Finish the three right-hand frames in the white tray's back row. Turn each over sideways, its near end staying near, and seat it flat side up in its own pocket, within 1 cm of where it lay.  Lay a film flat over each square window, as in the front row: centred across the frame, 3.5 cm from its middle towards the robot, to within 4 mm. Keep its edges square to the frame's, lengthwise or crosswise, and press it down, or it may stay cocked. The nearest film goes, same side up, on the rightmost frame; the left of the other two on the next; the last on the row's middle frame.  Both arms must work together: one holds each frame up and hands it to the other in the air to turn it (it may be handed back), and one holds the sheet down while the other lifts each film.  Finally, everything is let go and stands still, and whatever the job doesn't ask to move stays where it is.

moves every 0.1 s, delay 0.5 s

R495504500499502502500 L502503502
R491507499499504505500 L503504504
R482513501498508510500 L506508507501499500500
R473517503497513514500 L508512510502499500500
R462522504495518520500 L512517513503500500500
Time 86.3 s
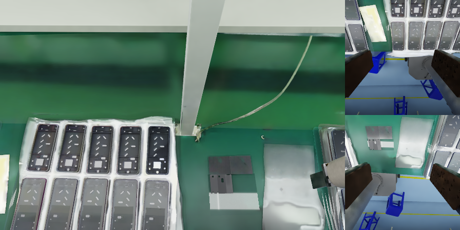C568 R581625264499600499600501501084 L396625258500600498600500497084

R453525505494521524500 L516521516503500500500
R451525505492522526500 L520526520503500501500
R451524504491522526500 L522528522503500501500
R451525505491522527500 L523530523504500500500
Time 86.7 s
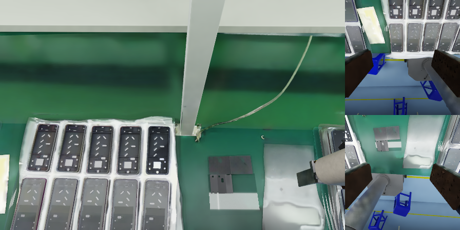C568 R574629265488599498599512493084 L398628260500600499600500497084

R453524505491522527500 L523529523504499500500
R452526505490523526500 L523530523503499500500
R451529504490523527500 L524531523504500500500
R450530501491522526500 L523530522504500500500
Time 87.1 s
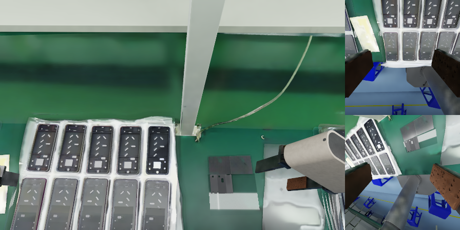C568 R553639269451587499580544461084 L406638268500600504600500497084

R448531498491523526500 L523530523503500500500
R447528495492523526500 L524530524504500500500
R448527493492523526500 L524530523504499500500
R451525493491524525500 L523530522503499500500
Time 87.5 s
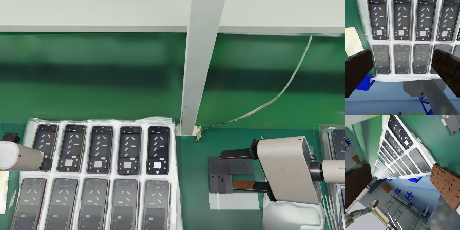C568 R528650275419556517530565430084 L418652280501599511600499498084

R454523493490525525500 L523531522504500500500
R453519493489525525500 L521534520504500500500
R453518492489525524500 L519535518
R455516490490525522500 L512534511501500500500
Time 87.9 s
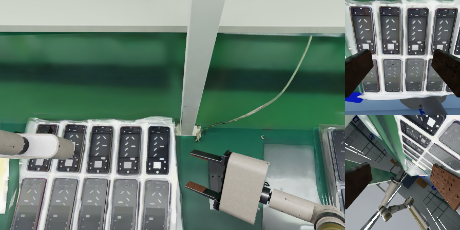C568 R509659276413528541483561423084 L427664289501599516600499498084

R456514488490524521500 L506533505
R463509486491519517500 L502527502
R468504485493516513500 L500522500
R479502489496510509500 L498514500
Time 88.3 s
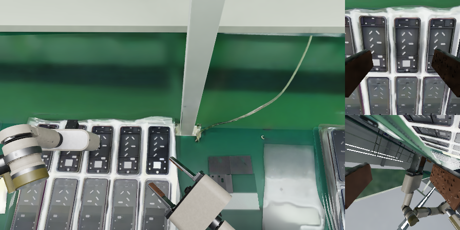C568 R488668276435503576429532437084 L438680300502598522600498499084

R486499492498505505500 L498508500
R495499497499503502500 L498503501
hold
L499498501
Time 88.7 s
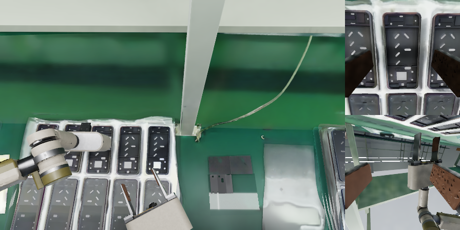C568 R475673272462500593407505462084 L440692301502597522600498498084

hold
hold
hold
L499503501501500501500
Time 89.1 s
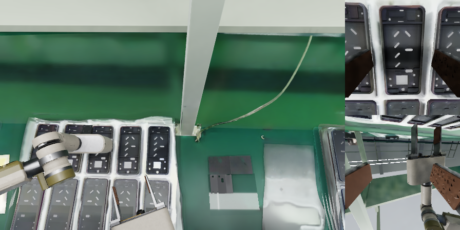C568 R471673270467499594406500467084 L440694301502597522600498498084

L499506503
L500512503
L501516502
L501513500
L500508500
L500504500501500500484
L500501500501500500484
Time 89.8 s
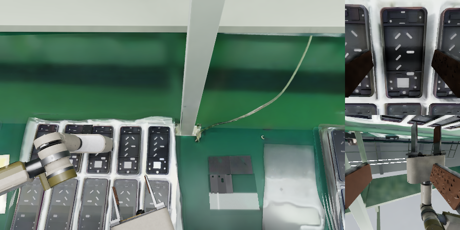C568 R471673270467499594406500467084 L439696302501597523600499498084

L499500500500500500494
L500500500500500500494
L500500500500500500494
L500494501500500500504
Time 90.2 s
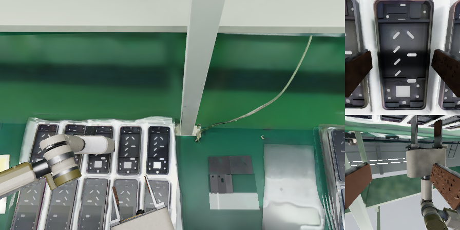C568 R471673270467499594406500467084 L440701302501597523600499498079

L501488502
L500485503
L498484503500499501500
L500478500
L502471498500498500500
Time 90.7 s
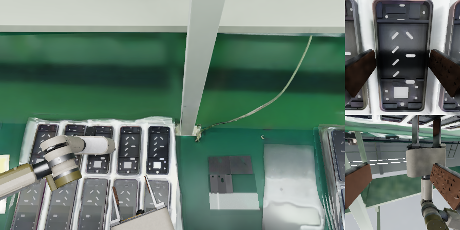C568 R471673270467499594406500467084 L440701302502597524600499498074

L515465495500494500500
L525463492500491500500
L538469490500488500500
L542476489500484500500
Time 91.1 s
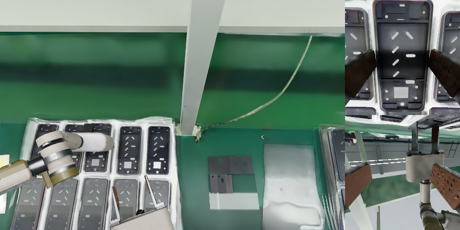C568 R471673270467499594406500467084 L440695303501597524600500499074

L539482490500486500500
L532486492500489501500
L522491494500493500500
L515494496500496500500
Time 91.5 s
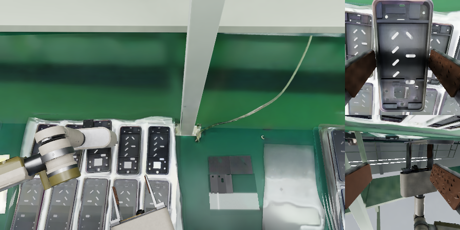C568 R471673270467499594406500467084 L446681300497597523599500511074

L506497499
L502499500
hold
hold
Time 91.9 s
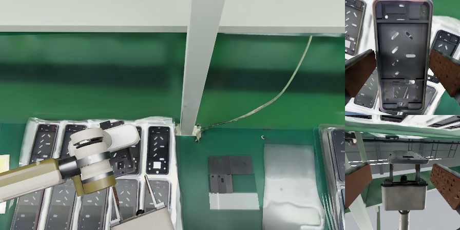C568 R471673270467499594406500467084 L461674296493597522595500530074

R498500506500499501500
R496500513
R493499522
R491499529500499501500
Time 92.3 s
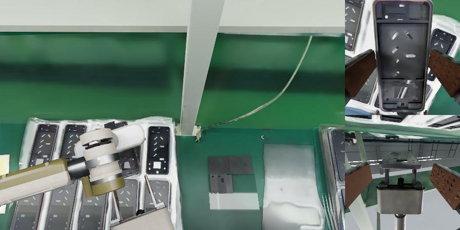C568 R471673270467499594406500467084 L463673295492597521594501533074

R492498524
R495498516
R497499507500500500483
R499499502500500500483
R500500500500500500493
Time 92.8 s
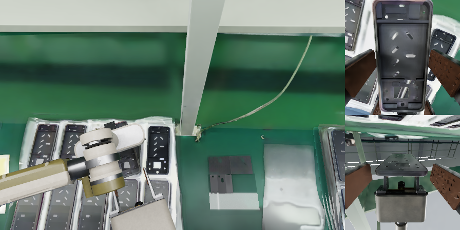C568 R469673278466500594406498466084 L463673295492597521594501533074

R500500500500501500493
R500500500500500500493
L500500499500500500514
L499501499500500500510
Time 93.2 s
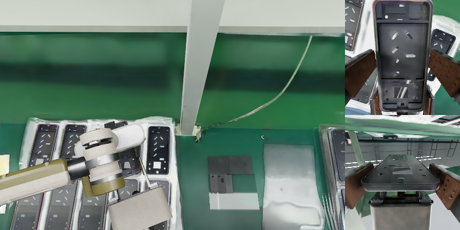C568 R467673282466499594406498466075 L463673295492597521594501533074

L500501500
hold
hold
hold
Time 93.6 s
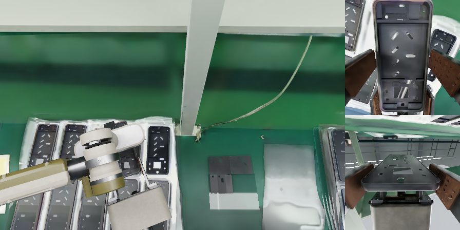C568 R467673282466499594406498466075 L463672295491597521594501533079

L500496500
L500492500
R500500500498500504490 L499484500
R500500500497500509490 L499478500
R500500500493500519504 L499482501
R500500500489500528500 L500489501
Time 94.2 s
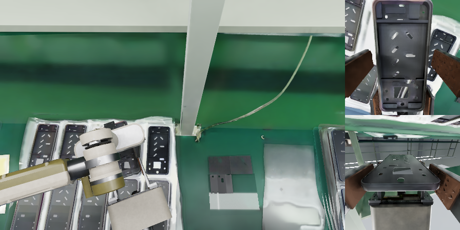C568 R467673282466499594406498466075 L463672295492597521594501533083

R500500500486500538490 L500495501
R500500500484500546490
R500500500483500548504
R499500499482499548500
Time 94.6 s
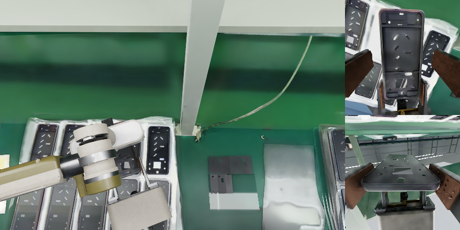C568 R467673283466499594408480466074 L463665295492597522594501533083

R500500500482499549490
R500500500482500549490
R500500500482500550504
R500500500482500549500
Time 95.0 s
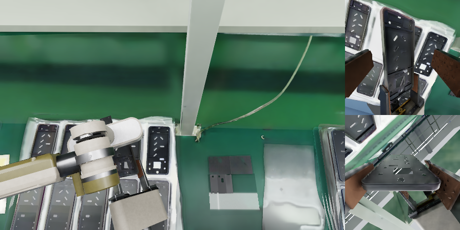C568 R467673283466499594436427476074 L463664295492597521594501533083

R500500500482500549490
R500500500482499550490
R500500500483499548504
R501500500483500547500
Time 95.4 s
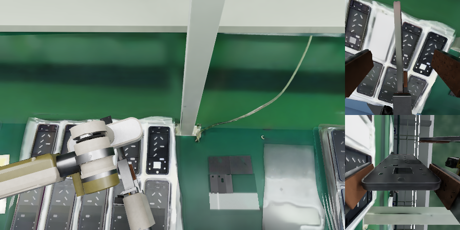C568 R467673283466499594518402505074 L463664295492597521594501533083

R500500500485500540490
R499500500488500531490
R500500500493500520504
R500500500496500512500
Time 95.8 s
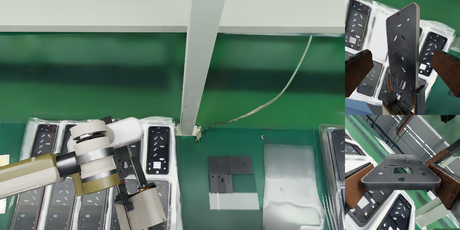C568 R467673283466498594575439526074 L463664295492597521594501533083

R500500500498500506490
hold
R500500500500500500504
hold
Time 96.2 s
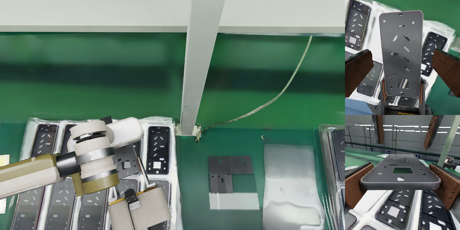C568 R467673282467499594594493533074 L463664295492597521594501533083

R500500500500500500490 L501505499
L501510497500499501500
R500500500500500500504 L500516496501499502500
L500519497501499502500
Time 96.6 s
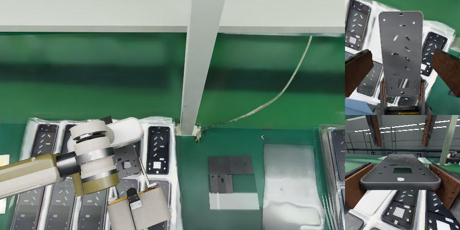C568 R467673283467499594594502533074 L463664295492597521594501533083

R500500500500500500490 L501516498
L503510499
R500500500500500500504 L501505500500500500484
L500502500500500500484
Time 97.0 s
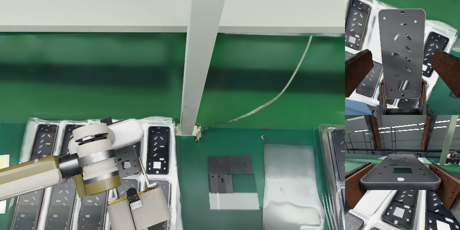C568 R467673283467499594594502533074 L463666295491597522594501534083

R500500500500500500490 L500500500500500500494
L500500500500500500494
R500500500500500500504 L500500500500500500494
R500500500500500500514 L500500500500500500504
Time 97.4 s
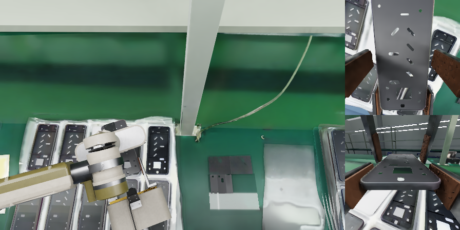C568 R467673283467499594594502533074 L463671294489597522594503535079

R500500500500500500510
hold
hold
hold
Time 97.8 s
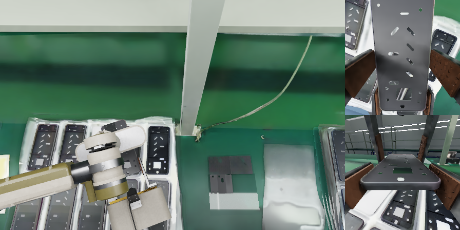C568 R467673283467499594594502533074 L463672294489597522594503534074

hold
R502500494
R505501489
R509502480
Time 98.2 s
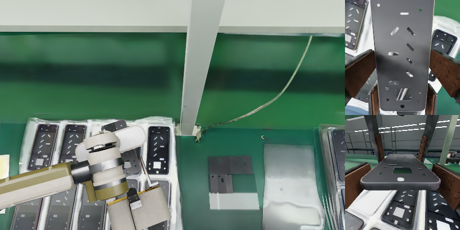C568 R467673283467499594594502533084 L463672294489597522594503534074

R511501472
R509502477 L495502501500502500500
R505502485 L490504503500505499500
R503501492 L478509507500509499500
R501501498 L470512509500512499500
L460519512499515498500
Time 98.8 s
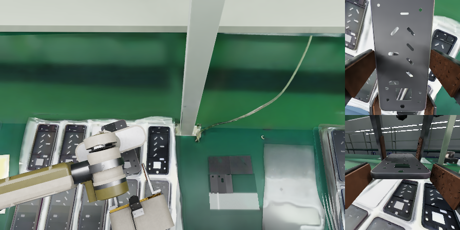C568 R469673276467498594594502533084 L463672294489597522594503534074

L455523515499518498500
L461529512499513499500
L469535509499508499500
L486536503500504499500
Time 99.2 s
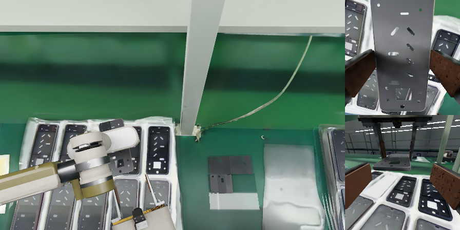C568 R471673271467499594594502533084 L456675297494597524598501521074

L498534498
L501524498
L501515498
L500508499
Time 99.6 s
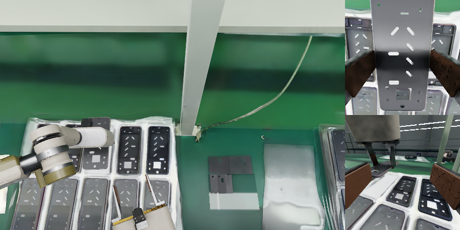C568 R471673271467499594594502533084 L442685302501597523600499501074

L500502500
hold
hold
hold
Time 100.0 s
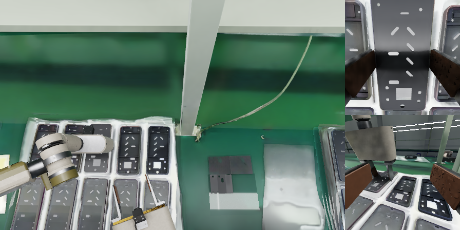C568 R471673271467499594594502533084 L440697302502597523600498499074

L501503498499501501500
L501506496
L502506498
L502506499
L501504500500500500514
L500501500500500500510
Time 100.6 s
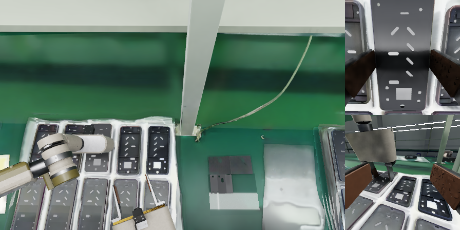C568 R472673271467499594594502533084 L440698302502597523600499499074

hold
hold
hold
hold
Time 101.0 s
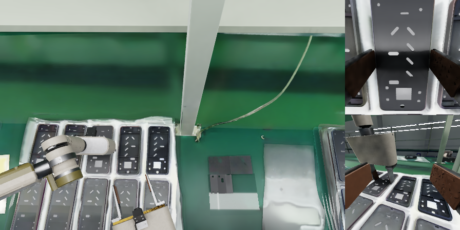C568 R472673271467499594594502533084 L440701301501597523600499498077

L499493500
L498487501500499501500
L504479501
L510474500501501500500
L522481501
L531491502
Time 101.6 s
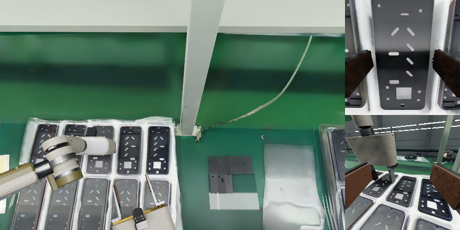C568 R472673271467499594594502533084 L441701301501597522600499498083

L541495501
L546497501
L538503499500500499500
L528509497
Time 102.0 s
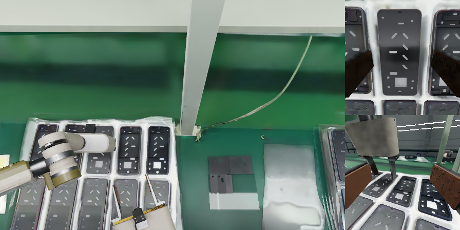C568 R472673271467499594594502533084 L444692301500597523600500498083

L514510499500501499500
L504510499
L500506500
L500502500
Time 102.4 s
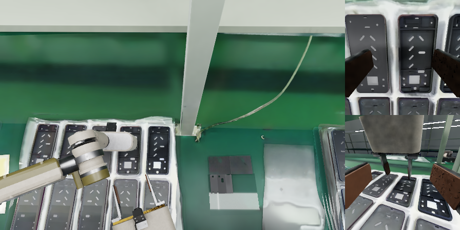C568 R472673271467499594594502533084 L462691302502597523600499498083

hold
hold
hold
L500503500
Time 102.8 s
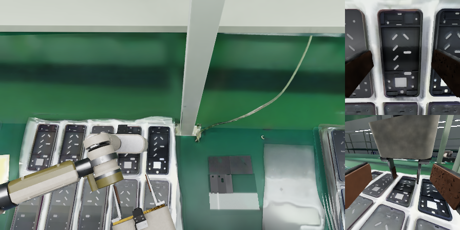C568 R472673271467499594594502533084 L465694301502597523600498498083

L500507499
L500511499
L500515499
L500512499
L500509499
L500504500499499501484
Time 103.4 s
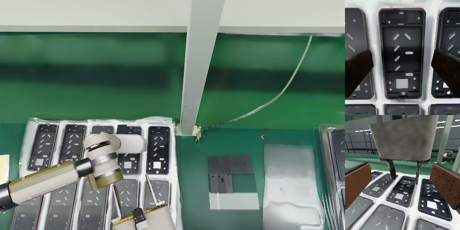C568 R472673271467499594594502533084 L464696301502597523600498498083

L500501500499500501484
L501500500500500500494
L500500500500500500494
L500500500500500500494
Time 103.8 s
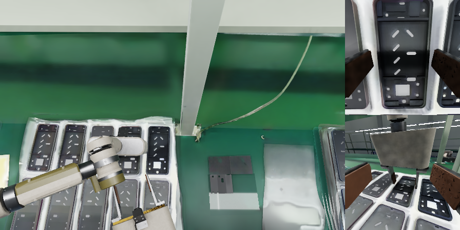C568 R472673271467499594594502533084 L464700301502597523600498498083

L501494501500500500504
L501488502
L500486503
L498486503
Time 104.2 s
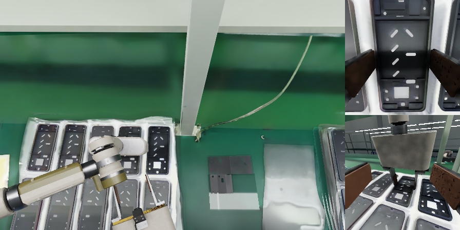C568 R472673271467499594594502533084 L464701301501597523600499498074

L498479501501499500500
L498473499501498500500
L498464495500493500500
L498458492500488500500
L501464489500483500500
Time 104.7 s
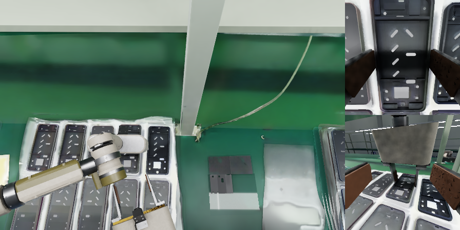C568 R472673271467499594594502533084 L465697302501597522600499498074

L501471487500480501500
L502480490500486501500
L501488495500491500500
L500495498500495500500
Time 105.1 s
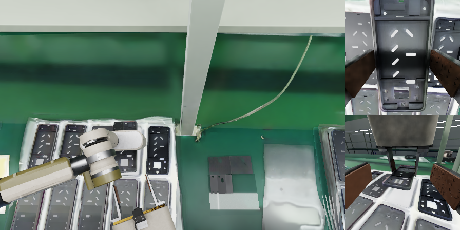C568 R472673271467499594594502533084 L464684300499597522600499506074

hold
hold
hold
hold
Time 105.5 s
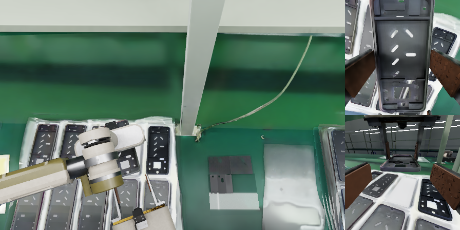C568 R472673271467499594594502533084 L463674296493598521595500531074

R496499506499499499500
R492498512
R490498522
R488499529
R491498524
R494498516
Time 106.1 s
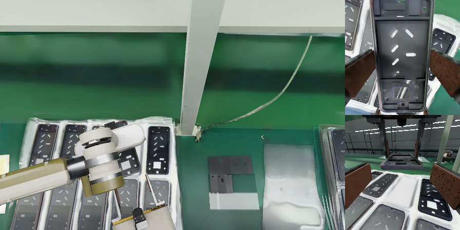C568 R471673271467499594594502533084 L463673295492598521594500533074

R497499508500500499483
R499499502500500499483
R500499500500500500494
R500500500500500500493
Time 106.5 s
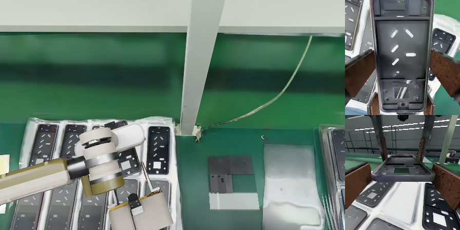C568 R468673280466500594594501534084 L463673295492598521594500533074

R500500500500500500493
L500500500500500500514
L500500500500500500510
hold
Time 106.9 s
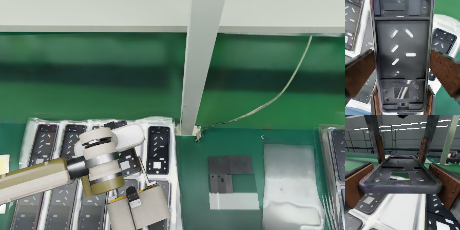C568 R467673283466500594594501534074 L463673295492597521594501533074

hold
hold
hold
L500496500
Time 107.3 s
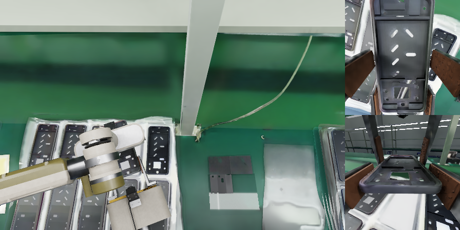C568 R467673283466500594594500534074 L463673295492597521594501533081

L500492500
R500500500502500495490 L499484501
R500500500503500490490 L498478501
R500500500507500481504 L499482501
R500500500511500472500 L500489501
R500500500514500462490 L500495500
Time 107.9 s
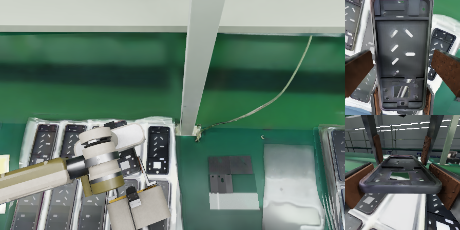C568 R467673283466500594594500534074 L463672295492598521594501533083

R500500500516500455490
R500500500517500452504
R500500500518500451500
R500500500518500451490
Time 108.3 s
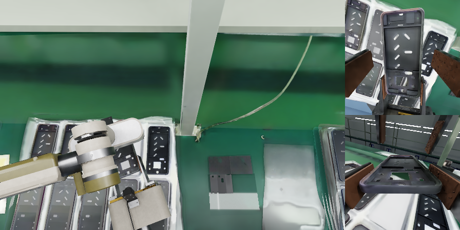C568 R467673283466500594591475533074 L463665295492598521594500533083

R500500499517500451490
R500500499517500451490
R500500500518500451504
R500500500518500451500
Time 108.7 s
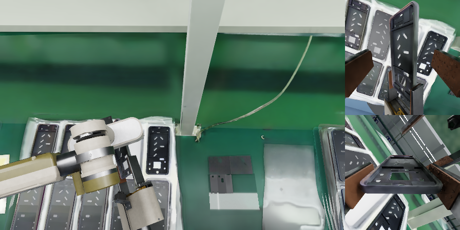C568 R467673283466500594542410515075 L463664295492598521595500533083

R499500500518500451490
R500500500518500452490
R500500500517500453504
R500500500514500460500
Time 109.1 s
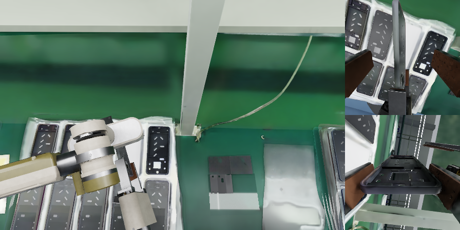C568 R467673283467500594466407488074 L463664295492598521595500533083

R500500500511500469490
R500500500507500480490
R500500499504500489504
R500500500502500494500
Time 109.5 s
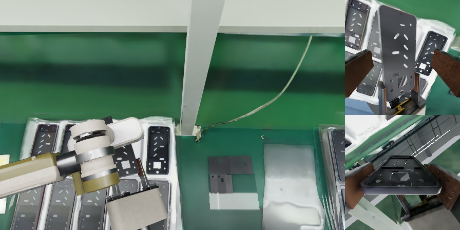C568 R466673283467499594416454470074 L463664295492598521595500533083

R499500500500500499490
hold
R500500500500500500504
hold
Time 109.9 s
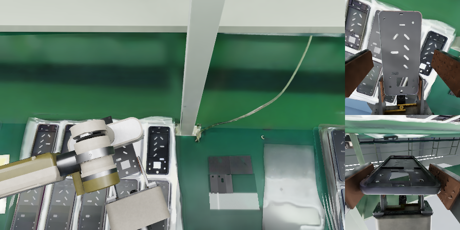C568 R466673283467500594406496467074 L463664295492598521595500533083

R500500500500500500490 L500505499
L500510499
R500500500500500500504 L499517499
L499522498
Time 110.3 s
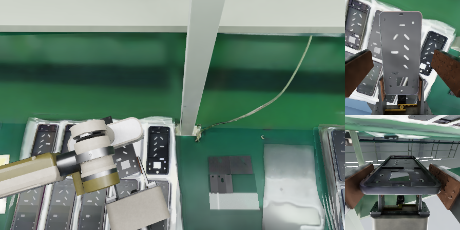C568 R466673283467500594406500467074 L463664295492598521595500533083

R500500500500500500490 L499518498
L500512500
R500500500500500500504 L500506501500500500484
L500502500500500500484
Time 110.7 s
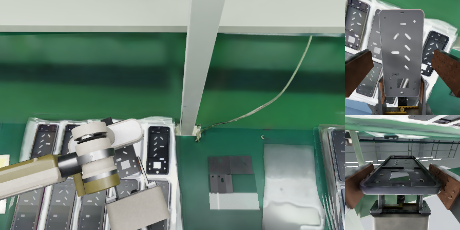C568 R466673283467500594406500467074 L463666295492597521595501533083

R500500500500500500490 L500500500500501500494
L500500500500501500494
R500500500500500500504 L500500500500500500494
R500500500500500500514 L500500500500500500504
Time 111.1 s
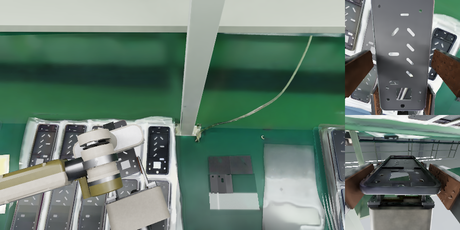C568 R466673283467500594406500467074 L463673295492597521594501533079

R500500500500500500510
hold
hold
hold
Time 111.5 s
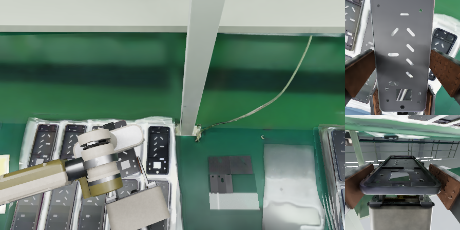C568 R466673283467500594406500467074 L463673295492597521594501533074

hold
R503501494
R505502488
R508503478
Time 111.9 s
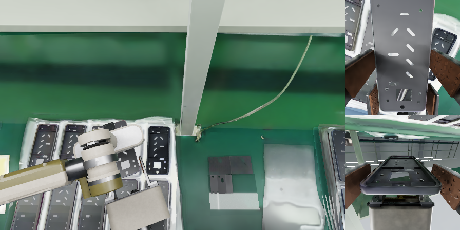C568 R466673283467500594406500467084 L463673295492597521595501533074

R511502471
R509502477 L500504503500504500500
R506502485 L500507506500508500500
R503501493 L501517510500515499500
R501501498 L502526514501521499500
L501534512500517499500
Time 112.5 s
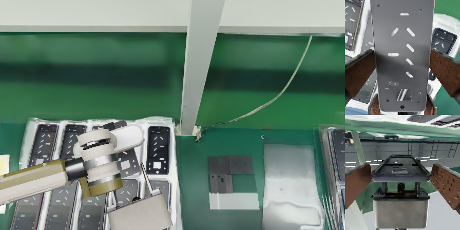C568 R469673275467500594406500467084 L463673295492597521595501533074

L502539508500513499500
L501537503500507500500
L500533499
L500522498
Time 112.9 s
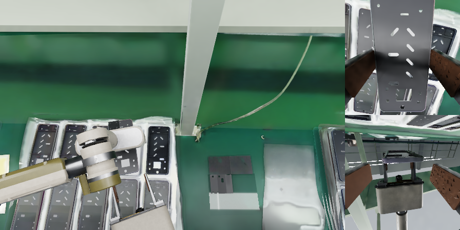C568 R471674271467500594406499467084 L464678298497597523599499514074

L501515499
L500507500
hold
hold
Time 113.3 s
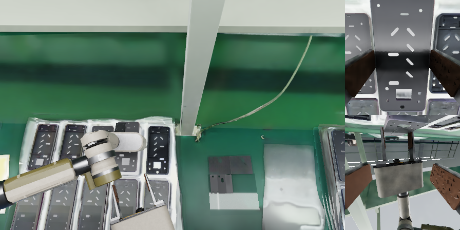C568 R471674271467500594406499467084 L464693302502597523600499498074

hold
L501503499
L502506499
L501506499
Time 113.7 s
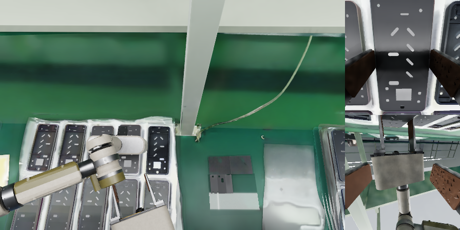C568 R471674271467500594406499467084 L464698301502597523600499498074

L500506500
L500503500500499500514
L500501500500499500510
hold
hold
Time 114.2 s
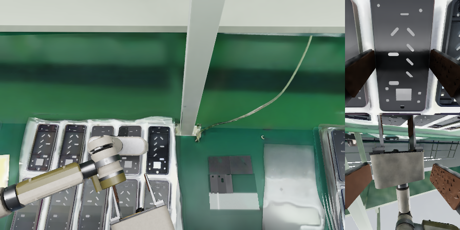C568 R471674271467500594406499467084 L465700301502597523600499498074

hold
hold
L499493500
L498487501
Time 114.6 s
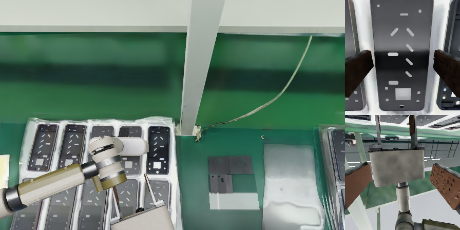C568 R471674271467500594406499467084 L465701301502597523600499499083

L503480501
L508474500
L521480501
L532490502
L541496500501502500500
L547498499500503499500
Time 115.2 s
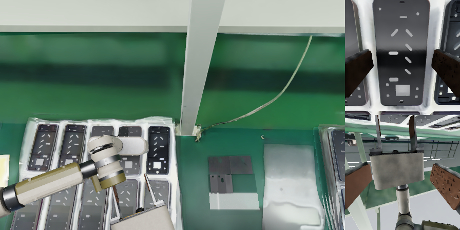C568 R471674271467500594406499467084 L465698301502597523600499499083

L538503498
L526508498
L514509498
L503511500
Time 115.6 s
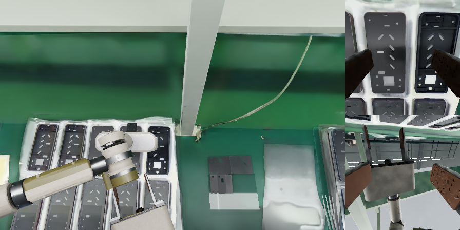C568 R471674271467500594406499467084 L474691301502597523600499499083

L500507500
hold
hold
hold
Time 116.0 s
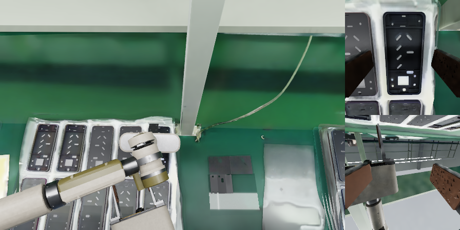C568 R471674271467500594406499467084 L488693301503597523600498497083

L501506500500501501500
L502512499
L502514498
L501513499
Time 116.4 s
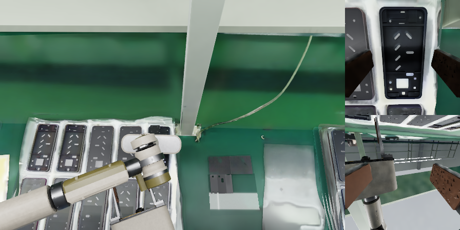C568 R471674271467500594406499467084 L488695301503597523600498497083

L500507500500500500484
L500501500500500500484
L500500500500500500494
L500500500500500500494
L500500500500500500494
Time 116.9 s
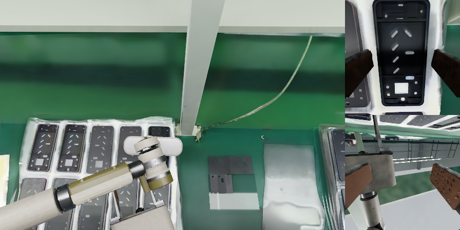C568 R471674271467500594406499467084 L489699301502597523600499496083

L501494501500500500504
L501488502
L500485503
L498485503501499500500
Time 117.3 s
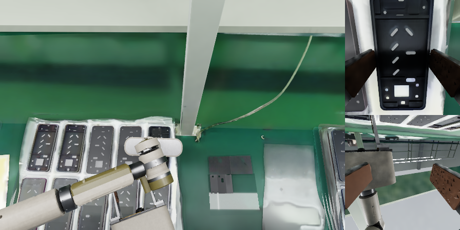C568 R471674271467500594406499467084 L489701300502597523600499496074

L496478501
L495471499500499500500
L484465497500494501500
L474464494500489501500
L462469493500485500500
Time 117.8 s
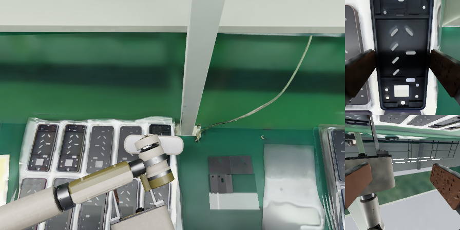C568 R471674271467500594406499467084 L490696301502597523600499496074

L455477492500483500500
L459483493500485500500
L467487495500487501500
L479491497500492501500
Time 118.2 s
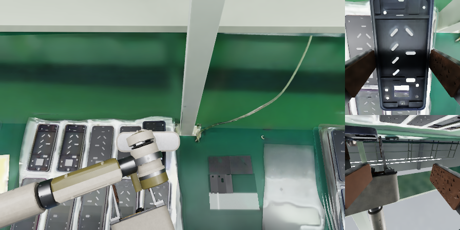C568 R471674271467500594406499467084 L485684300500597523600499503074

L488494498500496500500
L494497499
hold
hold
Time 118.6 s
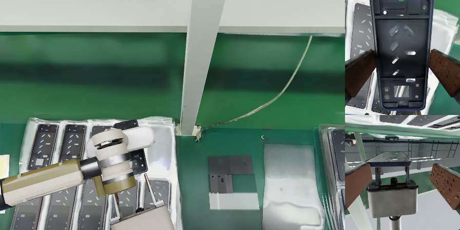C568 R471674271467500594406499467084 L468675296494597522596500526074

hold
R498498506
R497496513
R493495522
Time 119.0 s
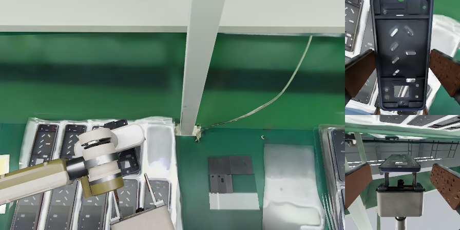C568 R471674271467500594406499467084 L463673295492597521595500532074

R490497528
R492497522
R494497514
R497499507500500500483
R499499502500500500483
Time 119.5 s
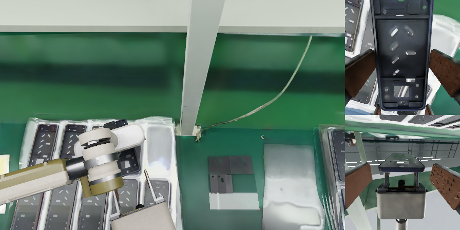C568 R470673275467500594406500467084 L463673295492597521595500532074

R500500500500500500493
R500500500500500500494
R500501500500500500494
L500500500500500500514
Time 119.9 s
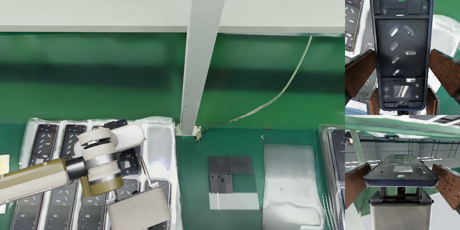C568 R467672283467500594406500467079 L463673295492597521595500532074

L500500500500500500510
hold
hold
hold
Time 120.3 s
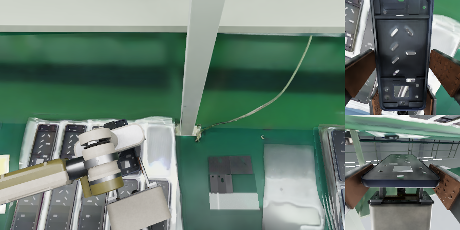C568 R467672283467500594406500467074 L463673295492597521595500532074

hold
L500496500
L500492500
R500500500499500505490 L500485500
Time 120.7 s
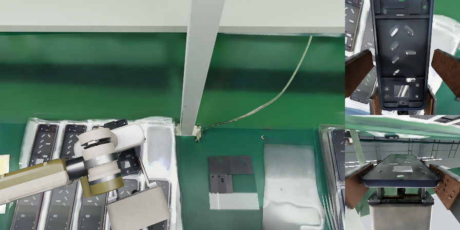C568 R467672283467500594406500467074 L463673295492597521595500532083

R500500500497500510490 L500479500
R500500500493500519504 L500482501
R500499500490500528500 L500488501
R500499500487500538490 L500495501
R500500500484500546490
R500500500483500548504
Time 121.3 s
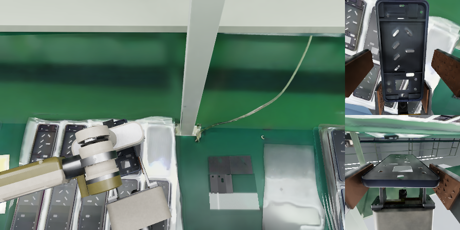C568 R467672283467499594406492467074 L463667295492597521595500532083

R500500500483500549500
R500500500483499549500
R500500500483499549500
R500500500482500549500
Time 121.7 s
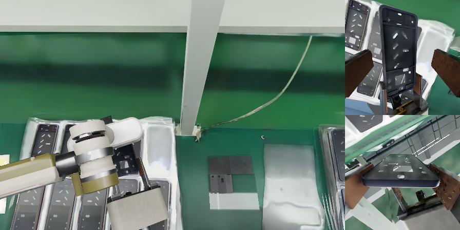C568 R467672283467499594423443473074 L463664295492597521595500532083

R500500500482500549500
R500500500483500549500
R500500500483500549500
R500500500483500549500
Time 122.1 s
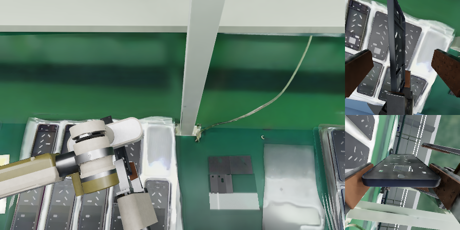C568 R467672283467499594497400498074 L463664295492597521595500532083

R500500500483500548500
R500500500486500539500
R500500500489500531500
R500500500493500521500
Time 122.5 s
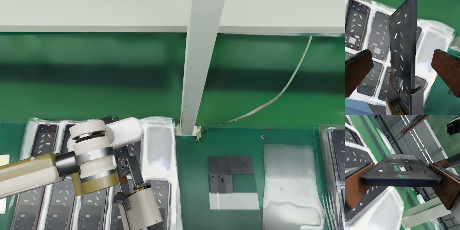C568 R467672283467499594567430523074 L463664295492597521595500532083

R500500500496500512500
R500500500498500506500
hold
hold
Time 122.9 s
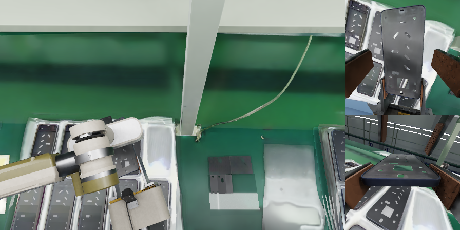C568 R467672283468499595594489532074 L463664295492597521595500532083

hold
L500504499
L501509499499500501500
L500514500499501502500
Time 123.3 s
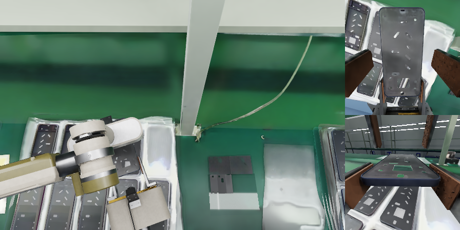C568 R467672283468499595595501532074 L463664295492597521595500532083

L500518500
L501514500
L501509500
L501504500500500500484
L500501499500500500484
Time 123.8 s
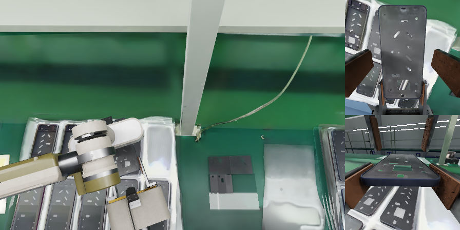C568 R467672283468499595595501532074 L463667296491597521595502532083

L500500500500500500494
L500500500500500500494
L500500500500500500494
R500500500500500500514 L500500500500500500504
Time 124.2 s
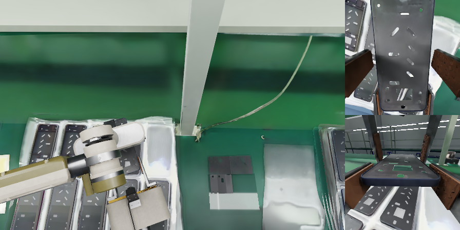C568 R467672283468499595595501532074 L463671295491597521595502532074

R500500500500500500511
hold
hold
hold
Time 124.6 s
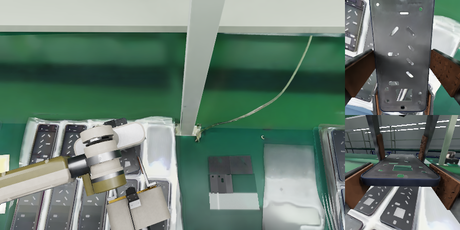C568 R467672283468499595595501532074 L463671295491597521595502532074

hold
R502501494
R505502488500500499500
R510502477
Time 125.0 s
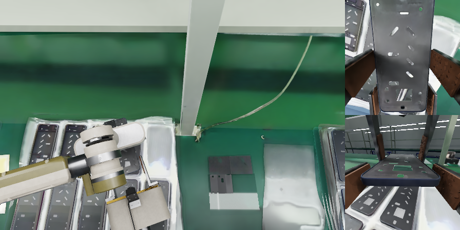C568 R467672283468499595595501532084 L463671295491597521595502532074

R514501468499500499500
R523502473491502498500 L505502501500502500500
R531502481484503496500 L510504502500504500500
R537500491479504494500 L521509504500508499500
R542501497474506494500 L531514506500512499500
R545499502472506494500 L541520507500515498500
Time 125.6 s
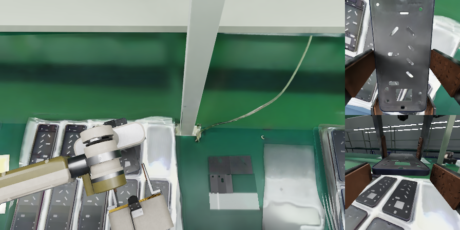C568 R470672276468500595595500532084 L463671295491597521595502532074

R547499505471506494500 L548524508500518498500
R550501508470506494500 L540530506500515499500
R549502510471506494500 L529535503500510499500
R551503514472506495500 L515535500500505499500
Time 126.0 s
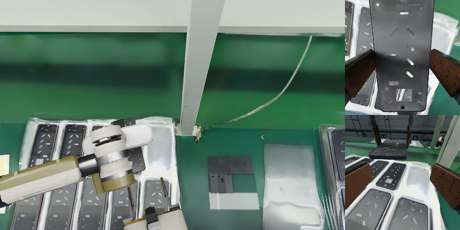C568 R486675268476534591597502525084 L471674297494597522598502520074

R553508512470506496500 L503535499
R553508515472507496500 L502525498
R551512512471507497500 L500516498
R542511509476506497500 L500507498
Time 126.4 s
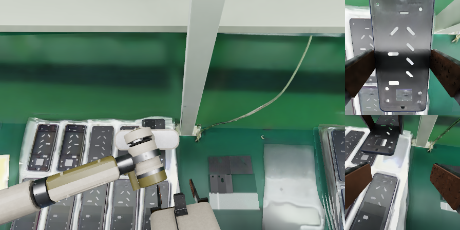C568 R504678268486570570599503517084 L487685301501597523600499499074

R534508508482505498500 L500502499
R521506503487503499500
R512504503493502499500
R505502501497501500500
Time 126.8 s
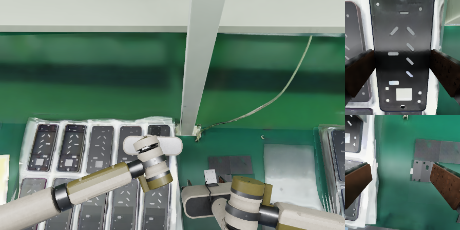C568 R526683271496595531600502508084 L489697300502597523600499497074

hold
hold
hold
L500504500
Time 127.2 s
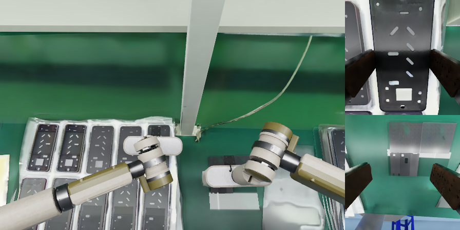C568 R539687273500600507600500502084 L489698301502597523600499497074

L500507500
L500507500
L500506500
L500504500500501500514
L500501499500501500510
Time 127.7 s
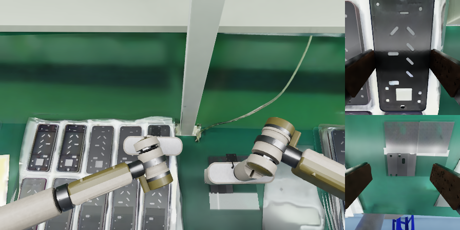C568 R540687274500600506600500501084 L489698301502597523600499497074

hold
hold
hold
hold
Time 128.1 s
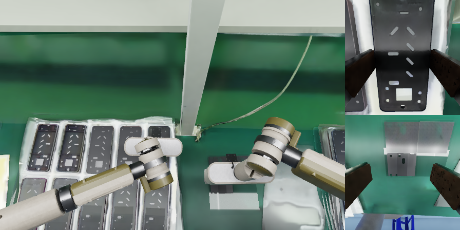C568 R540687274500600506600500501084 L489701300502597523600499496079

L498494501
L497488502500499500500
L500479500501500500500
L503471497502502500500
L510479486505506498492
L516489476508510496492
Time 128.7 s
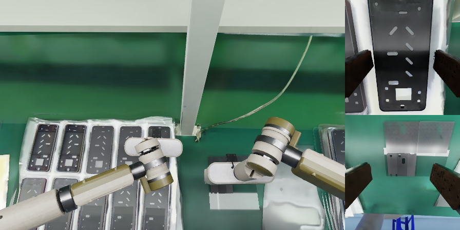C568 R540687274500600506600500501084 L489701300503597523600498496083

L521496464511514496485
L525499456514518495487
L529501449515520494482
L528501451516520495486
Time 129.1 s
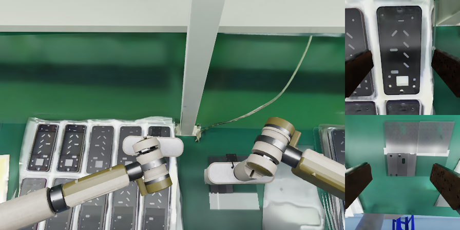C568 R540687274500600506600500501084 L490692299503597525600498493081

L532502449515520494483
L533503451514518494486
L540505456512515496487
L548505464509513496491
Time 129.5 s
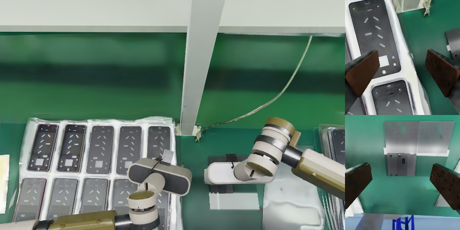C568 R540687274500600506600500501084 L501689283518590541595495470060

R499504500 L556505477505508497495
R497509499 L556506489502503499500
R498516498500499500496 L552505495
R499521498 L544507497
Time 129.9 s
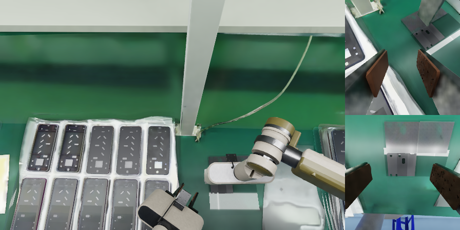C568 R540687274500600506600500501084 L515689263538576552582498443037

R500523498499500499494 L529513497
R499523498499500499495 L514519498
R499516499 L504517499
R500510499 L499514500
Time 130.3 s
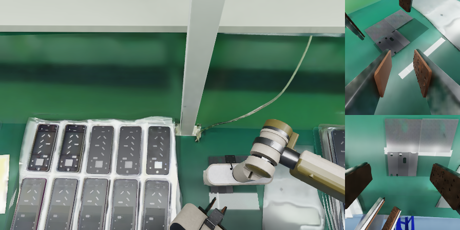C568 R539690273500600505600500502083 L537691255546570554576500435030

R500505499 L500507500
L500502500
hold
hold
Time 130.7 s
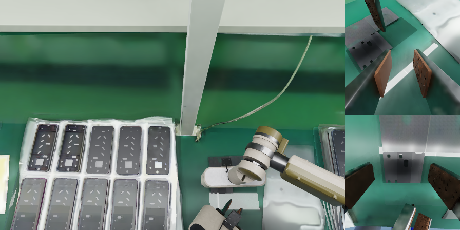C568 R539699272500600505600499502077 L547699255546571554576500435030

hold
hold
R502503501500501500500 L501501504
R505506503 L502502509
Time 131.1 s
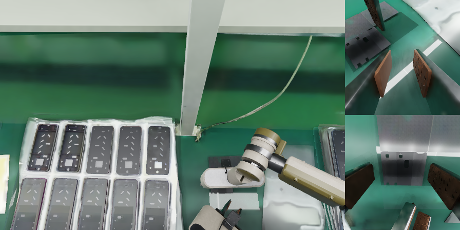C568 R539701273501600505600499502077 L547700254547570554575500434030

R505509502 L501506506499499500500
R503510502501501501500 L501508501
R501507501 L499507500
R501505500 L496505500
R500502500 L497503501
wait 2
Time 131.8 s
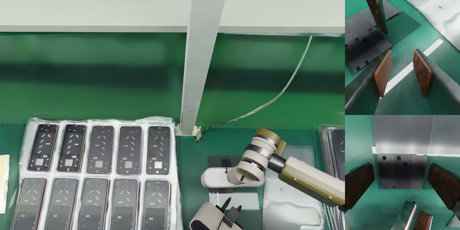C568 R540704274500600506600500501077 L548702257546571553576499435030

hold
R500501500499500499500
R500501499499500498500
hold
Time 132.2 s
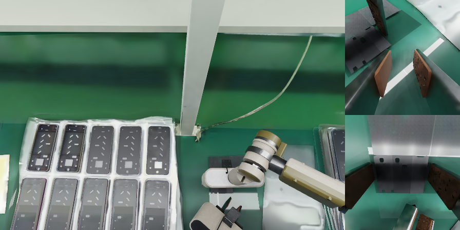C568 R540705273499600506600500501077 L548703256547570553575499434030

hold
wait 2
R501501500500500500486
R501501500500500500486
R501499501500500500494
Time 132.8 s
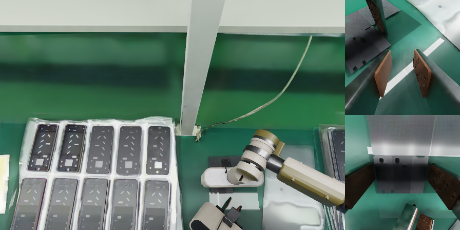C568 R540705274501600505600499501077 L548703256547570553575499434030

R500498500
hold
hold
R500500500500500500506
hold
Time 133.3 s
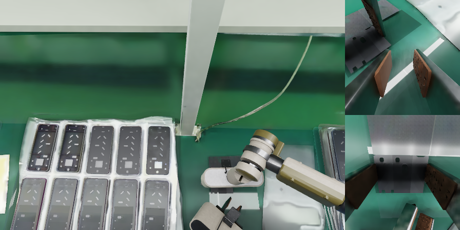C568 R540705273501600505600499501067 L548703256547570553575499434030

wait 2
R500498501503500500500
R500497502506501500500
R500498501511500500500
R500499499515499500500
R500500497512500501500
R500500497507500501500
R500500499503500500500
hold
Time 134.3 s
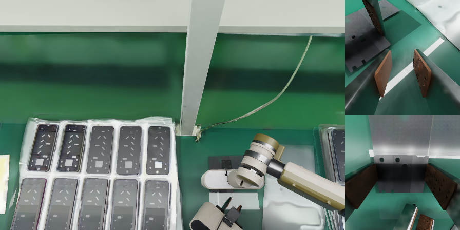C568 R540704274501599514600498500067 L548703257547570554575499434030

R500495500
R501490501
R501482502
R500476501
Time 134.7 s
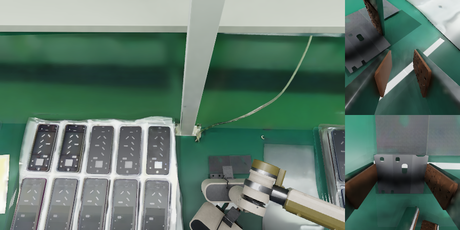C568 R540703274500596527600499501067 L548703257547570554575499434030

R494474503
R489476504
R478485507499500500500
R469493510498500500500
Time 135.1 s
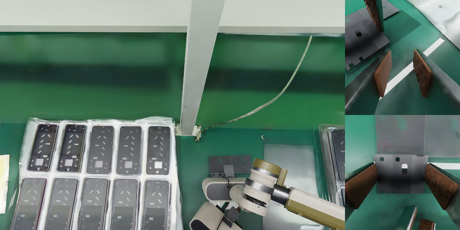C568 R540701274501596527600499500067 L548703257547570554575499434030

R458497512497500499500
R452499513497500499500
R447499514497500500500
R446500514496500500500
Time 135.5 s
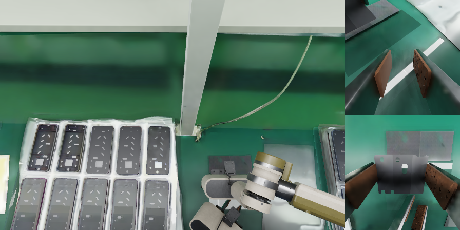C568 R537691275501596527600499500067 L548703257547570554575499434030

R446499514496500500500
R447499513497500500500
R453500512497500500500
R461502510498500501500
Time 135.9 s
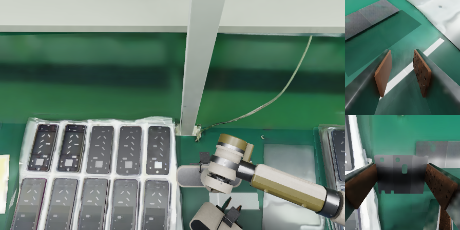C568 R517690282502598522600498499067 L548703257547570554575499434030

R474509508
R487515507499501500500
R493514504
R496510502
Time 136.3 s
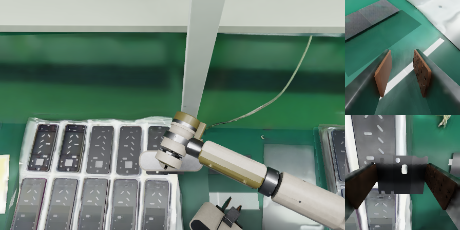C568 R498690287503599517600497499067 L548703257547570554575499434030

R499505501
hold
hold
hold
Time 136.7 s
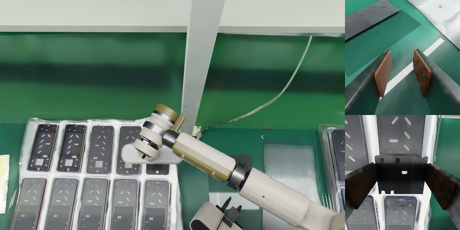C568 R489694291502599515600498498067 L548703257547570553575499434030

R500504501
R500508502
R501509501
R501508501
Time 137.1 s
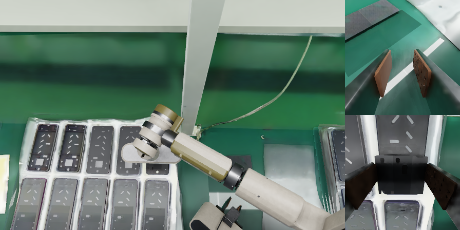C568 R488696291502599515600498498067 L548703257547570553575499434030

R500504500500499499514
R500501500500499499510
hold
hold
hold
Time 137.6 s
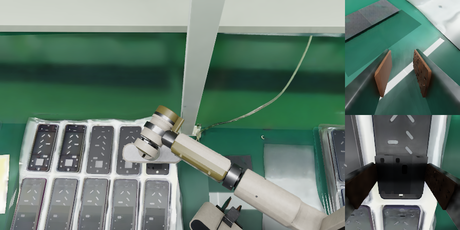C568 R489699292502599515600498498067 L548703257547570553575499434030

hold
hold
R501495500
R502489501500501500500
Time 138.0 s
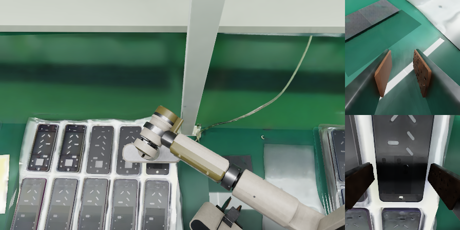C568 R488699292502599515600498499078 L548703257547570553575499434030

R501489502
R500490502
R500494501500500500460
R500499500500500500460
R500500500500500500474
R500500500500500500488
R501500500500501500495
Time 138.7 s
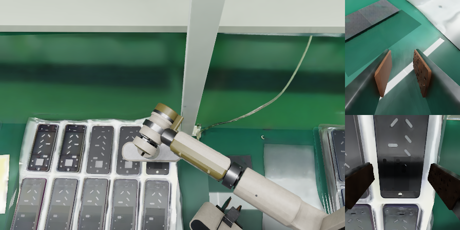C568 R489696293503599515600497498078 L548703257547570553575499434030

hold
hold
hold
R498505501
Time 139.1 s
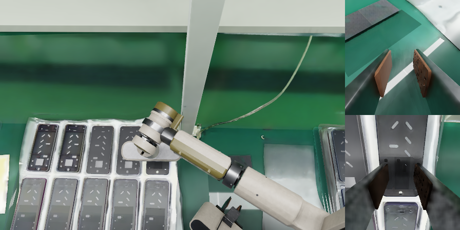C568 R489695293503599515600497498034 L548703257547570553575499434030

R497510501500499500500
R499510501
R499508500
R501506499
R503504498
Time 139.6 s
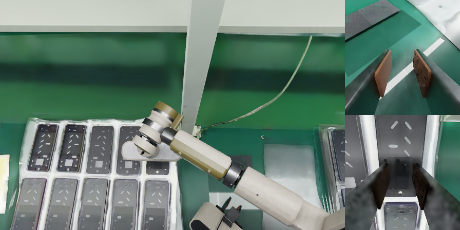C568 R489695293503599515600497497031 L548703257547570553575499434030

R503503499
hold
hold
hold
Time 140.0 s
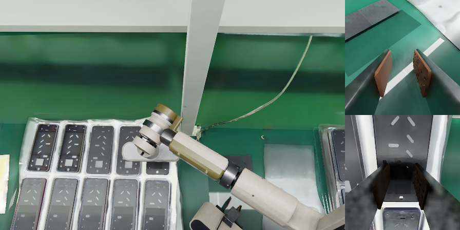C568 R488699293503599515600497498031 L548703257547570553575499434030

R498497501
R497493502500501501500
R499489502
R502487501
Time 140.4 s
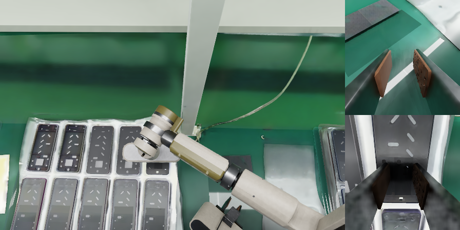C568 R488700293502599515600498499031 L548703257547570553576499434030

R509483499500494500500
R515479498500487499500
R529486497499475499509
R539495495499464499509
R550500492498456499512
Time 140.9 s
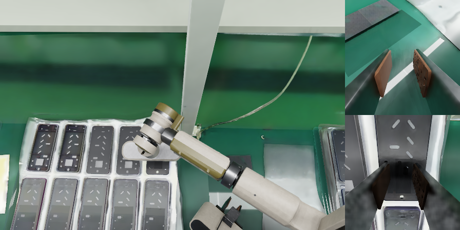C568 R488696293502599515600498498031 L548703257547570553576499434030

R559501493497450498509
R561501491497450498512
R561501489496449498509
R553504491497456498509
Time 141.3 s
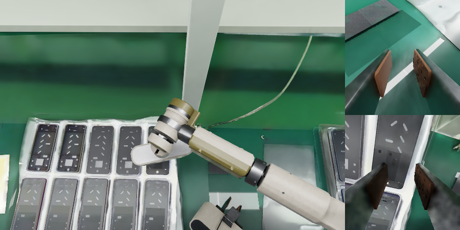C568 R497690292499599514596497529038 L548703257547570553576499434030

R544507493498464499507
R530516498498478499500
R517523504499491499500
R505520503500496500500
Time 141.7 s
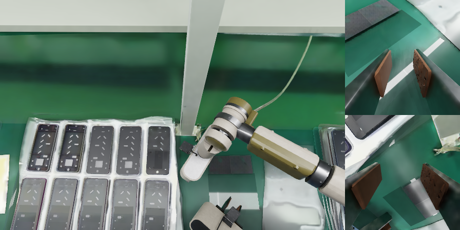C568 R523691287493600505537498593058 L548703257547570553576499434030

R499516501
R498508500
R499502500
hold
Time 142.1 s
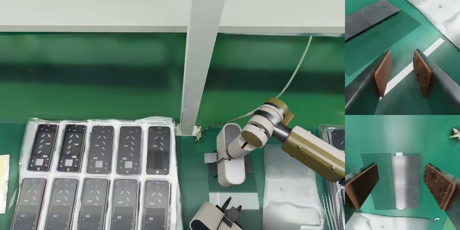C568 R537696285494600499501501600065 L548703257547570553576499434030

hold
hold
R501503501
R501507502
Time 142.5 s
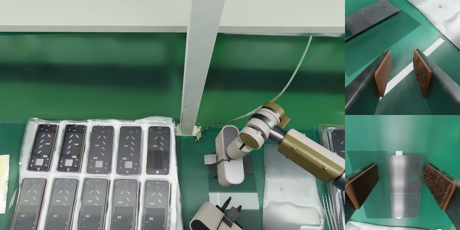C568 R536701285494600499500501600065 L548703257547570553576499434030

R501509502
R501509502
R501507502
R501505501
R500503500
hold
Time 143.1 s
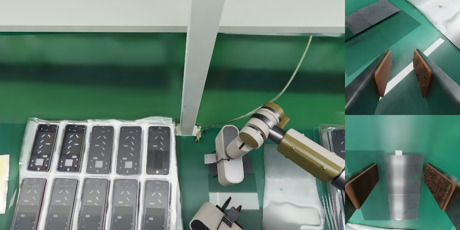C568 R536702286494600499500501600065 L548703257547570553576499434030

hold
hold
R500500500500499500487
R500500500500499500487
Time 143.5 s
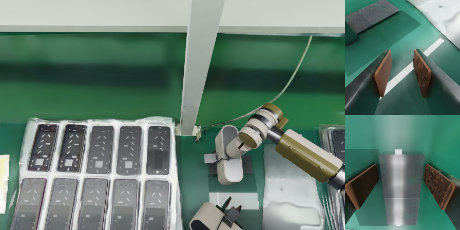C568 R537705287494600499500501600065 L548703257547570553576499434030

R500500499500500500494
hold
hold
hold
R500500500500500500506
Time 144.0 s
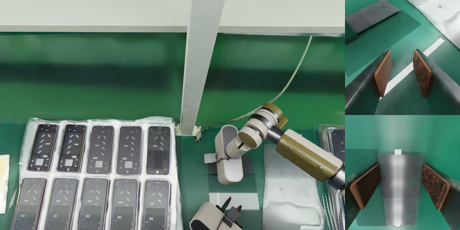C568 R537705287494600500499500600057 L548703257547570554576499434030

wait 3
R501498501500500503500
R501496502500500506500
R501497501500501512500
R502498500500501518500
R506499500499501523500
R508499501499501527500
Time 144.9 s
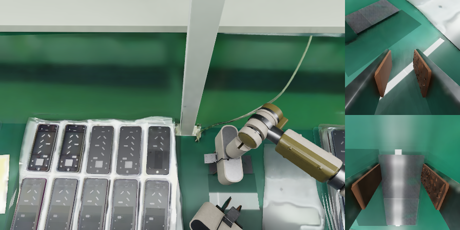C568 R537705287493600499499500600056 L548703257547570554576499434030

R509500501499502528500
R508499500499502528500
R507501499499501524500
R505502498499501520500
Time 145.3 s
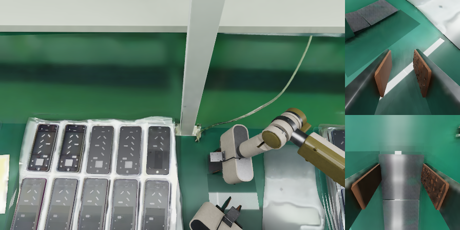C568 R536703288466594499499500600056 L548703257547570554576499435030

R502502499499500513500
R500502499499500508500
R500501500500500503500
hold
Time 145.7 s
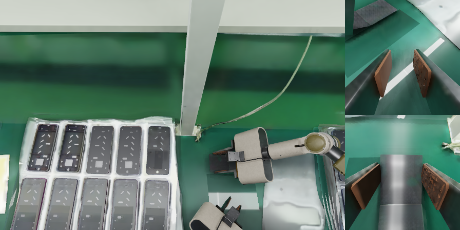C568 R536701288433574499499500600056 L548703257547570554576499435030

R501495501
R502489502
R502479502
R500472501
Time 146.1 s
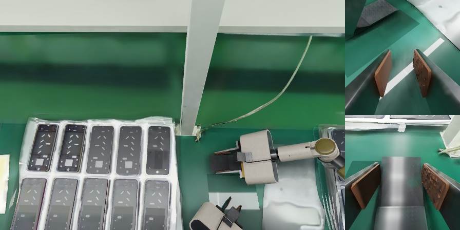C568 R537701287421561499499500600056 L548703257547570554576499434030

R490474501501500499500
R480480501
R468489499501500497500
R459496499501500495500
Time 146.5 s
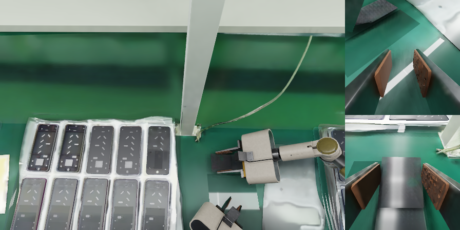C568 R539698288422562499500501600056 L548703257547570553575499434030

R451498497501499495500
R445499497501500495500
R442499497501499495500
R443499498501499495500
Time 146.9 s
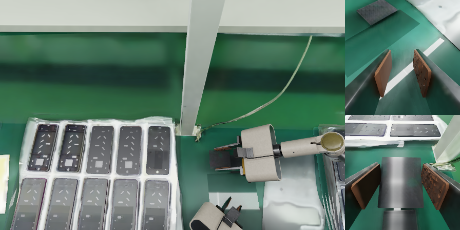C568 R533690288423563500501501600056 L548703257547570553576499434030

R441499498501500497500
R439499498501499498500
R440499498
R439498499
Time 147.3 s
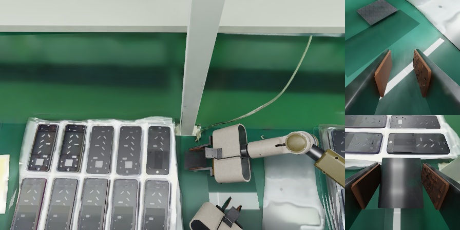C568 R512690288428570501501500600056 L548703257547570553576499434030

R448500498
R454501498
R468507500
R479513501
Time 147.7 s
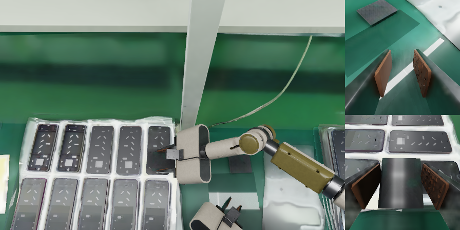C568 R487689287432573501501499600056 L548703257547570553576499434030

R489513502
R495510502
R498505501
hold
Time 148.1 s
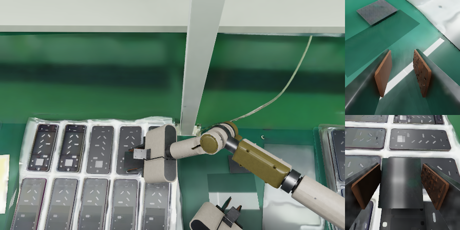C568 R465690287431573501500499600056 L548703257547570553576499434030

hold
hold
R498503502498500501500
R495506504
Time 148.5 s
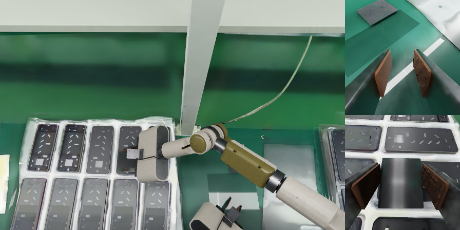C568 R463695289432573501500498600056 L548703257547570553576499434030

R495507503499501500500
R495506502
R498503501500500500514
R499501500500500500511
hold
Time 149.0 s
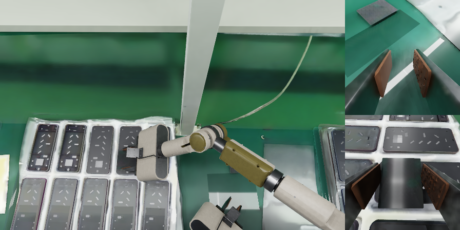C568 R462695290431572501501499600056 L548703257547570553576499434030

hold
hold
hold
R501496502
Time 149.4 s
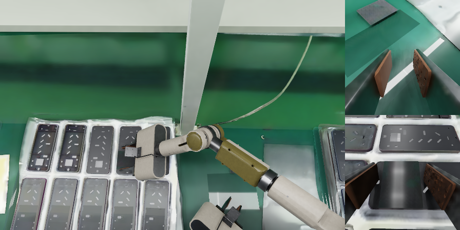C568 R461697290431572501501500600066 L548703257547570553576499434030

R503492504
R502491503
R500492501
R500495501501500500460
R500498501501500500460
R500500500500500500472
R500500500500500500486
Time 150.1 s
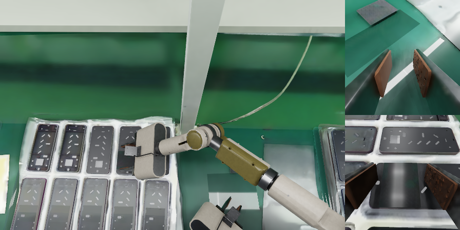C568 R461696291431572501501500600067 L548703257547570553576499434030

R500500500500500500494
hold
hold
hold
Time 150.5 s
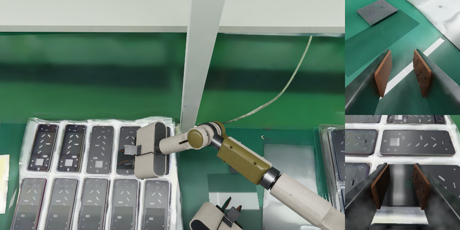C568 R461694291431572501501500600028 L548703257547570553576499434030

hold
R499505499
R498509497
R498509497
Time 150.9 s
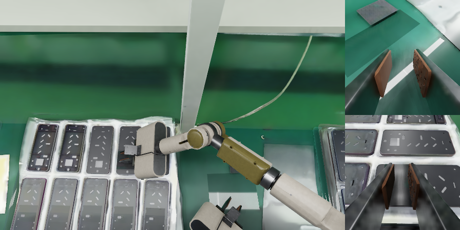C568 R461694291431572501501500600018 L548703257547570553576499434030

R500508499
R503506499
R505505499
R503503500
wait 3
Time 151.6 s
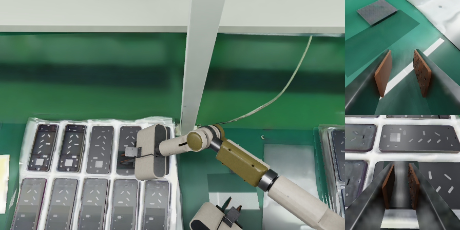C568 R461698290431572501501500600018 L548703257547570553576499434030

R499496501
R497492503
R499490502
R502488501
R509484499500500498500
R515479498500500497500
R530486497501500494509
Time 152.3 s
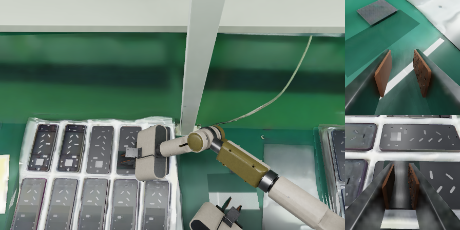C568 R461698290431572501501500600018 L548703257547570553576499434030

R544495496501500491509
R555499496500500489512
R561500495500500487510
R565499495501500486512
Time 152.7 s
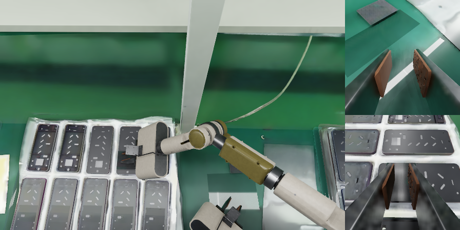C568 R464692290432574501501501600018 L548703257547570553576499434030

R565499495501500487509
R565499498500501487509
R565499499500501486507
R564499501501500487508
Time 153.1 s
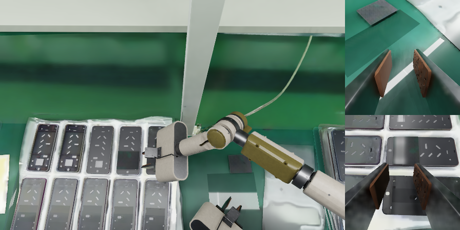C568 R483690287444583500501501600035 L548703257547570553576499434030

R564499503501500487506
R563499504500500487506
R562499504500500487505
R554503502500500489505
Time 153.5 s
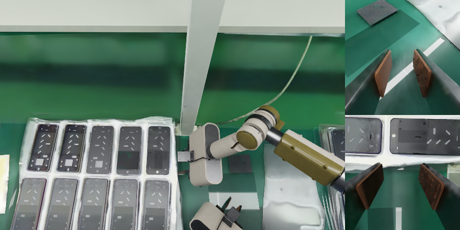C568 R511690285462593500501501600051 L548703257547570553576499434030

R545506502500500491500
R525516503500500495500
R509526504500500498500
R503523502
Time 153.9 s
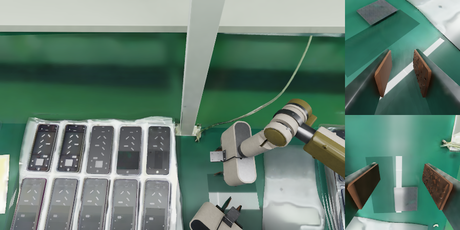C568 R542690285484599500501500600062 L548703257547570553576499434030

R500515501
R499507501
R500502500
hold
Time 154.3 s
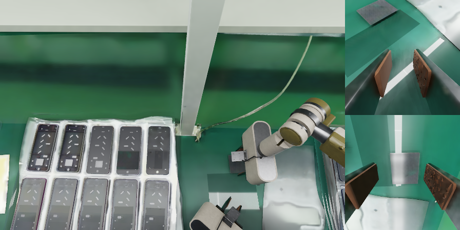C568 R554695286493600500500500600066 L548703257547570553576499434030

hold
R499503500500498500500
R498507501
R498509501500498500500
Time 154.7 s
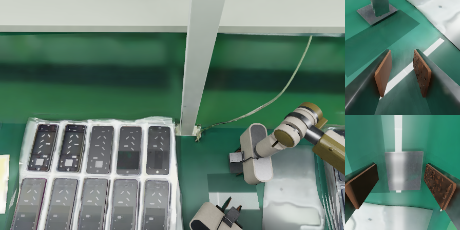C568 R554700287493600500500500600066 L548703257547570553576499434030

R498510501
R499508501
R500505500
R500502500
hold
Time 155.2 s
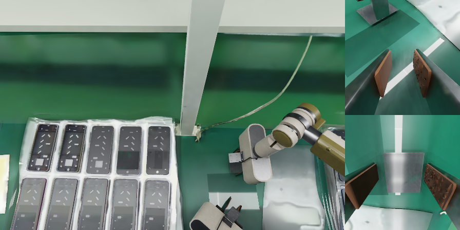C568 R554702287493600500498500600066 L548703257547570553576499434030

hold
hold
R500501500500499500486
R500501500500499500486
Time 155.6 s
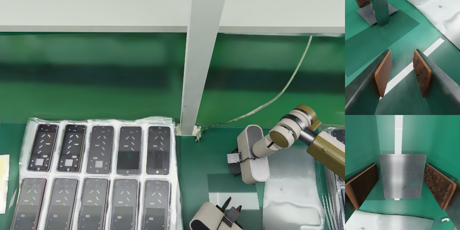C568 R554705287493600500497500600066 L548703257547570553576499434030

R500500499500500500494
R500500500
hold
hold
R500500500500500500506
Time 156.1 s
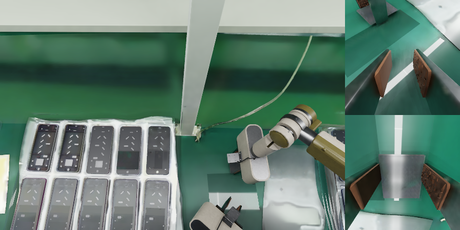C568 R554705288493600500497500600057 L548703257547570553576499434030

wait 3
R500497501500500503500
R499495502500500506500
R501498500499500512500
R502500499499500518500
R506500500499501523500
R507499501498502526500
R510500501498502527500
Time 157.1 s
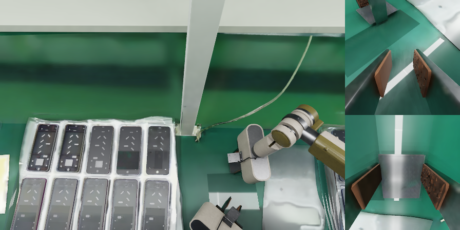C568 R554704288491600500497500600056 L548703257547570553576499434030

R507499501499501528500
R504501499498501524500
R501501498498501521500
R501502498499500514500
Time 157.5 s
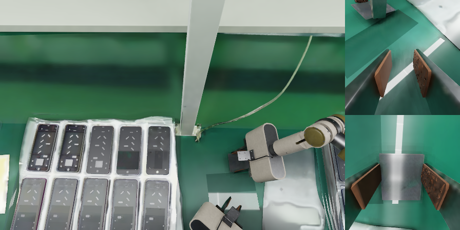C568 R553702288461592499496499600056 L548703257547570554576499435030

R501503499499501508500
hold
hold
R502495500
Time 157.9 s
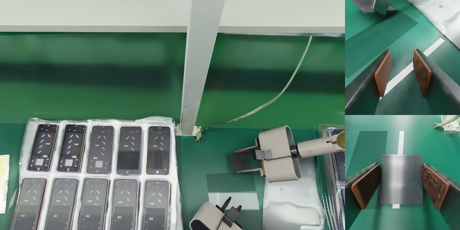C568 R554701289428569497496500600056 L548703257547570554576499435030

R503489502
R501481502
R499474501
R492475501501500499500
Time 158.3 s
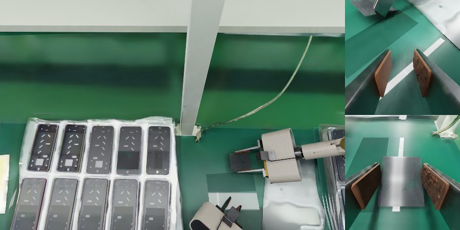C568 R554701288420561497497500600056 L548703257547570554576499435030

R486480502501501498500
R472488500
R461495499501500498500
R451498498500500497500
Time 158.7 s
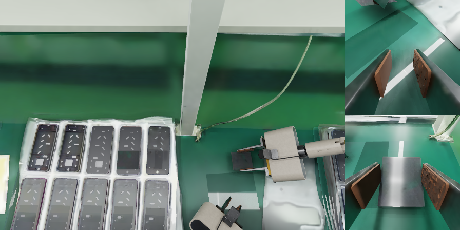C568 R555696289421561497497500600056 L548703257547570554576499435030

R447498498500500497500
R446499497501500497500
R445499497501500497500
R445499497500500496500
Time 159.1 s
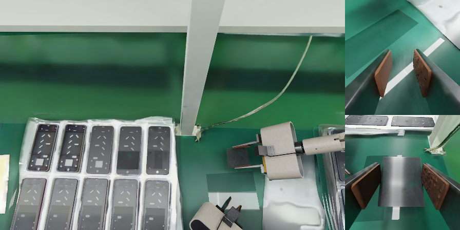C568 R547690289423564499499500600056 L548703257547570554576499435030

R446498498500501496500
R445499498501500497500
R446500498501500498500
R443499498
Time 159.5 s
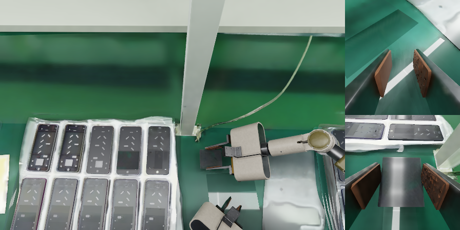C568 R525690289427568500500500600056 L548703257547570554576499435030

R442499499500500499500
R441499498
R440498498
R440499498
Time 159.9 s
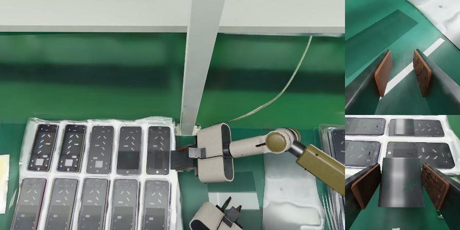C568 R502689288431572502501499600056 L548703257547570554576499435030

R440499497
R442499497
R443499497
R450502496
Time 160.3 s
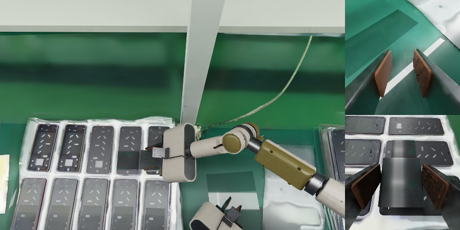C568 R478689288432573502502499600056 L548703257547570554576499435030

R459505495499499500500
R471508496
R483512503
R490511502
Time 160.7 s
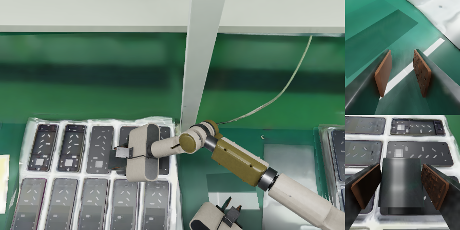C568 R451689289432573502502499600056 L548703257547570554576499435030

R496510502
R498505500
hold
hold
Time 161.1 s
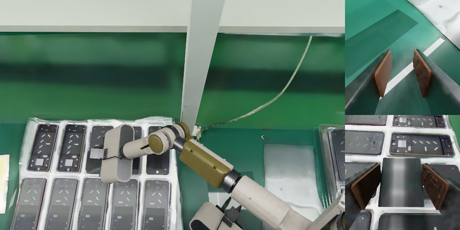C568 R439691288432573502501498600056 L548703257547570554576499435030

hold
R500504501499499501500
R499508502
R499508502
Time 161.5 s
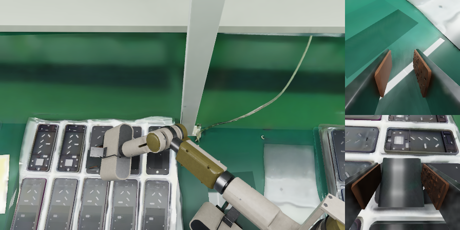C568 R438695290432573502501498600056 L548703257547570554576499435030

R498507501
R499504501499500501514
R499501499499500501511
hold
hold
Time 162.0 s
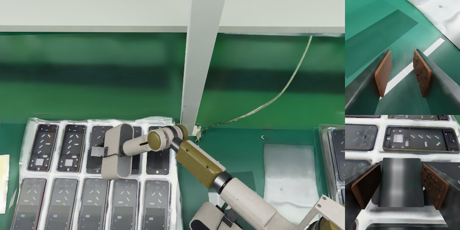C568 R438697291431573501501499600056 L548703257547570554576499435030

hold
hold
R501496502501500499500
R502492504
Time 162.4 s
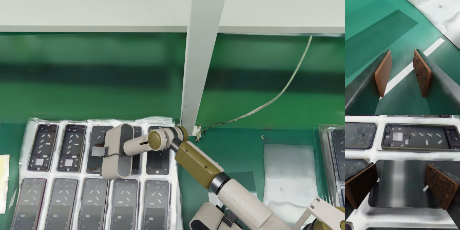C568 R437698291431572500501500600067 L548703257547570554576499435030

R502491503
R501492502
R500496501500500500460
R500499500500501500460
R500500500500500500471
R500500500500500500485
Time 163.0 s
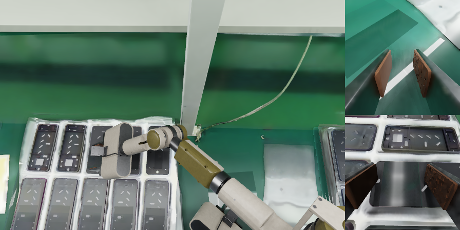C568 R437697291431573501500499600067 L548703257547570554576499435030

R500500500500500500494
hold
hold
hold
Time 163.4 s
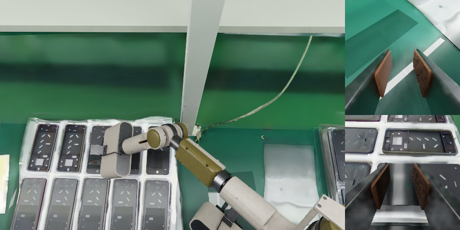C568 R437695291431573501501500600027 L548703257547570554576499435030

R498504499
R497509497
R497509497
R499508499
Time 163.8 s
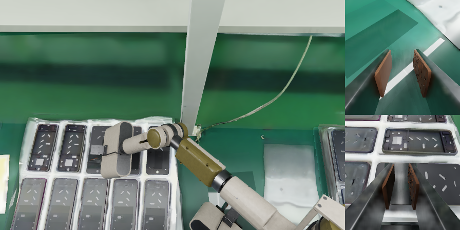C568 R438695291431573501501500600018 L548703257547570554576499435030

R502506500
R504504500
R503503501
R501501501
R500500500
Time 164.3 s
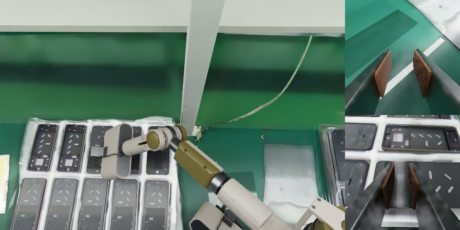C568 R437698291432573501500500600018 L548703257547570554576499435030

hold
R500497502 L501497501
R499493504 L502493502
R501492504 L501493502
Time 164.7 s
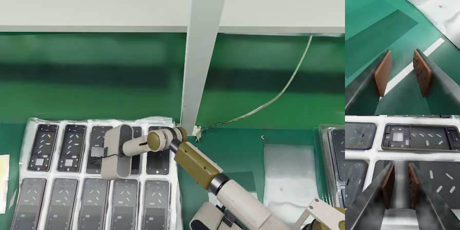C568 R437698291431572501501500600018 L548703257547570554576499435030

R503491502 L498495501501500501500
R508484499501501499500 L498494501
R512477499 L499492500
R526479500500500494523 L500489500500501500535
R537483499500500490523 L500489500500501500535
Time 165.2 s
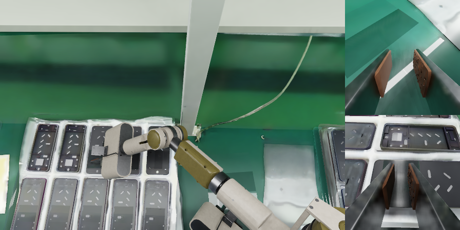C568 R437698292431573501501500600018 L548702257547571553576499435030

R543484499501499488530 L500488501501500500534
R547485499500500487524 L501488501501500500519
R539486500500500489520 L501483500500500500505
R531489500500500492515 L501479500
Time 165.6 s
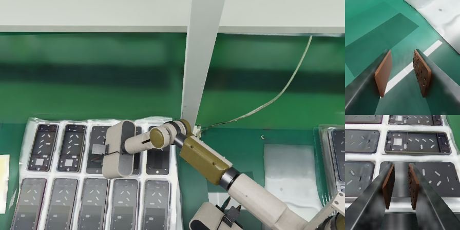C568 R442691291433574501502500600026 L547700257546571553576499435040

R520493500501500495509 L502482500
R513496501501500497505 L502488500
R506498500 L501494500
L501497500
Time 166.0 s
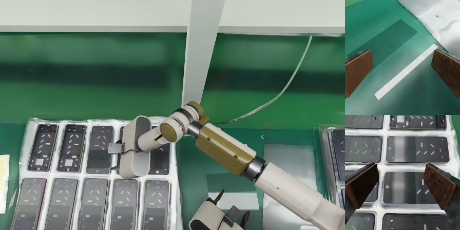C568 R460685289448585500501500600070 L547695257546571553576500435084

hold
hold
hold
hold
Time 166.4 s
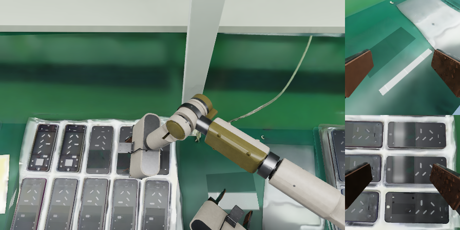C568 R467682289454589501501500600084 L547689257545571553576500435084

hold
hold
hold
hold
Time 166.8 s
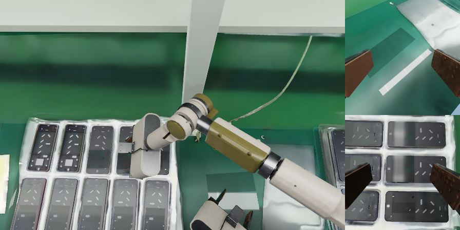C568 R468682289454589501501499600084 L547689257545571553576500435084

hold
hold
hold
hold
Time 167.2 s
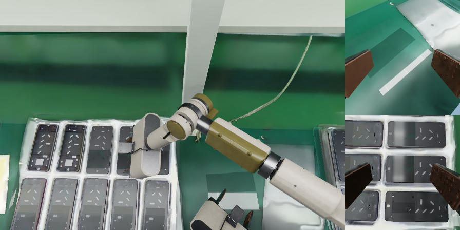C568 R468682289454589501501499600084 L547689257545571553576500435084

hold
hold
hold
hold
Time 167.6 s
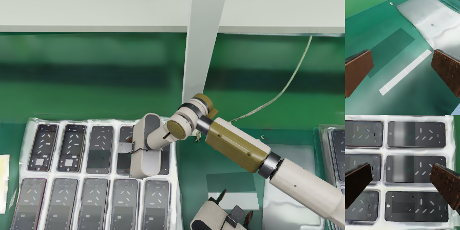C568 R468682289454589501501499600084 L547689257546571553576500435084

done
